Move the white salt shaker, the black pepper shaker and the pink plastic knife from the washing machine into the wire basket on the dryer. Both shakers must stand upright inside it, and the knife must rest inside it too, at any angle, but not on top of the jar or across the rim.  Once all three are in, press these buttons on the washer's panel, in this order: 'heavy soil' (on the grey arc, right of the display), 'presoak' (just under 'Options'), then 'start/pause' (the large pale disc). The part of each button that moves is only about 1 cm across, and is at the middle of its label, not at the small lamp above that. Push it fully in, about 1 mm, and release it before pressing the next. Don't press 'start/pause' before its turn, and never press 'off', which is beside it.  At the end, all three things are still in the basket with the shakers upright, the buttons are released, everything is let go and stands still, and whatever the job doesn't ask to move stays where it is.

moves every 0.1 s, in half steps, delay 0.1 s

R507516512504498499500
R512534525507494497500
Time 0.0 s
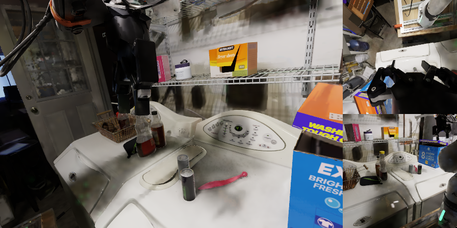C518 R484522312491597476444515581089e376451292

R520554539510490494500
R522568551515488494500
R525574557517488493500
R525576557517488493500
R525574557517486493494
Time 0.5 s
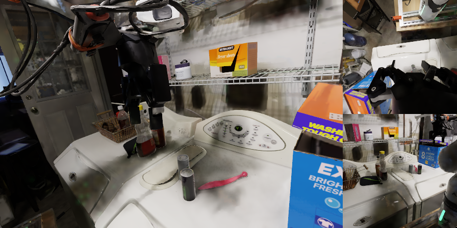C518 R488532319495598480440513579089e378451293

R525574557519486495494
R525574557521484494494
R525574557521484494500
R525572557520486492500
R525572557519486493500
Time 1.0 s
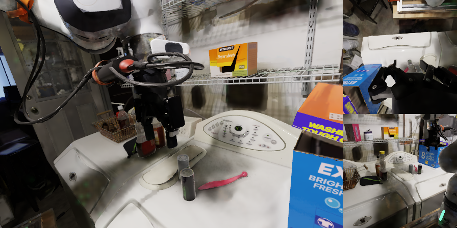C518 R493545329501599490434508575082e383450294

R525572557519486493500
R525572557519484493500
R526574556519486493500
R526570554517486493500
R520552539514490497500
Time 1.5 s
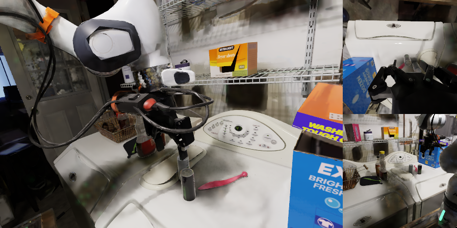C518 R497559339507600500428505570082e389449297

R518544534512490497500
R517538532511492496500
R516534530511492496500
R513532527509494496500
R510522520507494497500
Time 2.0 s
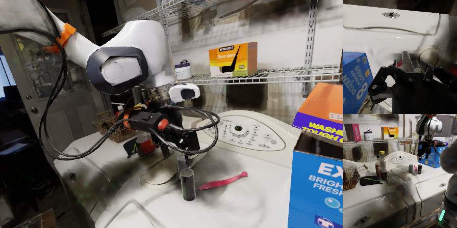C518 R500567345508599506425502566082e396449300

R510518515507496497500
R508516514507496497500
R508516514507496497500
R508516514507496497500
R508516516507496497500
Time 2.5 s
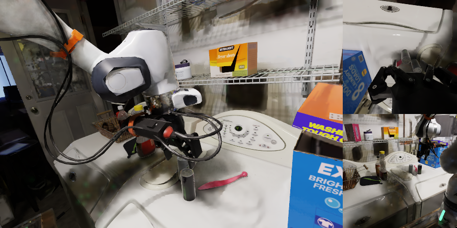C518 R501571347509599509424502565082e399449302

R508518516506496498500
R507514512506496498500
R506508509
R504504505
R504500505
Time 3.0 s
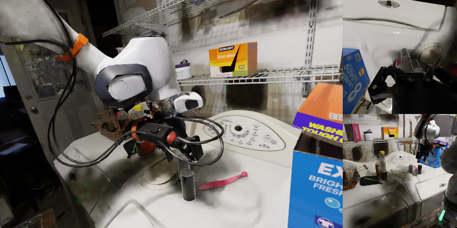C518 R502573349510599510423501564082e401450304

R504500505
R502500506
hold
hold
hold
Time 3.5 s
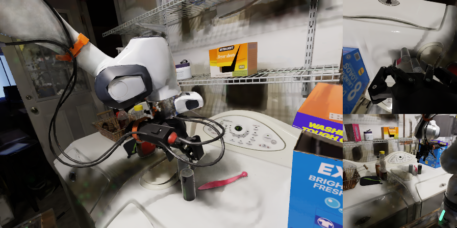C518 R502573350510599512422500563082e401450304

hold
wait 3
R503510501
R505522502
R508538503
R508548503
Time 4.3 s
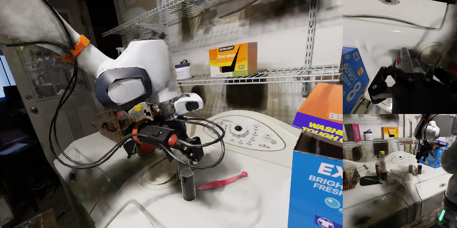C518 R502575350511599513422500563082e402450305

R510554505
R511554506
R511548506
R510540505
R508524503
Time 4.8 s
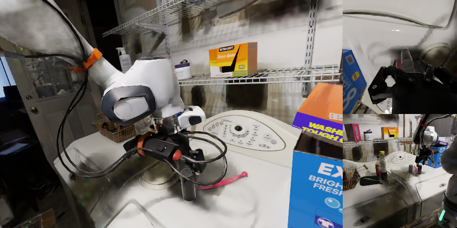C518 R503584351511599513422500563082e407451309

R508510503
R508502503
R507496506
R507496506500500500460
R507496506500500500460
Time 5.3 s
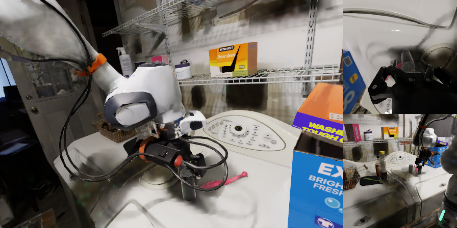C518 R504586351511599512422500563080e410452311

R506498504500500500460
R503500503500500500460
R501502502499500503460
R501502502499500503460
R498502501499500503460
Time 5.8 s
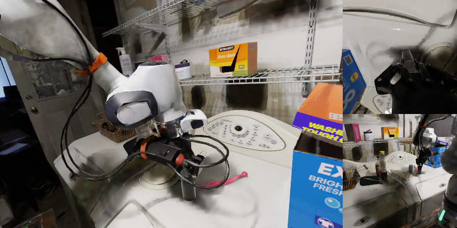C518 R505586351511599512422501563041e410452311

R497502499499500503460
R496502500499500503460
R496502500
R496502500
R496502500
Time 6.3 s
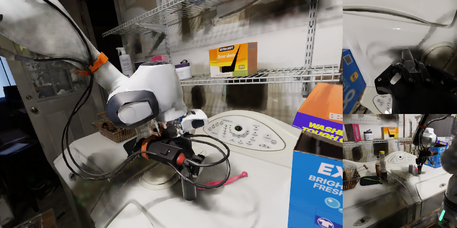C518 R505586351511599512422501563041e410452312

R495502498
R495484498
R495464498
R497436497
R499410498
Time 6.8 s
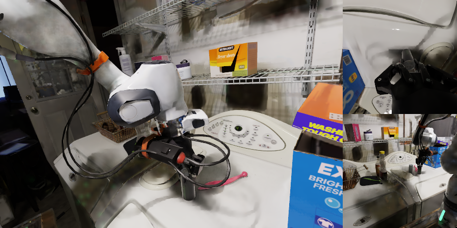C518 R504585351509599512422500563041e409452311

R500404496
R500410494
R500436489
R499460487
R499478487
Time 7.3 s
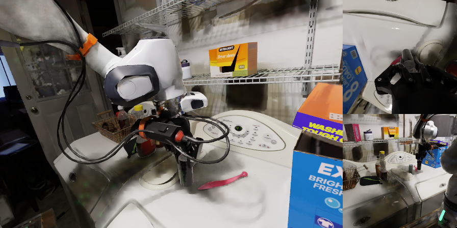C518 R504573353508599512422499562041e404450307

R501484487
R502486488
R502486488
R501486491
R498488494
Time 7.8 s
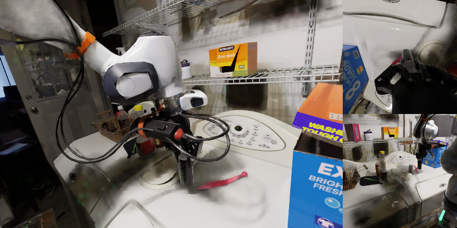C518 R505572352509599512422500563041e403450306

R495492498
R493498498
R494502500
R497504499
hold
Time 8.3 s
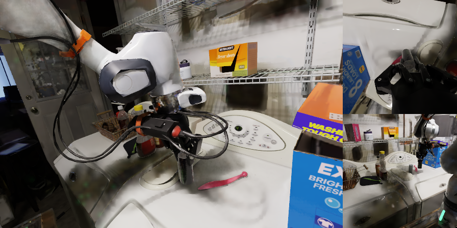C518 R504571351510599512422500563041e401450304

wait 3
R480494510
R456488519
R432482529
R415476536
R408472538502502499490
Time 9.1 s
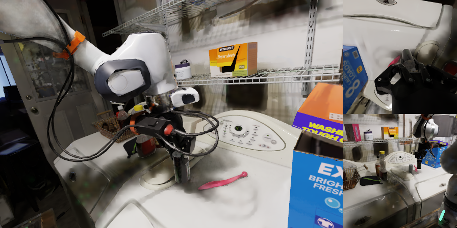C518 R499570354510599511422501563041e398450303

R406470539
R405472542
R405472544
R406474545503502501490
R409474548
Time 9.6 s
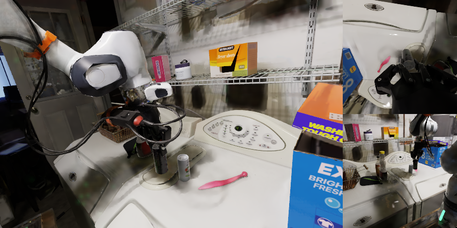C518 R483566362511599511423501564041e387449297

R413474551
R415476553
R417476556503502501490
R418476560
R418478564
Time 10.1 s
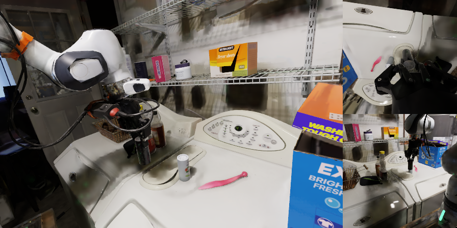C518 R469562371512599511423502564041e379450293

R419478568503504503490
R421478572503504503490
R422478576504504505490
R426478579504502505490
R430476584503502507490
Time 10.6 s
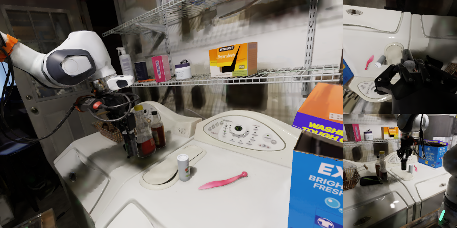C518 R456559383514599510424504565041e375451291

R434476588503502507490
R435478592503502507490
R439482597503502507490
R441486601502502510490
R442488604502502510490
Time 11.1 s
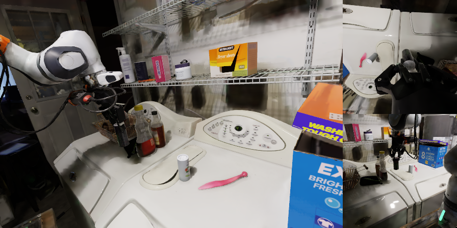C518 R445555395515598511425504566041e375451293

R443490606500502511490
R444492608500502511490
R445492607500502511490
R445494607499502509490
R447496607499502509490
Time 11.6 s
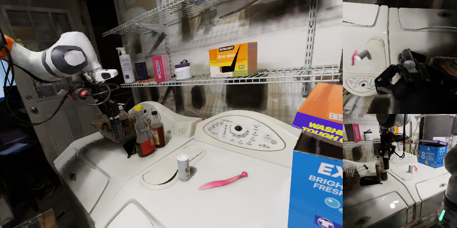C518 R436552411514598512426503567041e379450301

R449498606498502507490
R449500606498502507490
R452502607498502507490
R450502608497502508490
R450504608496500506490
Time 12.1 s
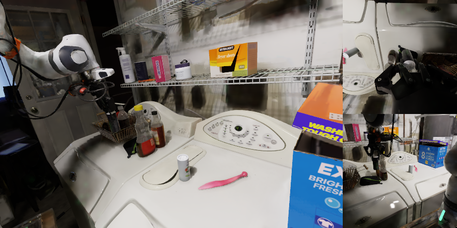C518 R427551427514598513427502568041e385450310

R450506608496500506490
R451508610497500508490
R451510610497502508490
R451512610497502508490
R451514610498502507490
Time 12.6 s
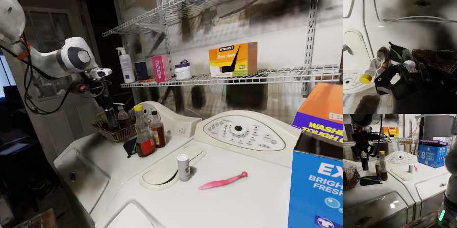C518 R419550443514598512427502569041e392451322

R451516610498502507490
R450518608496502506490
R450520608496502506490
R449520610496502506490
R449522610496502506490
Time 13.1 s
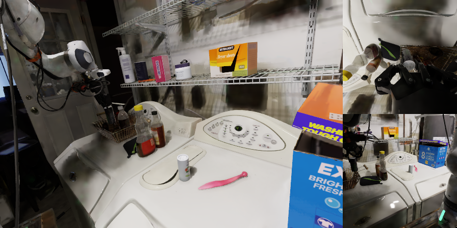C518 R411551459514598513428501569041e398456335

R451524610496502506490
R464524583496502506490
R468526577496502506490
R471526569495500504490
R472522567
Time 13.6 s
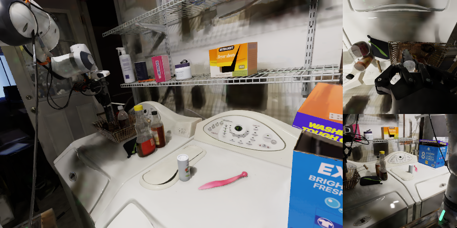C518 R404552473513598513429500570041e402463347

R474522555
R477522550
R479524545
R481522540
R482524535
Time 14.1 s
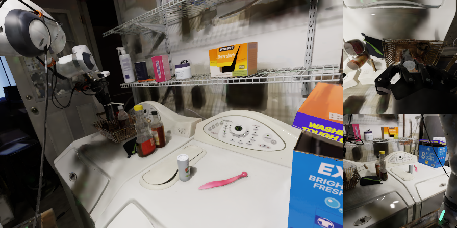C518 R401553481512598513429500570041e403468354

R483524533
R483524533496502501490
R482522531
R485522527
R487522520
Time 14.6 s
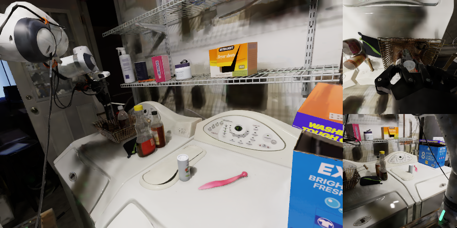C518 R400553485512598513429500570041e402471358

R489522515
R490522513
R491522510
R491522510
R491520510
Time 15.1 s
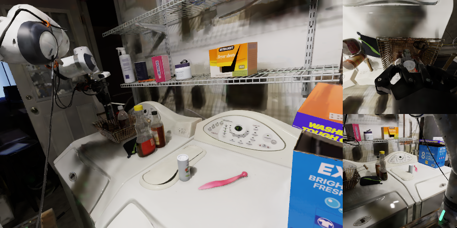C518 R399554486512599512429500571041e402473359

R492514507
R495506504
hold
R501496497
R501496497
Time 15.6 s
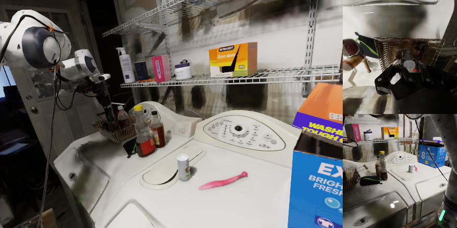C518 R398556487512599511429501571041e401475362

R500498496
R499498496
R499498496
R499498496
R499498496
R499498496
R499498496
R499498496
R499498496
R500498496
R500498496
R500500496
hold
R501502497
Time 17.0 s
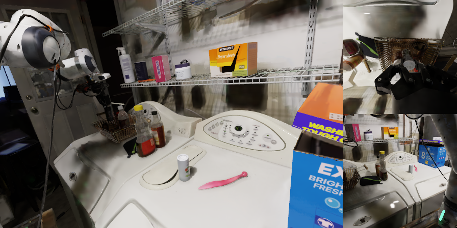C518 R398556487512599511429501571041e401475361

R501502497
R508516499
R515530500
R521554505
R523572510
R517586517
R509594522505496502490
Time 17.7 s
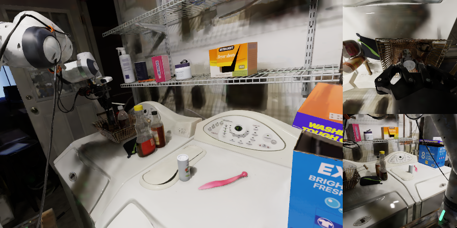C518 R401562485512599508430503571041e402475362

R504570522505496502490
R501564523506496500490
R502556523506496500490
R502556523507496497490
R502544523507496497490
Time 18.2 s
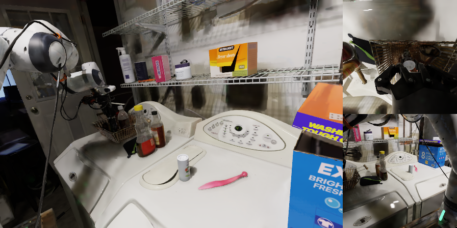C518 R401574485510599508430502571041e404478364

R502542523507498497490
R501536523507498497490
R501534523507498497490
R501534523507500497490
R501528523507500497490
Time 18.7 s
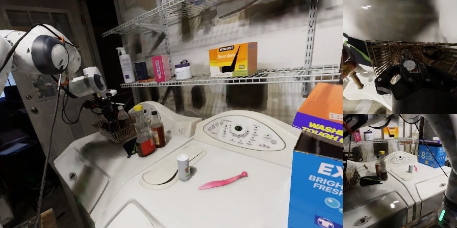C518 R401580485510599508429501570041e404480365

R501528523507500497490
R501528523507500495490
R499530524507500495490
R499526524507500497490
R497522525507500497490
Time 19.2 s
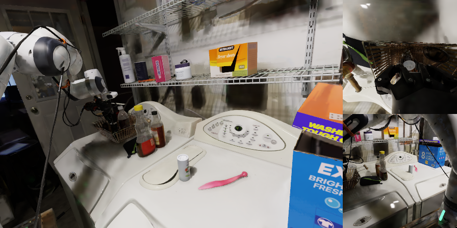C518 R402583485510599508428502570041e405481366

R499516524507500497490
R499514524507500495490
R499512524507500495490
R498512522507500495490
R497512520
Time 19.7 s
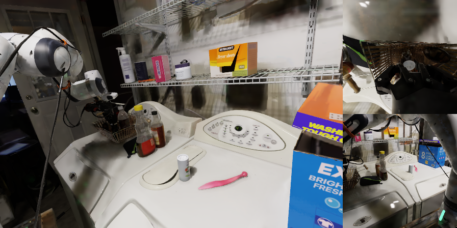C518 R402584486511599509428501570041e405481366

R498508516
R500504511
R501502508
R500500506
hold
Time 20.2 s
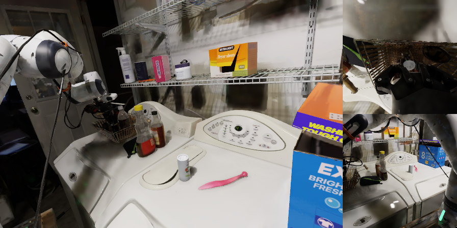C518 R401585488512599511428501570041e404482367

hold
hold
hold
hold
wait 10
R501500497498500501520
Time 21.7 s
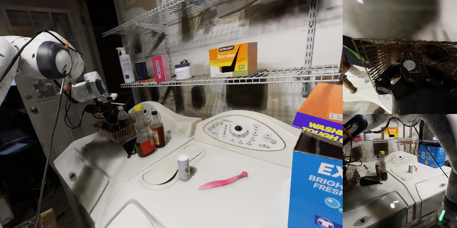C518 R401585488512599512428500570041e404483368

R501500497498500501520
R501500497498500501520
R499500498500500500512
hold
hold
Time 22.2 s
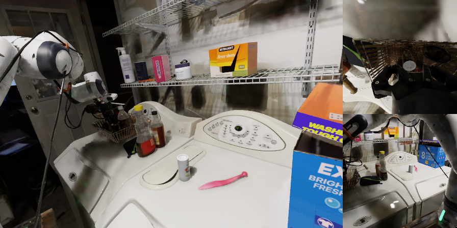C518 R401586488512599511429501570061e404483368

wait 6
R500480500
R500460500
R501432497
R500410489
R505406468
R509410447497496503500
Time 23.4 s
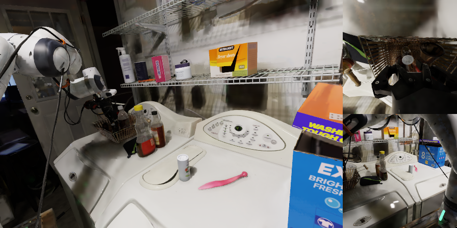C518 R402578489513598512429501571060e404480366

R516440421495494504500
R524466398495492504500
R529488383495492504500
R530496379497490503500
R530500379499490503505
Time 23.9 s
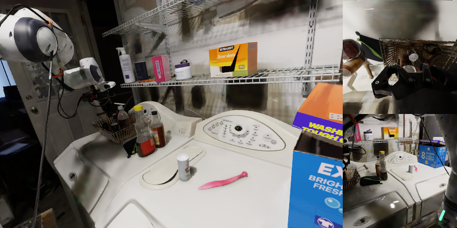C518 R406568479512599511428501569060e404471356

R528498379501490502505
R528496379501490502505
R529494381503490501500
R529494383503490501500
R532494384503490501500
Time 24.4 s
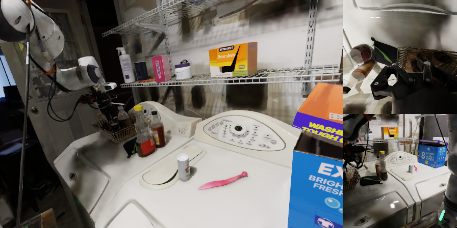C518 R412568461511599509425502566066e403461343

R532496384503490501500
R535496387504490500500
R538494388504490500505
R541494391504490500505
R544494394504490499505
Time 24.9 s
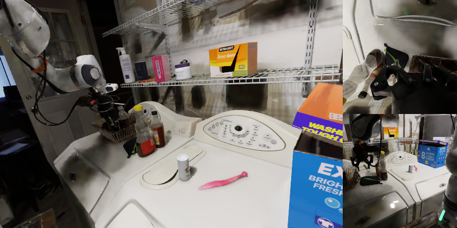C518 R419568443509599509422501562070e398454330

R548494397504492499500
R551496400506492498500
R554496403506492498500
R560496408506492498500
R564496412506492498500
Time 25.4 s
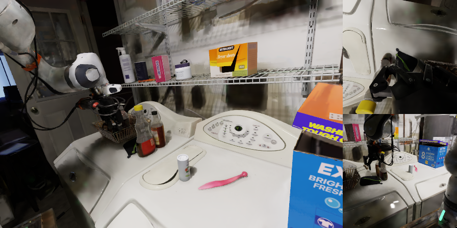C518 R429568427508599509419501559073e393451319

R568496417506492498500
R571498423504492499500
R574500426504492499505
R574502430504492499505
R575504434506492498500
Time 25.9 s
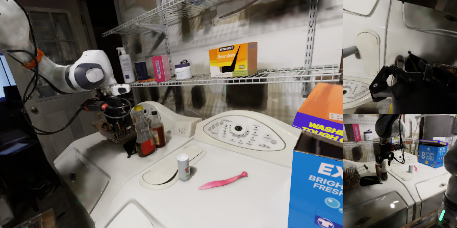C518 R442568413507599509417501556076e390450313

R576504436506492498500
R576504436506492498500
R577504438503492497500
R575504438503490497500
R575504440504490499500
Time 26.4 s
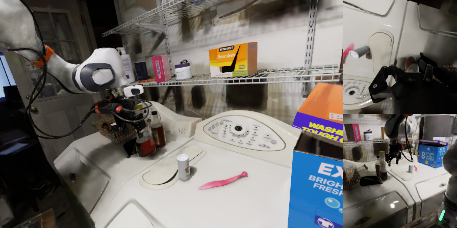C518 R455569403507599509415501553078e392449310

R578506441504490499500
R579508443504490499500
R579510445504490499500
R580512447504492499500
R582514451504492499500
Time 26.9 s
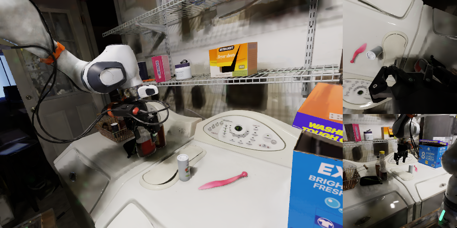C518 R471570390506599509413501549078e394449309

R585514454504492499500
R588514457504490499500
R589512459504490499500
R568510476504492499500
R562510478502494499500
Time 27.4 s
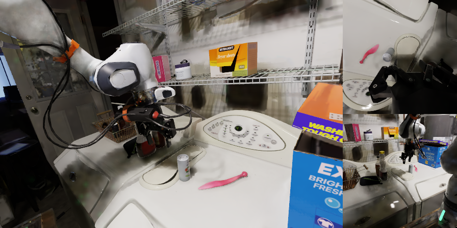C518 R485572380506599510411501545078e399450310

R557510482502494499500
R557510480502494499500
R547508484
R542508486
R536506488
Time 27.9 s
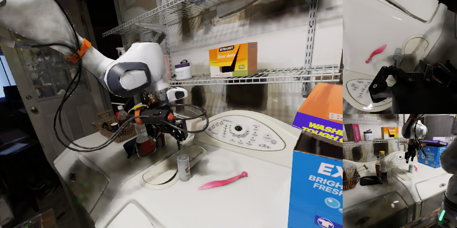C518 R494573375506599510410501543078e403451312

R532506489
R531504490502496499500
R529504491
R527504492
R527504492
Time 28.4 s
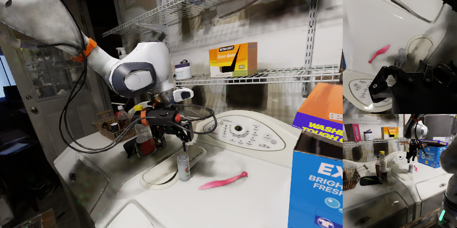C518 R498573373506599510409501542078e405451312

R523504493
R517504495
R514504497
R510504498
R509502501
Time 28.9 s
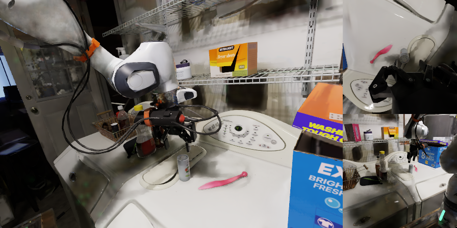C518 R500574372506599510409501542078e406451313

R509502501
R509502501
R508502499
R506502500
hold
hold
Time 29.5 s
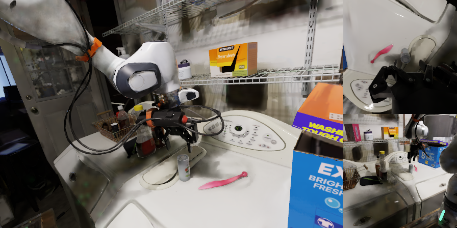C518 R501574371506599511409501542078e407452313

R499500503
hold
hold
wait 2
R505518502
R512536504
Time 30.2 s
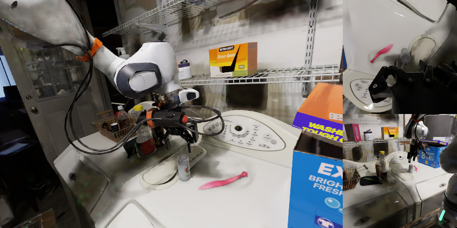C518 R501574372506599511409501541078e407452313

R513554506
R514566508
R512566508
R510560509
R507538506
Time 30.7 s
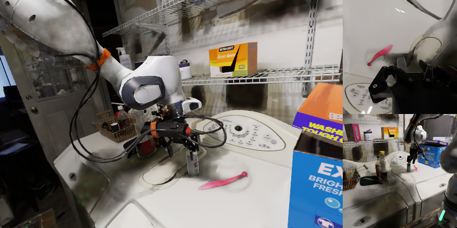C518 R502583372505599511409500542078e413454317

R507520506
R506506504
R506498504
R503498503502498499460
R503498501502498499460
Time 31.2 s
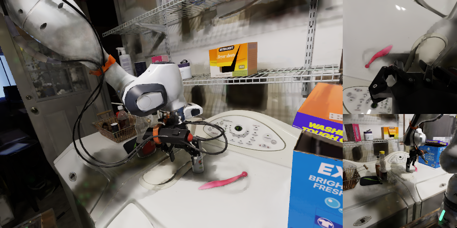C518 R503587373505599511409500542076e416455319

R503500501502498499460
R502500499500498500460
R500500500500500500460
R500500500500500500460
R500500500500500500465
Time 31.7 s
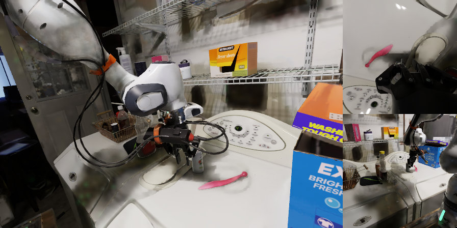C518 R503587373505599511409500541031e416455319

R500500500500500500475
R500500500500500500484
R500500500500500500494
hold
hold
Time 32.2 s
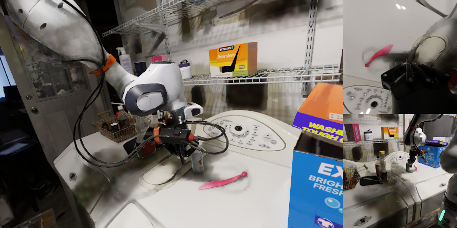C518 R503587373505599511409500541000e415455319

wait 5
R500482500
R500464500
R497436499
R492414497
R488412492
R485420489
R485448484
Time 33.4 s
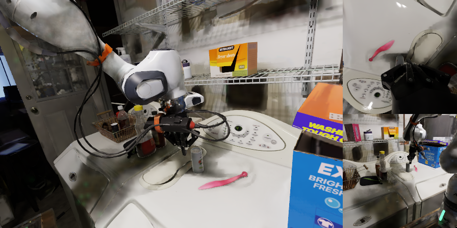C518 R505577375506599514408500540000e412453317

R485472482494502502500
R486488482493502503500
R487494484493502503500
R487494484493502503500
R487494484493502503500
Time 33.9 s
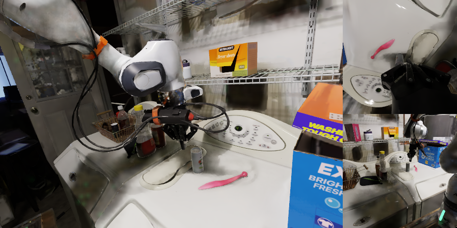C518 R505573375506599514408500540000e409452315

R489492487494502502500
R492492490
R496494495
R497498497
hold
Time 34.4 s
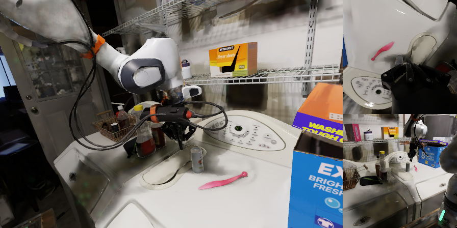C518 R503572373505599511409501541000e408452314

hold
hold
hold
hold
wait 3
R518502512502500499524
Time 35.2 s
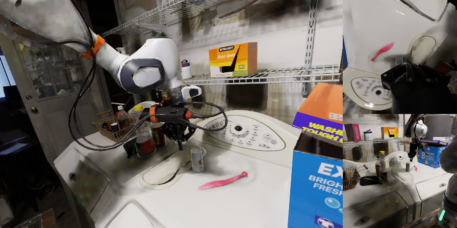C518 R503572373505599511409500541000e408452314

R532504522502500499524
R546506529502500499540
R555510536502500499540
R555516536500500500539
R550518534501500502530
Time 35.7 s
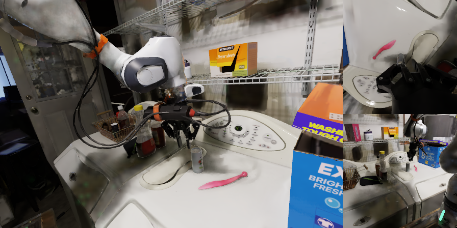C518 R507571375506599511409501541036e410453315

R545518532501500502521
R534514525501500502512
R529512525501500502520
R527510524501500502517
R528510523501500504517
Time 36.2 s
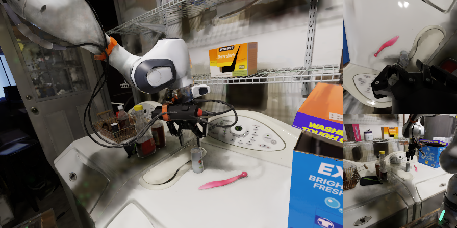C518 R512573378507599511409502541064e415454318

R528510523501500504511
R526510522
R520510518
R515510516
R511510513
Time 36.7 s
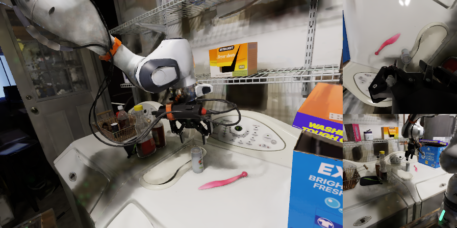C518 R514573379507599511409502541078e417456320

R510508513
R509508512
R509508512
R506506509
R504504505
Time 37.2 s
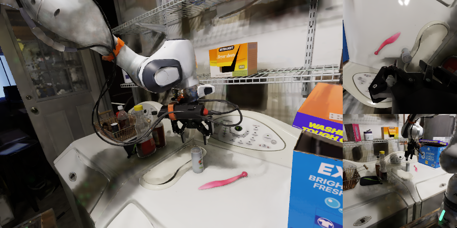C518 R515574380506599511409501541078e418456321

hold
hold
hold
R497498499
R497498499
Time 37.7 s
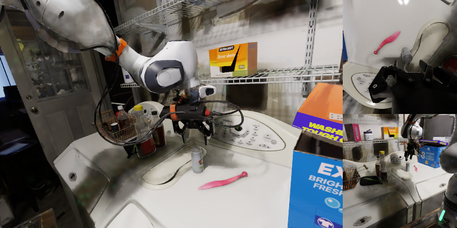C518 R516574381505599512409500541078e419457321

R497498499
R497498497
R497498499
R497498499
R497498499
R497498499
R497498499
R497498499
R497498499
R497498499
hold
hold
R497500497
R497500497
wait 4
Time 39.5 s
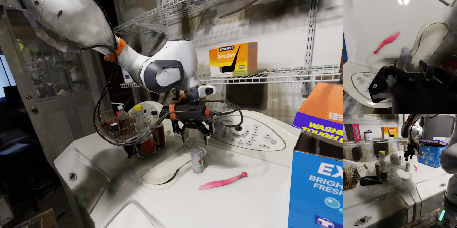C518 R516574381505599512409500541078e419457321

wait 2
R503514501
R501526502
R504540505
R507550508
R511560513
R515564516
R515560518
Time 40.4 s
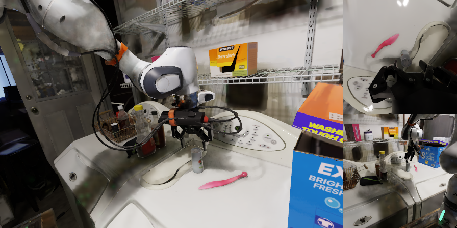C518 R514579380504599511409499541078e420457322

R515552518
R515536518
R515524516
R515514516
R515510516
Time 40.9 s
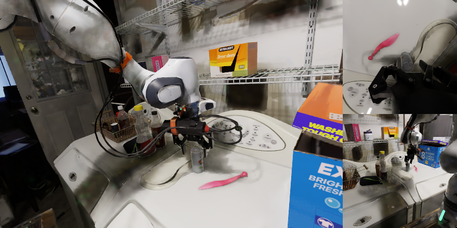C518 R514586380503599510409499541078e423459324

R515510516502500495460
R511510513501500497460
R508510510499500498460
R507506506500500500460
R506502504500500500460
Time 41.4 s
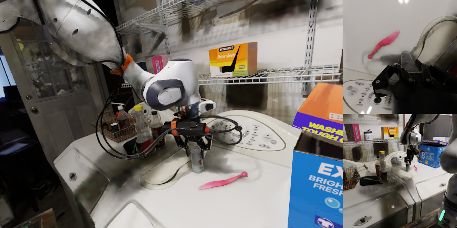C518 R515587382505599511409500541051e424460325

R505498502500500500460
R503498501500500500460
R502498499500500500460
R502498499500500500460
hold
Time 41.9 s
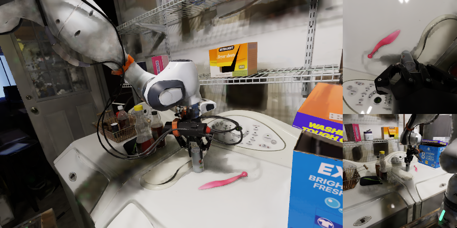C518 R516587382505599511409500541042e425460325

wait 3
R499480498
R499460498
R497434497
R491412495
R487410490
R486420486
R485446482
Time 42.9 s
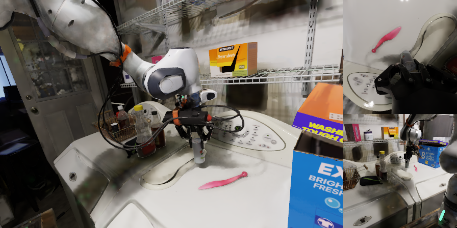C518 R518577384506599513408500540042e422459324

R486470482
R486486482494502502490
R488494481494502502490
R489494483494502502490
R489494483494502502490
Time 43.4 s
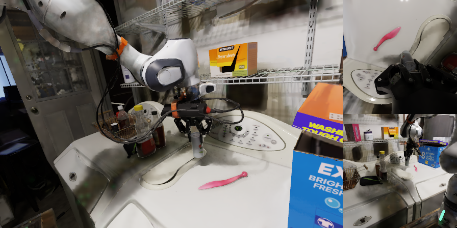C518 R517573384506599514408500540042e420457322

R490492485
R491492488
R493494492
R494498496
R495500498
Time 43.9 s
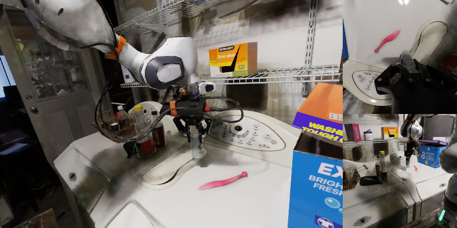C518 R516572383505599511409500541042e419457321

hold
hold
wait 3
R477492502500498500490
R453482501500496500490
R428474503500492500490
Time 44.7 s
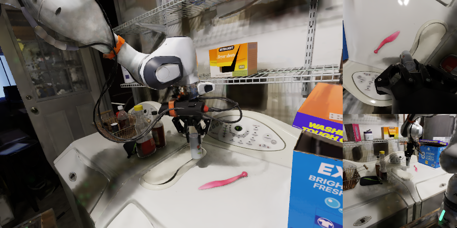C518 R515572382505599511409500540042e417456320

R410466505500490500490
R401462505500490500490
R397462506500490500490
R399462505500492500490
R400464507500492500490
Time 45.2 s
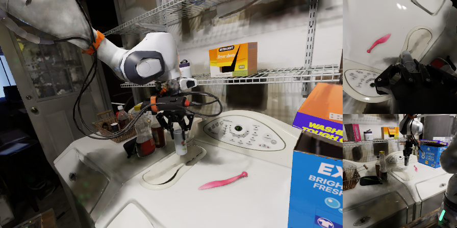C518 R500566384504599511406500535042e408452315

R401466511502492499490
R402466513502490499490
R403466517500490500490
R405466520500490500490
R407468526500492500490
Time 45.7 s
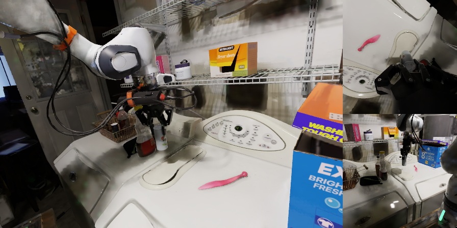C518 R482561386504599511404500529042e396449308

R410468529502492499490
R413470534502490499490
R412470539502490499490
R414472543502490499490
R414472549503488501490
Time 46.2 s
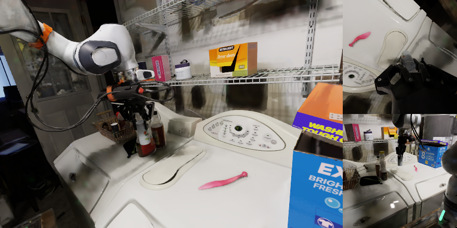C518 R466556392504599511403501523042e387449303

R415474553501488502490
R419474557501490504490
R422476563503490503490
R424476569504490505490
R427476576504490505490
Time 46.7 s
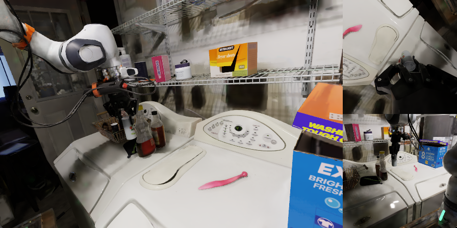C518 R453553400505599511401503516042e383449301

R428474580502490506490
R430476585502492506490
R433480591503490507490
R435488597501490508490
R436492600501490508490
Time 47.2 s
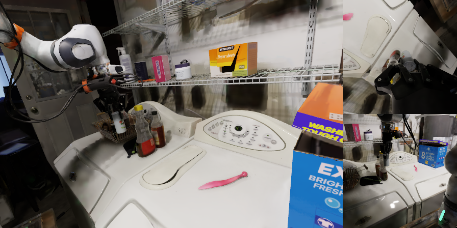C518 R439549412505599512400504509042e382449302

R440496603499490509490
R442496604499488509490
R445500607498488507490
R450502608498488507490
R453504609498488505490
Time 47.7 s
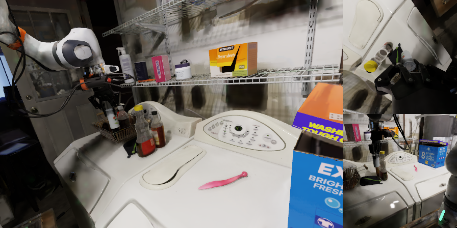C518 R427548426503599513400503502042e386449310

R455506610498490505490
R458510613498490505490
R459512615498492505490
R462516616498492505490
R464518617498492507490
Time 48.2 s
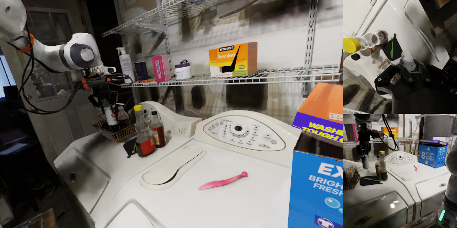C518 R419549442503599513400503496042e392451321

R466520616498490507490
R469522618498490507490
R473526618498490505490
R474528620498490505490
R476534619498490505490
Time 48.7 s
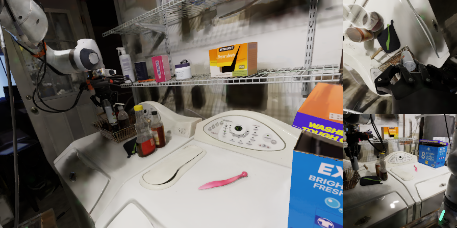C518 R413551459502599513401503489042e399456335

R478540618498490507490
R483560599498494507490
R489578582498496507490
R494594556
R498602544
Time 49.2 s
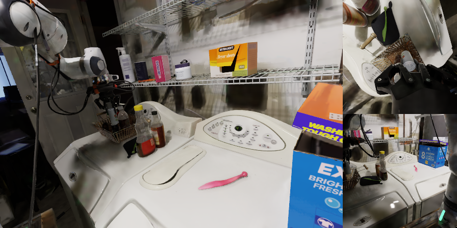C518 R410560473500599512401502484042e404464348

R499598537
R500588532
R498576527
R498564522
R497554520
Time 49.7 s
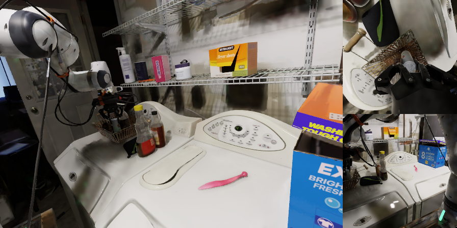C518 R410575475499599511401500484042e407470355

R498546518
R498540518
R500534515
R500532515
R500532515
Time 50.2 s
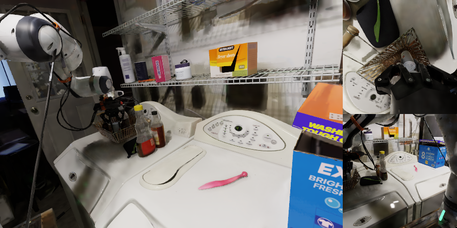C518 R410581476499599511401500484042e408473357

R498534516
R498532516
R498528516
R500522515
R500516515
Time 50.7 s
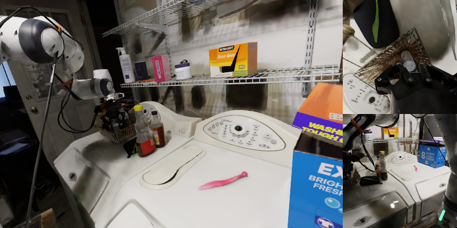C518 R410584476499599511401500484042e408474358

R500514515
R498514512
R497510510
R498506507
R500500504
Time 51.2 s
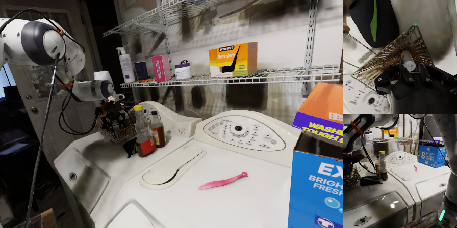C518 R410586477498599512401500484042e408475359

R500496504
R501496504
hold
hold
hold
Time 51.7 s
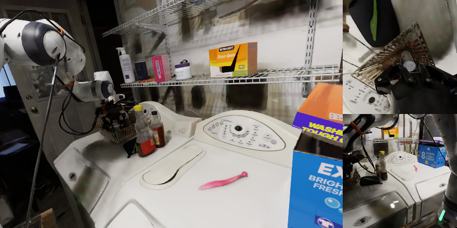C518 R410586478498599513401500484042e408475359

hold
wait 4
R499498496498500501519
R499498496498500501519
R499498496498500501519
R499500496498500501512
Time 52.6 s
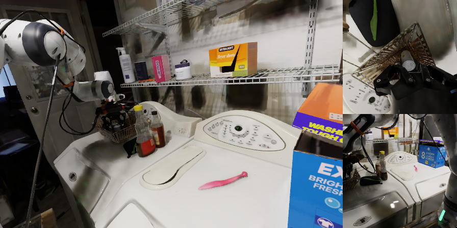C518 R410586478498599513401500484053e409475360

R498502494
R497502497
R497502497
hold
hold
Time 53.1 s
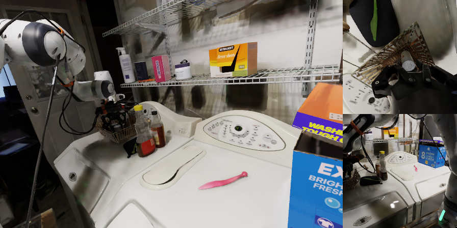C518 R410586478498599512401500484060e408475359

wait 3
R500482500
R500462500
R500434496
R502410493
R506402472501502497500
R509406451501504497500
R516432425501512497500
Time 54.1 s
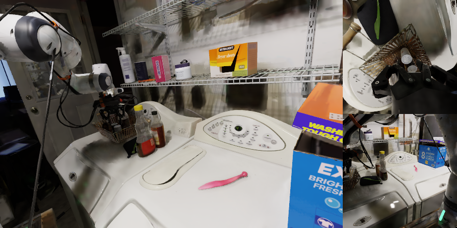C518 R409575478498599513401500486060e407471356

R521458401501518497500
R526480385501524497500
R526490380503526497500
R529492381507526495500
R529492381509526494500
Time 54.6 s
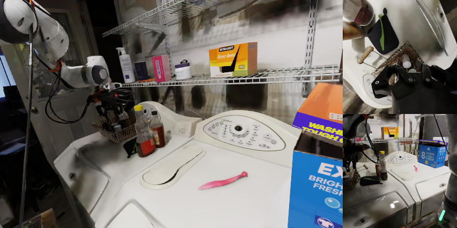C518 R413568464499599511400500497060e404462345

R533490382509526494500
R536490383508526493500
R539488386508528493495
R542488387508528493495
R543490391510528494500
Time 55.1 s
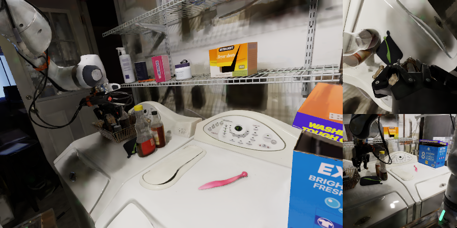C518 R418568446503599512401501513057e398455331

R546490394510528492500
R551490394510528492500
R552490398510528492500
R556490403510526492500
R560490406508526493500
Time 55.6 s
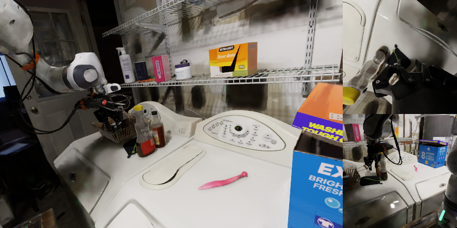C518 R426567429506599513405502530056e392451318

R566492410508526493500
R570492415510528492500
R574494421510528492500
R576494425508526493500
R579496433508526493495
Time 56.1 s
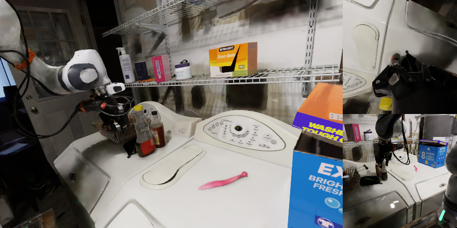C518 R438566414510599513411503545056e388449309

R584496439508524493495
R585500443508524493500
R588504444508524493500
R588508444507524491500
R588512444505524491500
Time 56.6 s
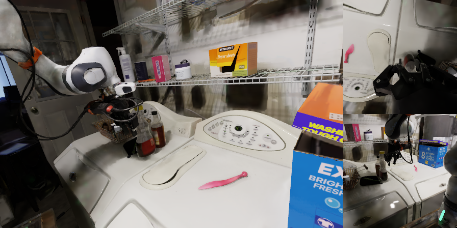C518 R453567404513598514419502559050e388449307

R585516443505522490500
R586520445505522490500
R586524445503522490500
R586528445503522492500
R586530447503522492500
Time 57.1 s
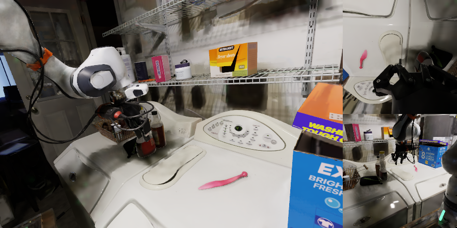C518 R468569394516598514430502571050e390449307

R586532447503524490500
R584534446503524490500
R583534448503522492500
R583534448503522492500
R585534447503522492500
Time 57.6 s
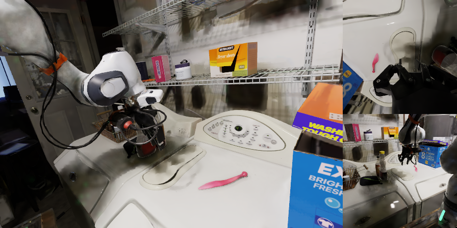C518 R483574383520597513442501581050e396450309

R585534449502522493500
R586536451502522493500
R587536453502522493500
R587538453503522492500
R587538453503522492500
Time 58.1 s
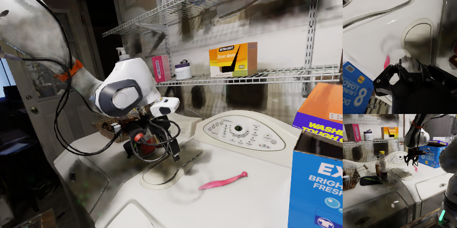C518 R496580372523597510455501589050e404451312

R583538454502522493500
R563528469502514493500
R557526475502512493500
R551522478502510493500
R550520478502510493500
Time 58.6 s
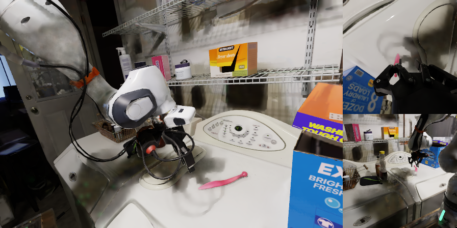C518 R507586364525596508467501594050e412453315

R545518478502508493500
R540516482502506493500
R534514487502506495500
R530512488500504496500
R527510492500504496500
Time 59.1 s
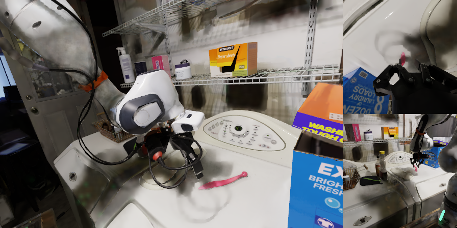C518 R513589360526596507473500596050e417455316

R527508492502504495500
R526508490502502493500
R522508491502502493500
R519506495
R514504499
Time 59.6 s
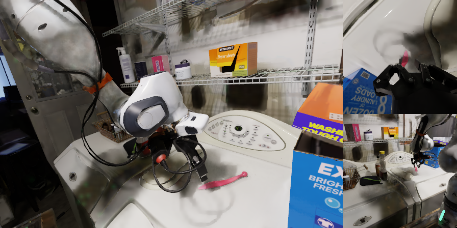C518 R516590358527596506476500597050e419456317

R513502499
R511502500
R511502500
R508502499
R504502500
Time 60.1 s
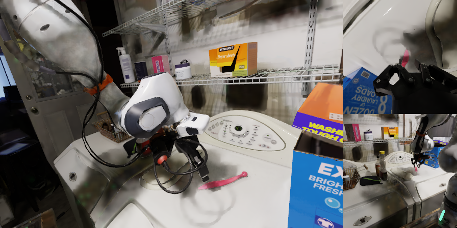C518 R517590358528596507476500597050e420456317

hold
hold
hold
hold
hold
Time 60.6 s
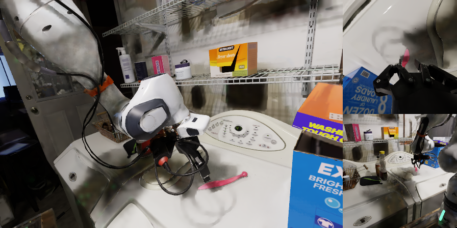C518 R517591358529595507476500597050e420456317

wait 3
R500504500
R502510499
R504514499
R504520500
R507522502
R507522502
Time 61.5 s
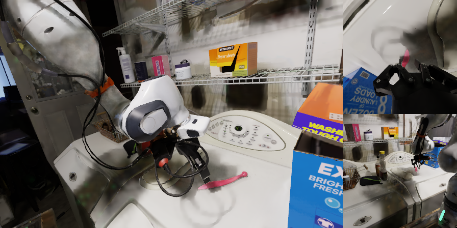C518 R517592358529595507476500597050e421457317

R509520501
R511520500
R513520499
R513520501498500501495
R513522501498500501495
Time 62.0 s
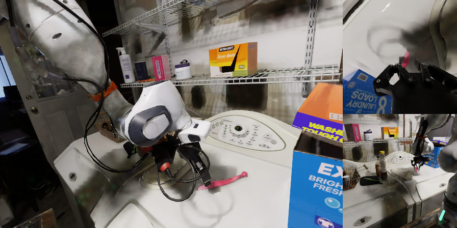C518 R518595359529595507476500597050e424458319

R513520501
R511520500
R511522500
R511520500
R510520498
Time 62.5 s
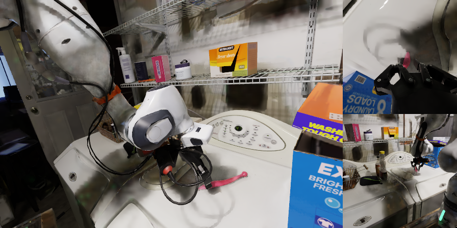C518 R519599359528596507476500597045e427460320

R510520498
R509520496
R509520496
R507520497
R507520497
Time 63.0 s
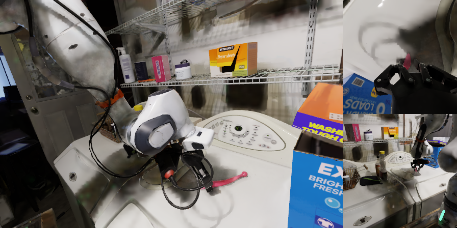C518 R519602359528596507476500597045e429461321

R506524498
R500500500
R500500500500500500500
hold
hold
R500500500500500500460
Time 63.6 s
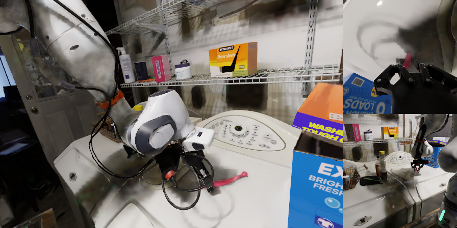C518 R520602359529595507476500597045e429461321

R500498500500500500460
R497500499500500500460
R497502499500500500468
R495490498498500501477
R495478498499500503478
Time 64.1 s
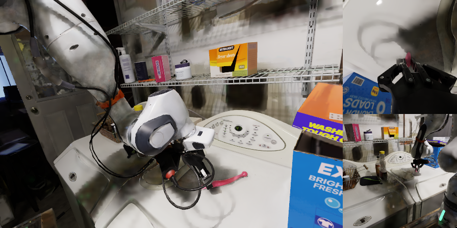C518 R520601360530595508476500597023e429461321

R495452498499500503478
R495426498
R495410498
R492402497
R491426493
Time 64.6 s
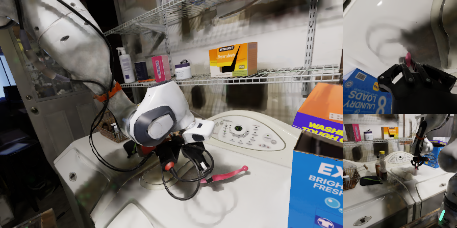C518 R521594360530595508477499597023e425459319

R490454491
R488478492
R488492492
R488494492
R488494492
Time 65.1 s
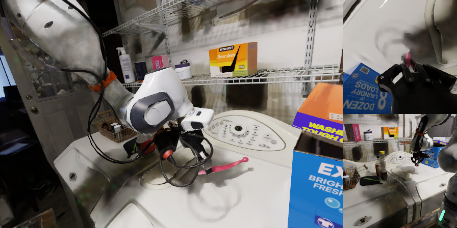C518 R521587360530595508477500597023e420456317

R491492493
R491492495
R495492498
R496496500
hold
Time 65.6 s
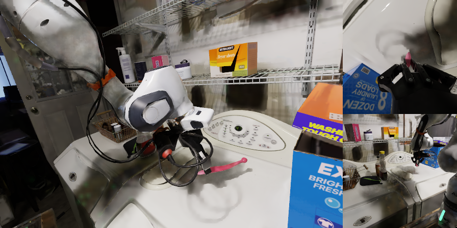C518 R520587359529596507476500597023e419456316

hold
hold
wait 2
R497490514501494497490
R491480527501488497490
R482464548500480496490
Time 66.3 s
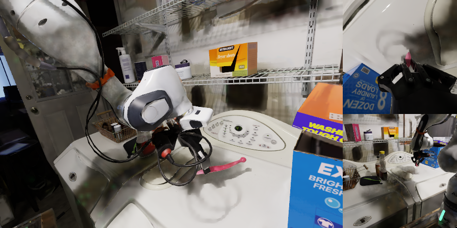C518 R519586360528596508474500597023e418455316

R474452560498474494490
R468444566498470494490
R465440570498468494490
R463440570499468496490
R463442570499466496490
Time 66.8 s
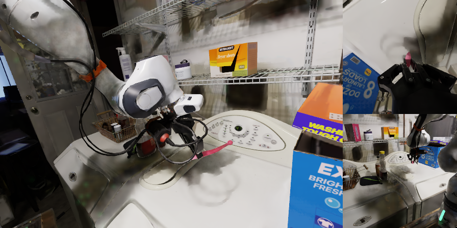C518 R515578372530595512458502591023e413453315

R465444570499466496490
R466446571496466495490
R469446574496466495490
R471446578498466494490
R471446580499466496490
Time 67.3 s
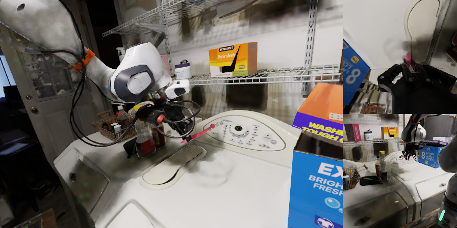C518 R508568385529594517439504579023e406452314

R473446579499466496490
R473446579499464496490
R473448579498464494490
R472450582498464494490
R470452583498464494490
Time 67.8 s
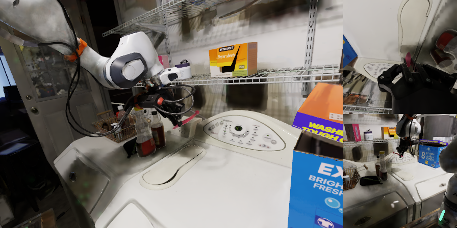C518 R501558399528593523423507563023e402451314

R471452585499464496490
R471454585499462496490
R471456585499462496490
R471458585496464495490
R470462587496464495490
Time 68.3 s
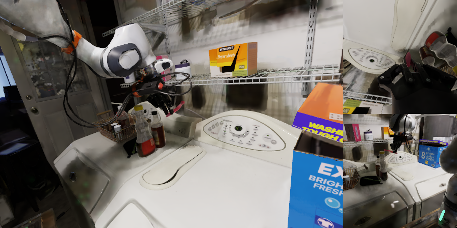C518 R494549413525593528410511543023e401451315

R471464591496466495490
R472470593494466496490
R475476596494466496490
R476484598494464496490
R477488599493464494490
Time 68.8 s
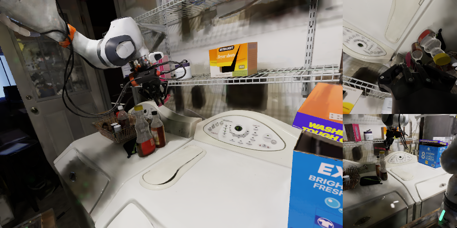C518 R485542427521593530403515521023e400451318

R477496599493462494490
R475500600491462495490
R475506600491460493490
R475510600491460493490
R474516598492460490490
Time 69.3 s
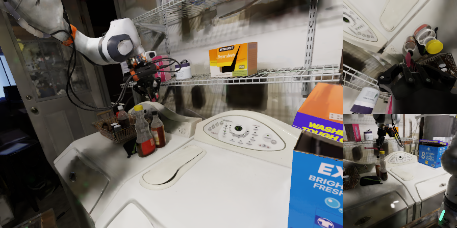C518 R476540443516594531402518496023e404453323

R473522596492460490490
R471526595492458490490
R468530594490458491490
R468532594490462491490
R468536594491464493490
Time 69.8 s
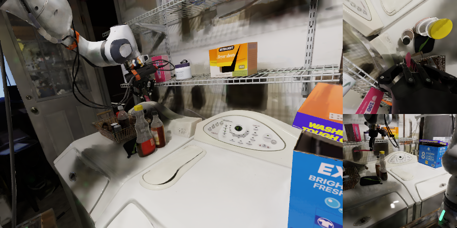C518 R466542457511595531407521469023e408456331

R468540592491466493490
R468542592491466493490
R468544592490466491490
R465546591490468491490
R465550591490468491490
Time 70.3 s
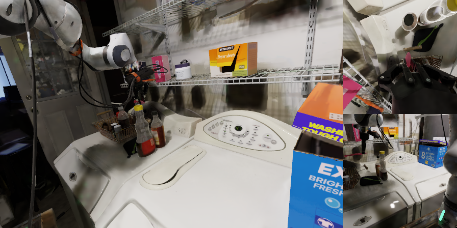C518 R455547470508596527418522447023e412462341

R464552589490468491490
R464556589493468492490
R463556587493468492490
R463560587492468490490
R463560586490468491490
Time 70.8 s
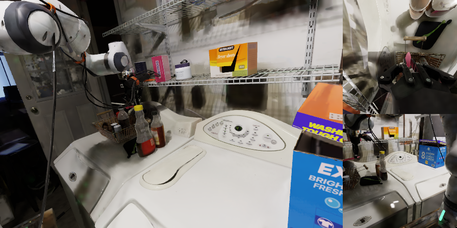C518 R444555482506597523432521429023e415470351

R469572579492472490490
R475582572493476492490
R486596557495484493490
R495606543498492494490
R504606531
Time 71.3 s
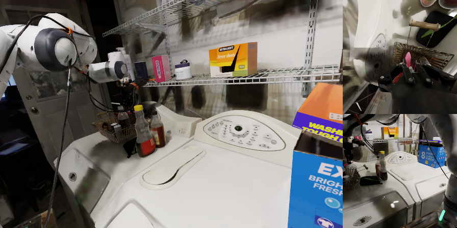C518 R435566491504598519446518418021e415479361

R509598529502500495480
R510584526504500494489
R510572526506502493500
R500500500500500500500
R500500500
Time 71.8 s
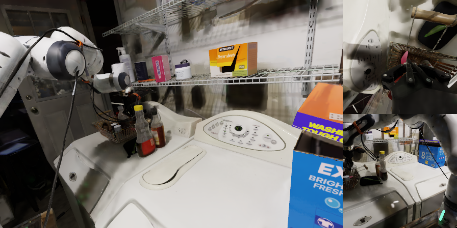C518 R434579492503598517447516417000e417485365

R500494500
R502504499
R504512499
R504514499
R504514499
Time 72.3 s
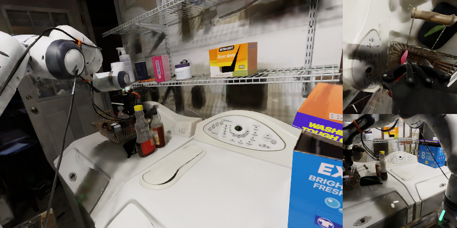C518 R434577492503598517447516417000e417484365

R504514500
R503512503
R501508504
R500504506
R500500506
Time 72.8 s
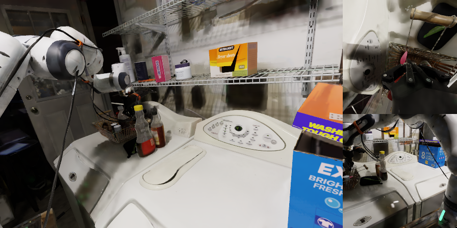C518 R434579491502599516447515417000e417485365

R500498506
R498496507
R500504511506506504514
R499510513511514511507
R501522514515524518516
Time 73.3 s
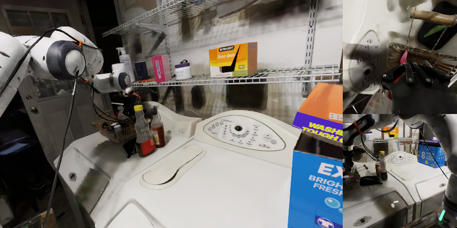C518 R434579492502598517446516417008e417485365

R503534512518532523508
R504540509519536527521
R500540506520538529512
R495536504516530524514
R490530502511520517505
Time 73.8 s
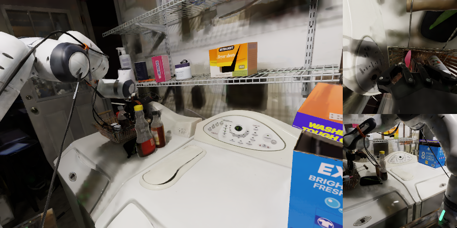C518 R436585495492595529429516431030e420487365

R487524501506512510500
R485512500503508507500
R485510500502504506500
R487510501502504506500
R489514500
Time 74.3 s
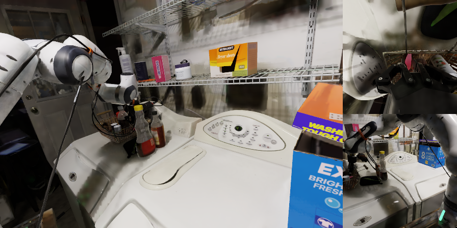C518 R435589496490594532425514436035e422488365

R489518500
R489514500
R491508499
R491502499
R491500499
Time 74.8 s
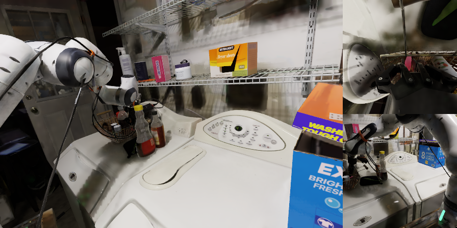C518 R435592496489594533424513436035e423489365

R493498498
R497500497
hold
R503500497
hold
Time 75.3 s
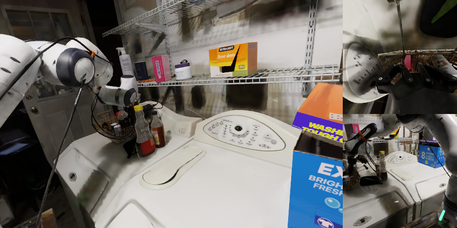C518 R434591496488593534423513437035e423489365

hold
hold
hold
R500506500500498496500
R499510503
R497512503
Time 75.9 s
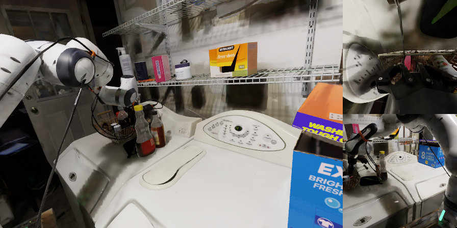C518 R434592496488593534424513437035e423489365

R496516506
R497520508
R497518508
R497520510
R495520510
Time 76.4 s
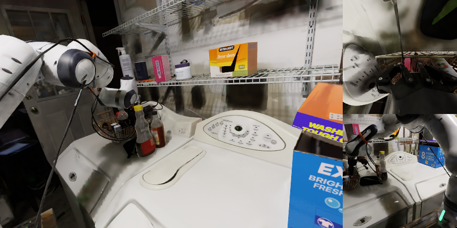C518 R433594496489593534424514437035e424490365

R495520510
R498522512
R500518511
R502512510
R503508512
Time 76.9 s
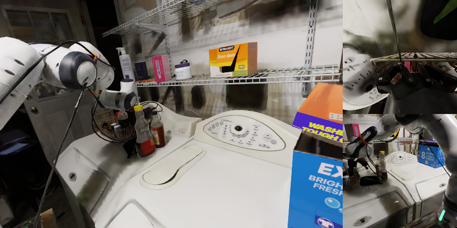C518 R432597496488593534424513436035e424491366

R503506512
R503504512500500496466
R503504512500500496466
R504504509500500496469
R504504509499500498476
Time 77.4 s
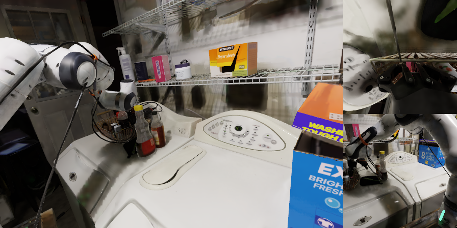C518 R432597496489593534424514436025e423492366

R503504507500500500476
R501504504500500500476
hold
hold
hold
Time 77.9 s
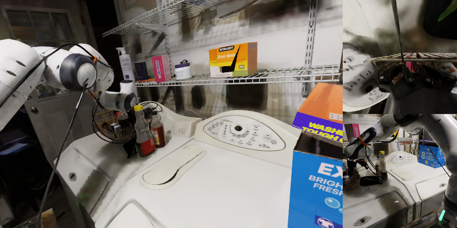C518 R433598497490593534424515437025e423493367

hold
R501492497
R501486497
R503484497
R503478497
R502474493
R501474491
R499472487
R500470485
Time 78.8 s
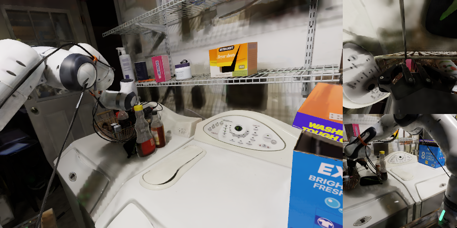C518 R433596498490593535424516437025e423493367

R500470483
R499470481
R498470477
R497474475494498502490
R497472475494498502490
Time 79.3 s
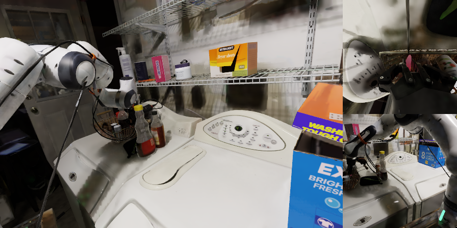C518 R434593499491593536424517437025e422491367

R498472473494498502490
R498474473495498504490
R496478474495498504490
R494482474495498504490
R492486473493498505490
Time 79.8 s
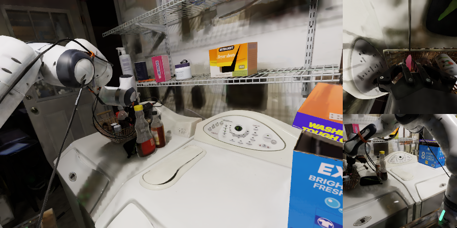C518 R435590499492593536424518437025e422490366

R492488473493498505490
R492488475495498504490
R493486477495498504490
R494488479
R495492481
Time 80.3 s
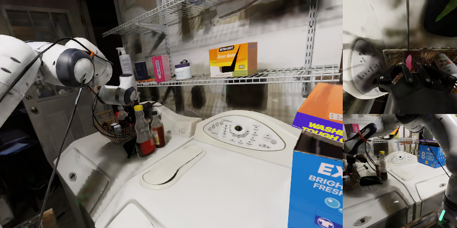C518 R435589498491593535424516437025e422489365

R494498485
R494502491
R497502497
hold
hold
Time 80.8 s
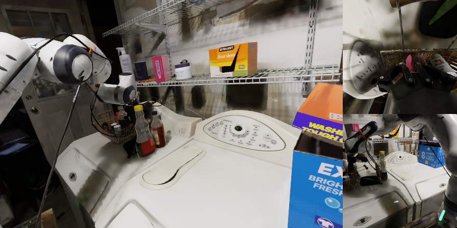C518 R434589495490594533424514436025e423487364

R501500504
R501500504
R501500504
R501500504
R501500504
R501500504
R501500504
R501500504
R501500504
R501500504
R501500504
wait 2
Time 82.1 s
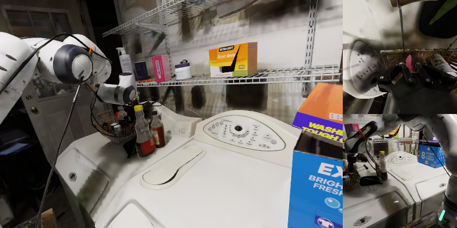C518 R434588495490594533425515436025e423488364

hold
R500514504
R498524505
R498530505
R498534505
R498534507
R498532507
R498526507
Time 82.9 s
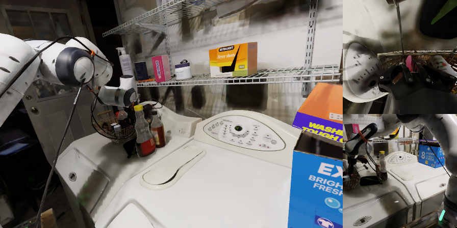C518 R433592495489594533424514436025e423489365

R497524510
R497524510
R498524512
R498520512
R500516511
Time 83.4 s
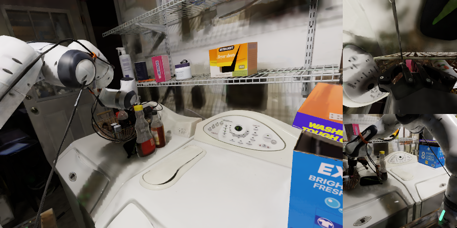C518 R433595495488594534424514436025e423490366

R500512511
R502510510
R502510510
R502510510
R502510510
R501508508
R502504506
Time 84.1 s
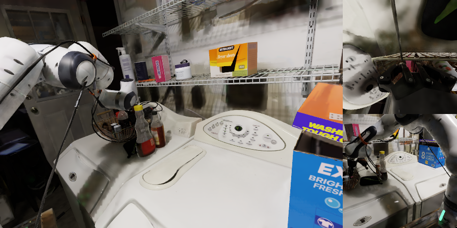C518 R433596496489594533424514436025e423491366

R501500504
hold
hold
hold
hold
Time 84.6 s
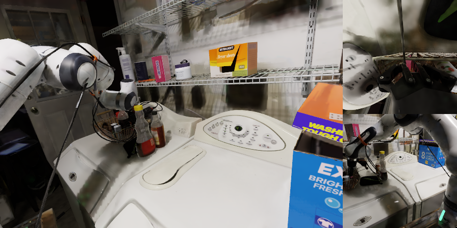C518 R433597497490594534425515436025e423492367

hold
hold
hold
hold
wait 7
R499500496500500500514
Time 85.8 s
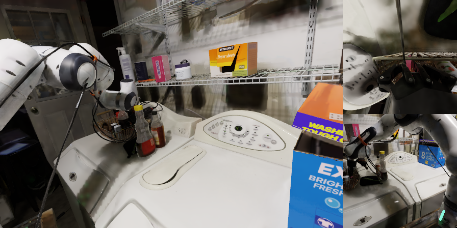C518 R433597497490594534425515436025e423492367

R499500496500500500512
R499500496500500500512
R499500496500500500505
hold
hold
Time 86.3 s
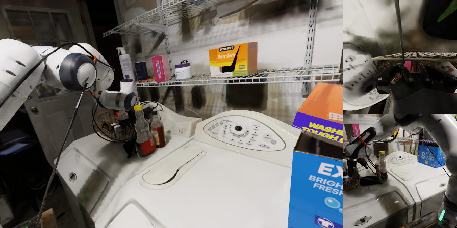C518 R433597497490594534425515436037e423492367

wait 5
R505480496
R507462495
R510436492
R508418488
R504406483
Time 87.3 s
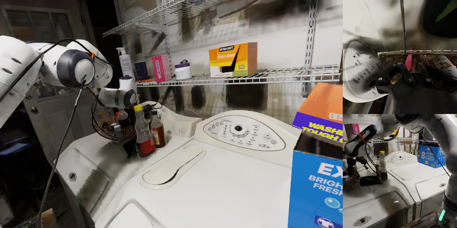C518 R434591498491593535425517437037e422489365

R502402482495500504500
R505404479493500505500
R509408475493500505500
R526420468496508506500
R540430461497516508500
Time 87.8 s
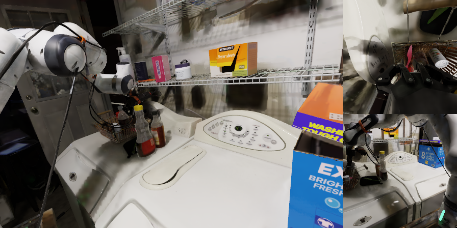C518 R436573496493593536424518437037e421481360

R555446453497522510495
R562458445497524510495
R565466442499524509493
R567468441499524509500
R567466441501524508500
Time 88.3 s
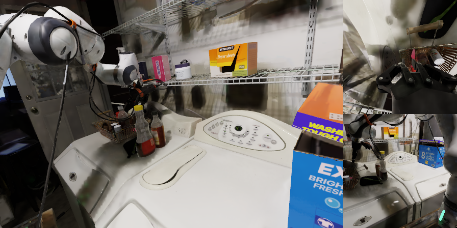C518 R447563490496593537417517447031e422475354

R567466446501524508500
R568466448503524507500
R568468450503524507500
R568470450505524507493
R568470450504526505493
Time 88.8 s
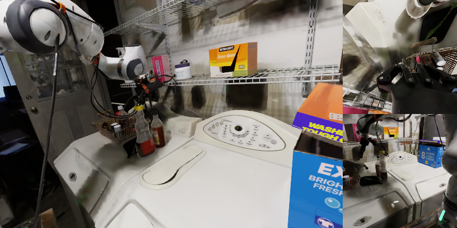C518 R463557479500593538409515462027e423469346

R568472450504526505493
R568472450505526507500
R569474451507524506500
R571478451507524506500
R571482451507524506495
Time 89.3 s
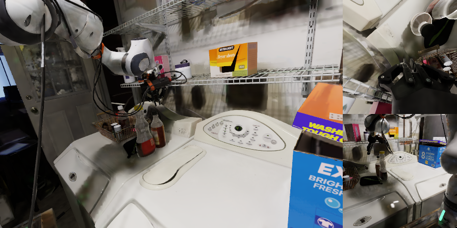C518 R478552468505592539403514478019e422466340

R569484451507524506495
R568486450507524506494
R568488450507524506500
R568492450507524506500
R568496450507524506500
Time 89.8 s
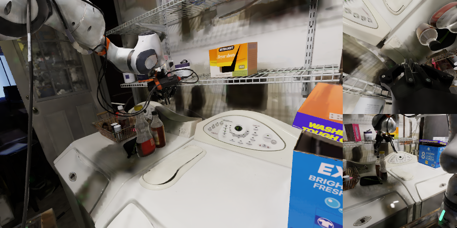C518 R493550457510591540401513495012e423464336

R566500450507524506495
R566504450507524506495
R566508450507524506494
R566510450506524504500
R566514450506522504500
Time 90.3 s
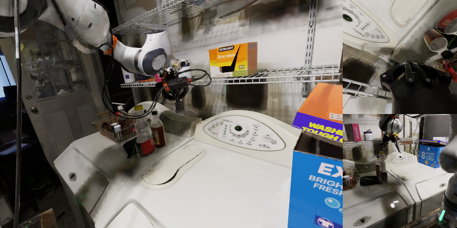C518 R508552446515591539401512511006e425463332

R565516453506522504500
R565518453507522506500
R566520455507522506500
R569524456507524506490
R570528460509524505496
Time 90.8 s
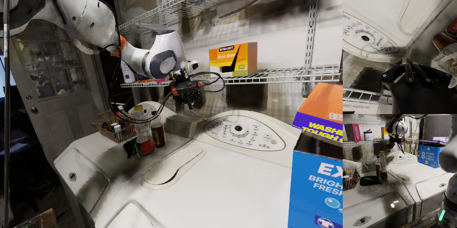C518 R521555433520590538404510526004e427463330

R572532463509524505500
R572534465509524505500
R574536464509522505500
R576536464509522505500
R577538466508522503500
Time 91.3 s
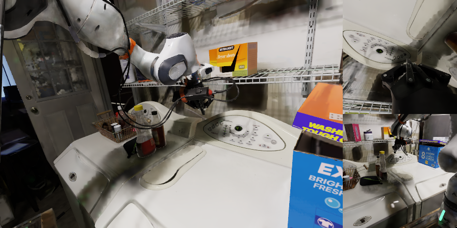C518 R533559421525590536410508542000e430465329

R579536467508524503500
R581538470508524503500
R583538472509524505500
R586538473509522505500
R586538473508522503500
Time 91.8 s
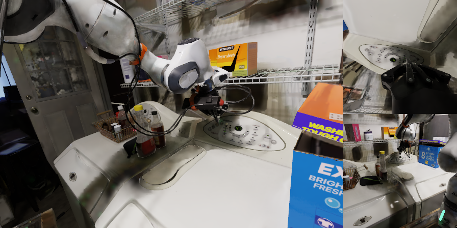C518 R545566410529590533418506556000e435467328

R567530489508516503500
R562528493507514502500
R557526497507512502500
R557526497507512502500
R548522501505510502500
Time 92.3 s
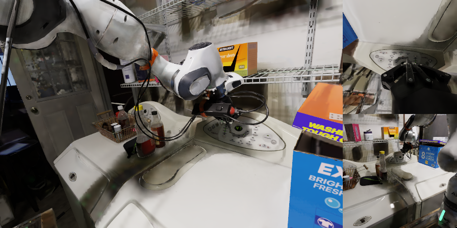C518 R555570402532589531424505565000e439471328

R545522504505508502500
R542520507505506502500
R538518509505506502500
R535518508505504502500
R533518508505504502500
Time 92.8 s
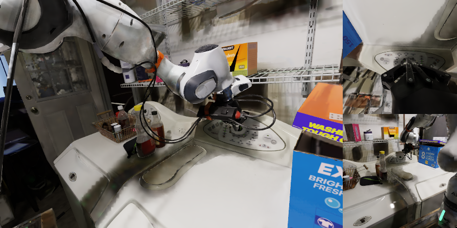C518 R560572399533589530428504570000e442473328

R533516508505504502500
R533516508505504502500
R530516512
R525514514
R522512517
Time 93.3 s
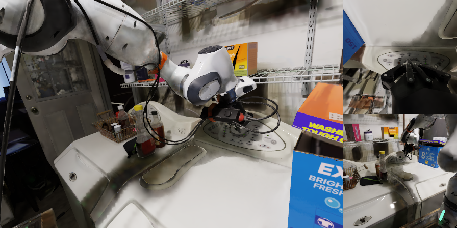C518 R562573397534589529430503572000e443475328

R518512519
R518510519
R516510519
R515510518
R510506515
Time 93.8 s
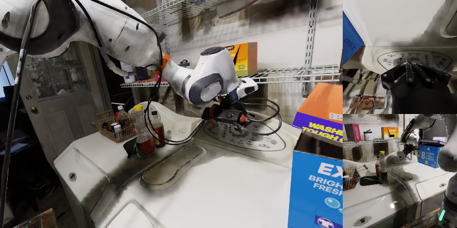C518 R564574397534589530431502573000e444476329

R504502511
R498498507
R495496504
R494496500
R495498498
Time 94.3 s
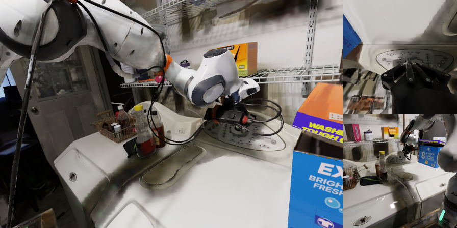C518 R566575399534589531431501572000e446478330

R494498496
R496498495
R496498495
R496498495
R496498495
R496498495
R496498495
R496498495
R496498495
R496498495
R496500495
R497500497
hold
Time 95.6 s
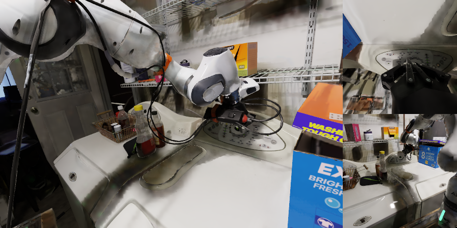C518 R565575399533589531430501572000e446478330

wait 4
R505506502
R508510503
R510512505
R514516508
R516522509
R519524510
R522526513
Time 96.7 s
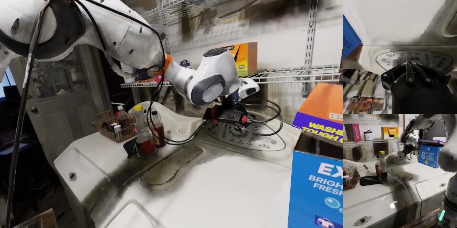C518 R564576399533589531430501572000e446478330

R527524515
R531522518
R533520519
R534520521
R534520521
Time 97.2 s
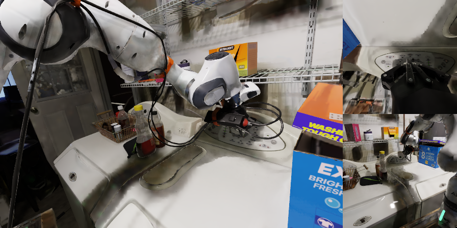C518 R565578399532590531430501572000e447479330

R533518524
R534518525
R532518526
R529516525
R529516525
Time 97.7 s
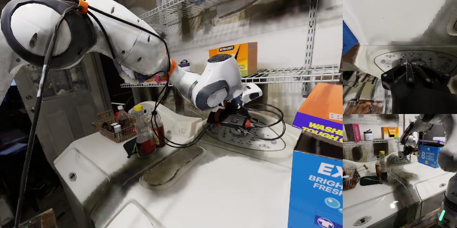C518 R568580401533589531430501572000e449482331

R528516523
R528516521
R528516521
R528516521
R526516522
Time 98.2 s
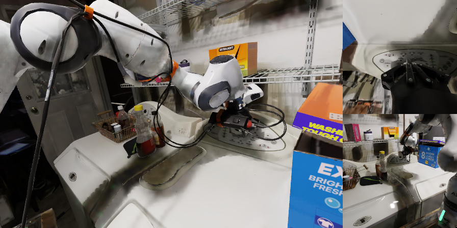C518 R569581402532589532430500571000e450484332

R527518519
R527518519
R527518519
R527518519
R527516519
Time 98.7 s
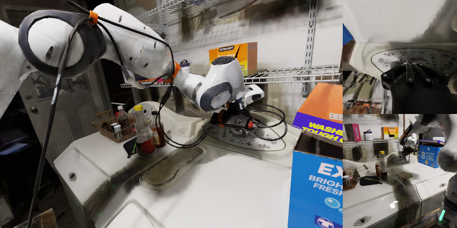C518 R571582404532589532430500571000e451486333

R527516519
R527516519
R527518519
R527518519
R530520522
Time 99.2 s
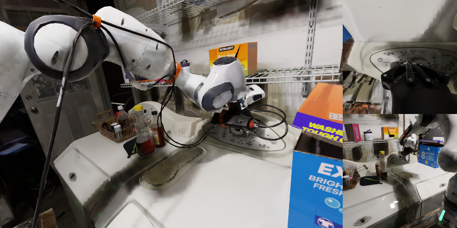C518 R571582405531589532429500571000e452488334

R533522524
R534522527
R500500500500500500500
hold
hold
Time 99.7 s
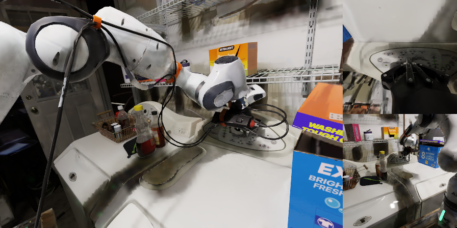C518 R571582405530590531429499571000e452488334

hold
R494492490
R486484480
R506470472
R526458468
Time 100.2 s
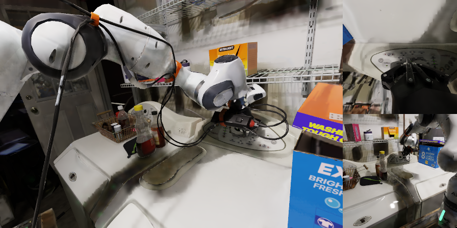C518 R571581403530590531429499571000e452487333

R534466476
R530480488
R527492502
R526500511
R524504512
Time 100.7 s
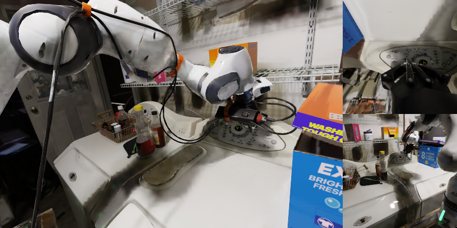C518 R574575399531590531430499571000e452485330

R521508511
R521510509
R519512510
R518510508
R518510508
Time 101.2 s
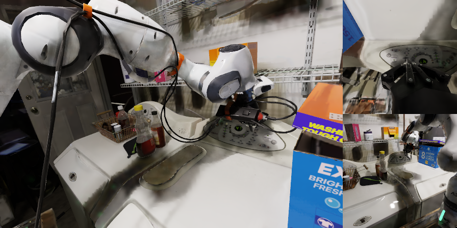C518 R575575399531590531430499571000e452486331

R517508506
R515504505
R510500503
R505498502
R500496500
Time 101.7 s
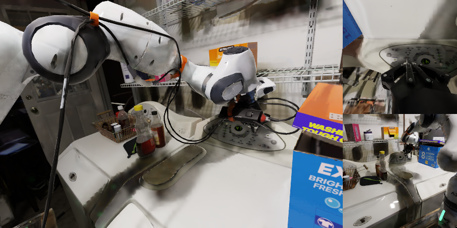C518 R577577400531590532429499571000e454489331

R497496499
R496498500
R495500498
R495500498
R495500498
R495500498
R495500498
R495500498
R495500498
R495500498
R495498498
R497498499
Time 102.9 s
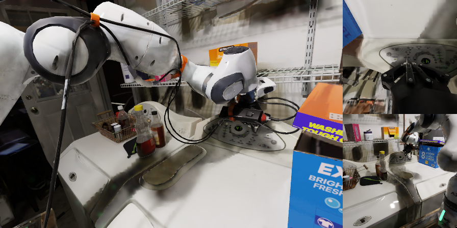C518 R578577400531590532429499570000e454489331

R497496499
R497496499
R497496499
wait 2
R503502501
R506504504
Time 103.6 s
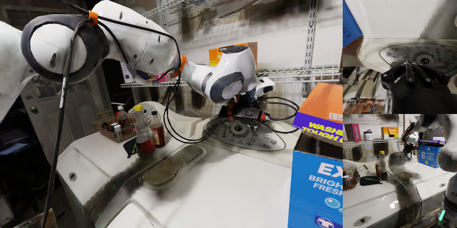C518 R577576400530590531429500570000e454488331

R509506507
R512508508
R513510512
R516510513
R518512514
R522514517
R524514518
R525516520501502497500
R526516522
R527516524
R528514523
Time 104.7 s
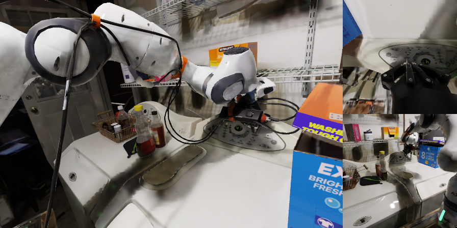C518 R578577401530590531429500570000e454490331

R528514523
R530514522
R530514522
R500500500500500500500
hold
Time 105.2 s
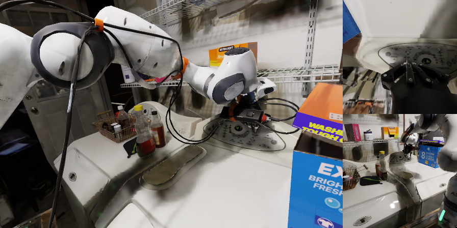C518 R578578402530590531429499570000e455491332

hold
hold
R494496491
R487490484
R495496465
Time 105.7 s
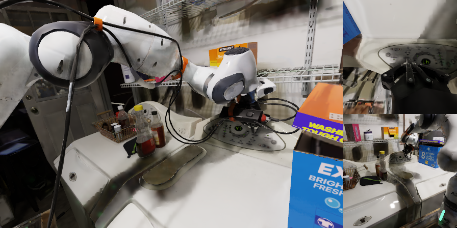C518 R577578401530590531429499570000e455490331

R506504455
R510508460
R517512466
R516512476
R517512483
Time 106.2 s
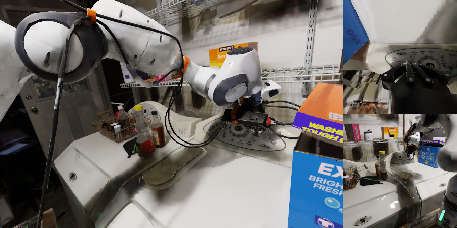C518 R578579393530591529429500571000e454488329

R517512489
R518512491
R521512498
R526514505
R528516511506498498500
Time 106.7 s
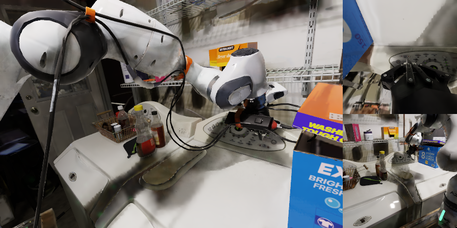C518 R579580389529591529429500571000e455488327

R529516512506498498500
R529514514506498498500
R527510515506498498500
R525508514506498498500
R523506515506498498500
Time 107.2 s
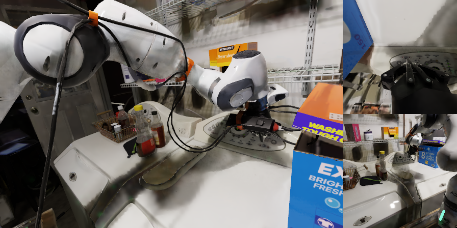C518 R580582389529591529429500571000e456490327

R522504513506498498500
R521504511
R518500508
R513496506
R506494504
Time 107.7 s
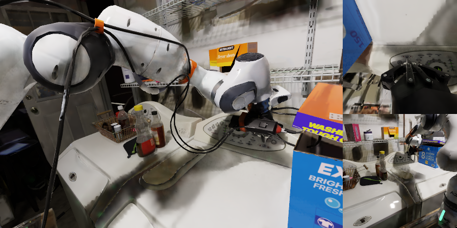C518 R582583390530590531429499570000e457492327

R501494502
R496496500
R495500498
R493500498
R493500498
R493500498
R495500498
R495500498
R495500498
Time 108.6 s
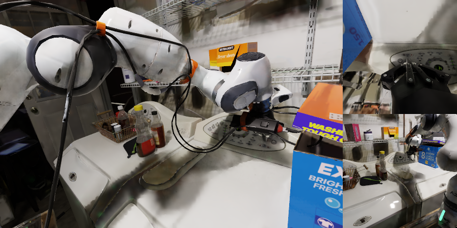C518 R583582391530590531429499570000e458493328

R495500498
R495500498
R497498497
R497498497
R497498497
R497498497
R497498497
R497498499
hold
R504498499501502497500
R509500501502506495500
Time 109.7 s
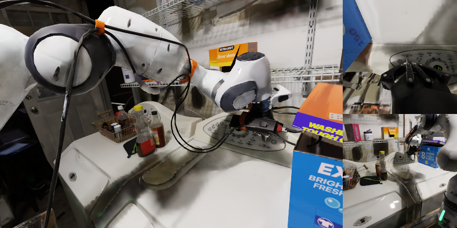C518 R583582391530590531428499570000e458493327

R512502502503506492500
R517504504503506492500
R517506506503506492500
R518506508502506495500
R520506512502506495500
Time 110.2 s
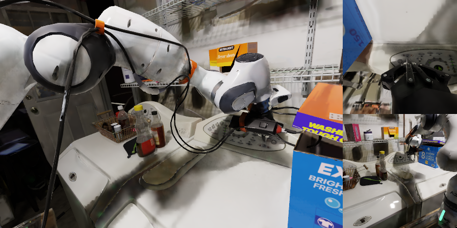C518 R583582390531590532429500570000e458492327

R520508513502504495500
R524510516502504495500
R526512518502504495500
R527512519502504495500
R530514522502504495500
R532514522502506495500
R535514523502506495500
R535514523502506495500
R534516521500504496500
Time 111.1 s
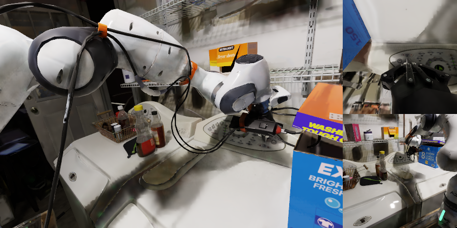C518 R584583392531589532429500571000e458494328

R534516521500504496500
R537516522500504496500
R540518525502504495500
R541520527502504493500
R500500500500500500500
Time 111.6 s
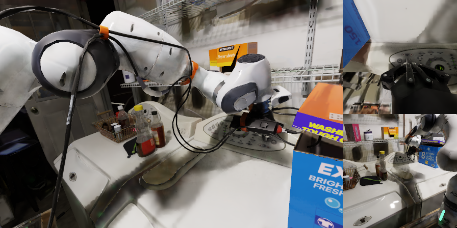C518 R584583392530590532429499570000e458495328

hold
hold
hold
R493496492
R483488483
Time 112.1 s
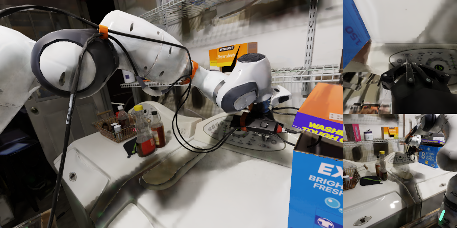C518 R583583392530590532429499570000e458494328

R471474470500500500514
R464460463501500497511
R459446460501500497540
R457438461501500497533
R456436464501500497540
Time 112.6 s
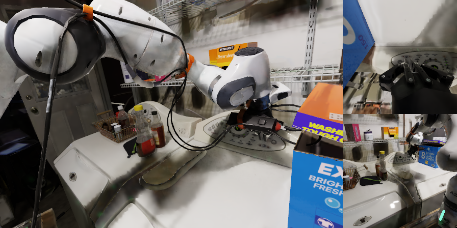C518 R579578386529591531429499570018e455486325

R457438467503500497540
R464450473503500497540
R472462479501500497540
R484478487501500497540
R494490496501498497531
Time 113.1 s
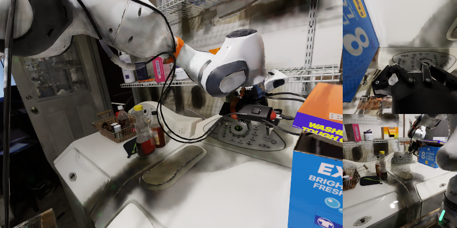C518 R572568381529591531429499571064e448476321

R500498500503498497521
R505500502503500497512
R508498503
R510496505
R509496505
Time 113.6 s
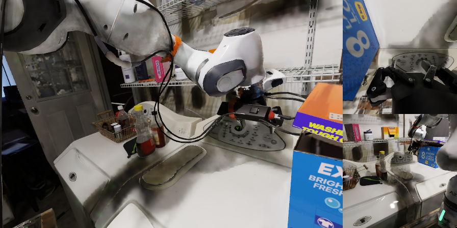C518 R571568380529591531429499570089e446475320

R508498503
R505500502
hold
hold
hold
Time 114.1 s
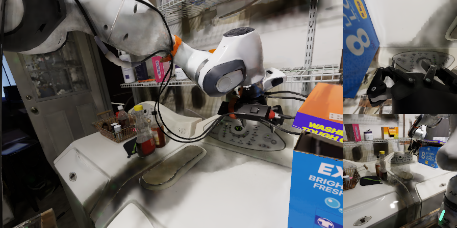C518 R572567380530590532429499571089e446475320

hold
hold
hold
hold
hold
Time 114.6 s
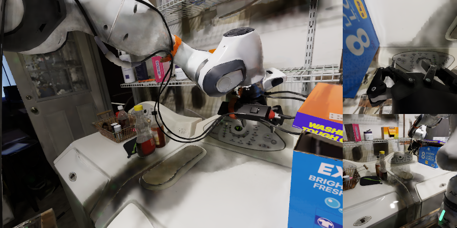C518 R572567380530590532429499571089e446475320

hold
hold
hold
hold
hold
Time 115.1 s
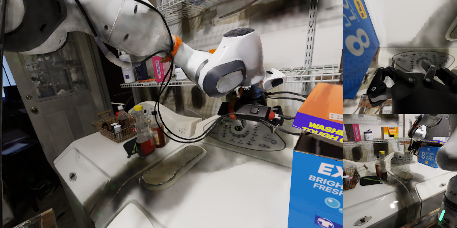C518 R572567380530590532429499571089e447475320

done
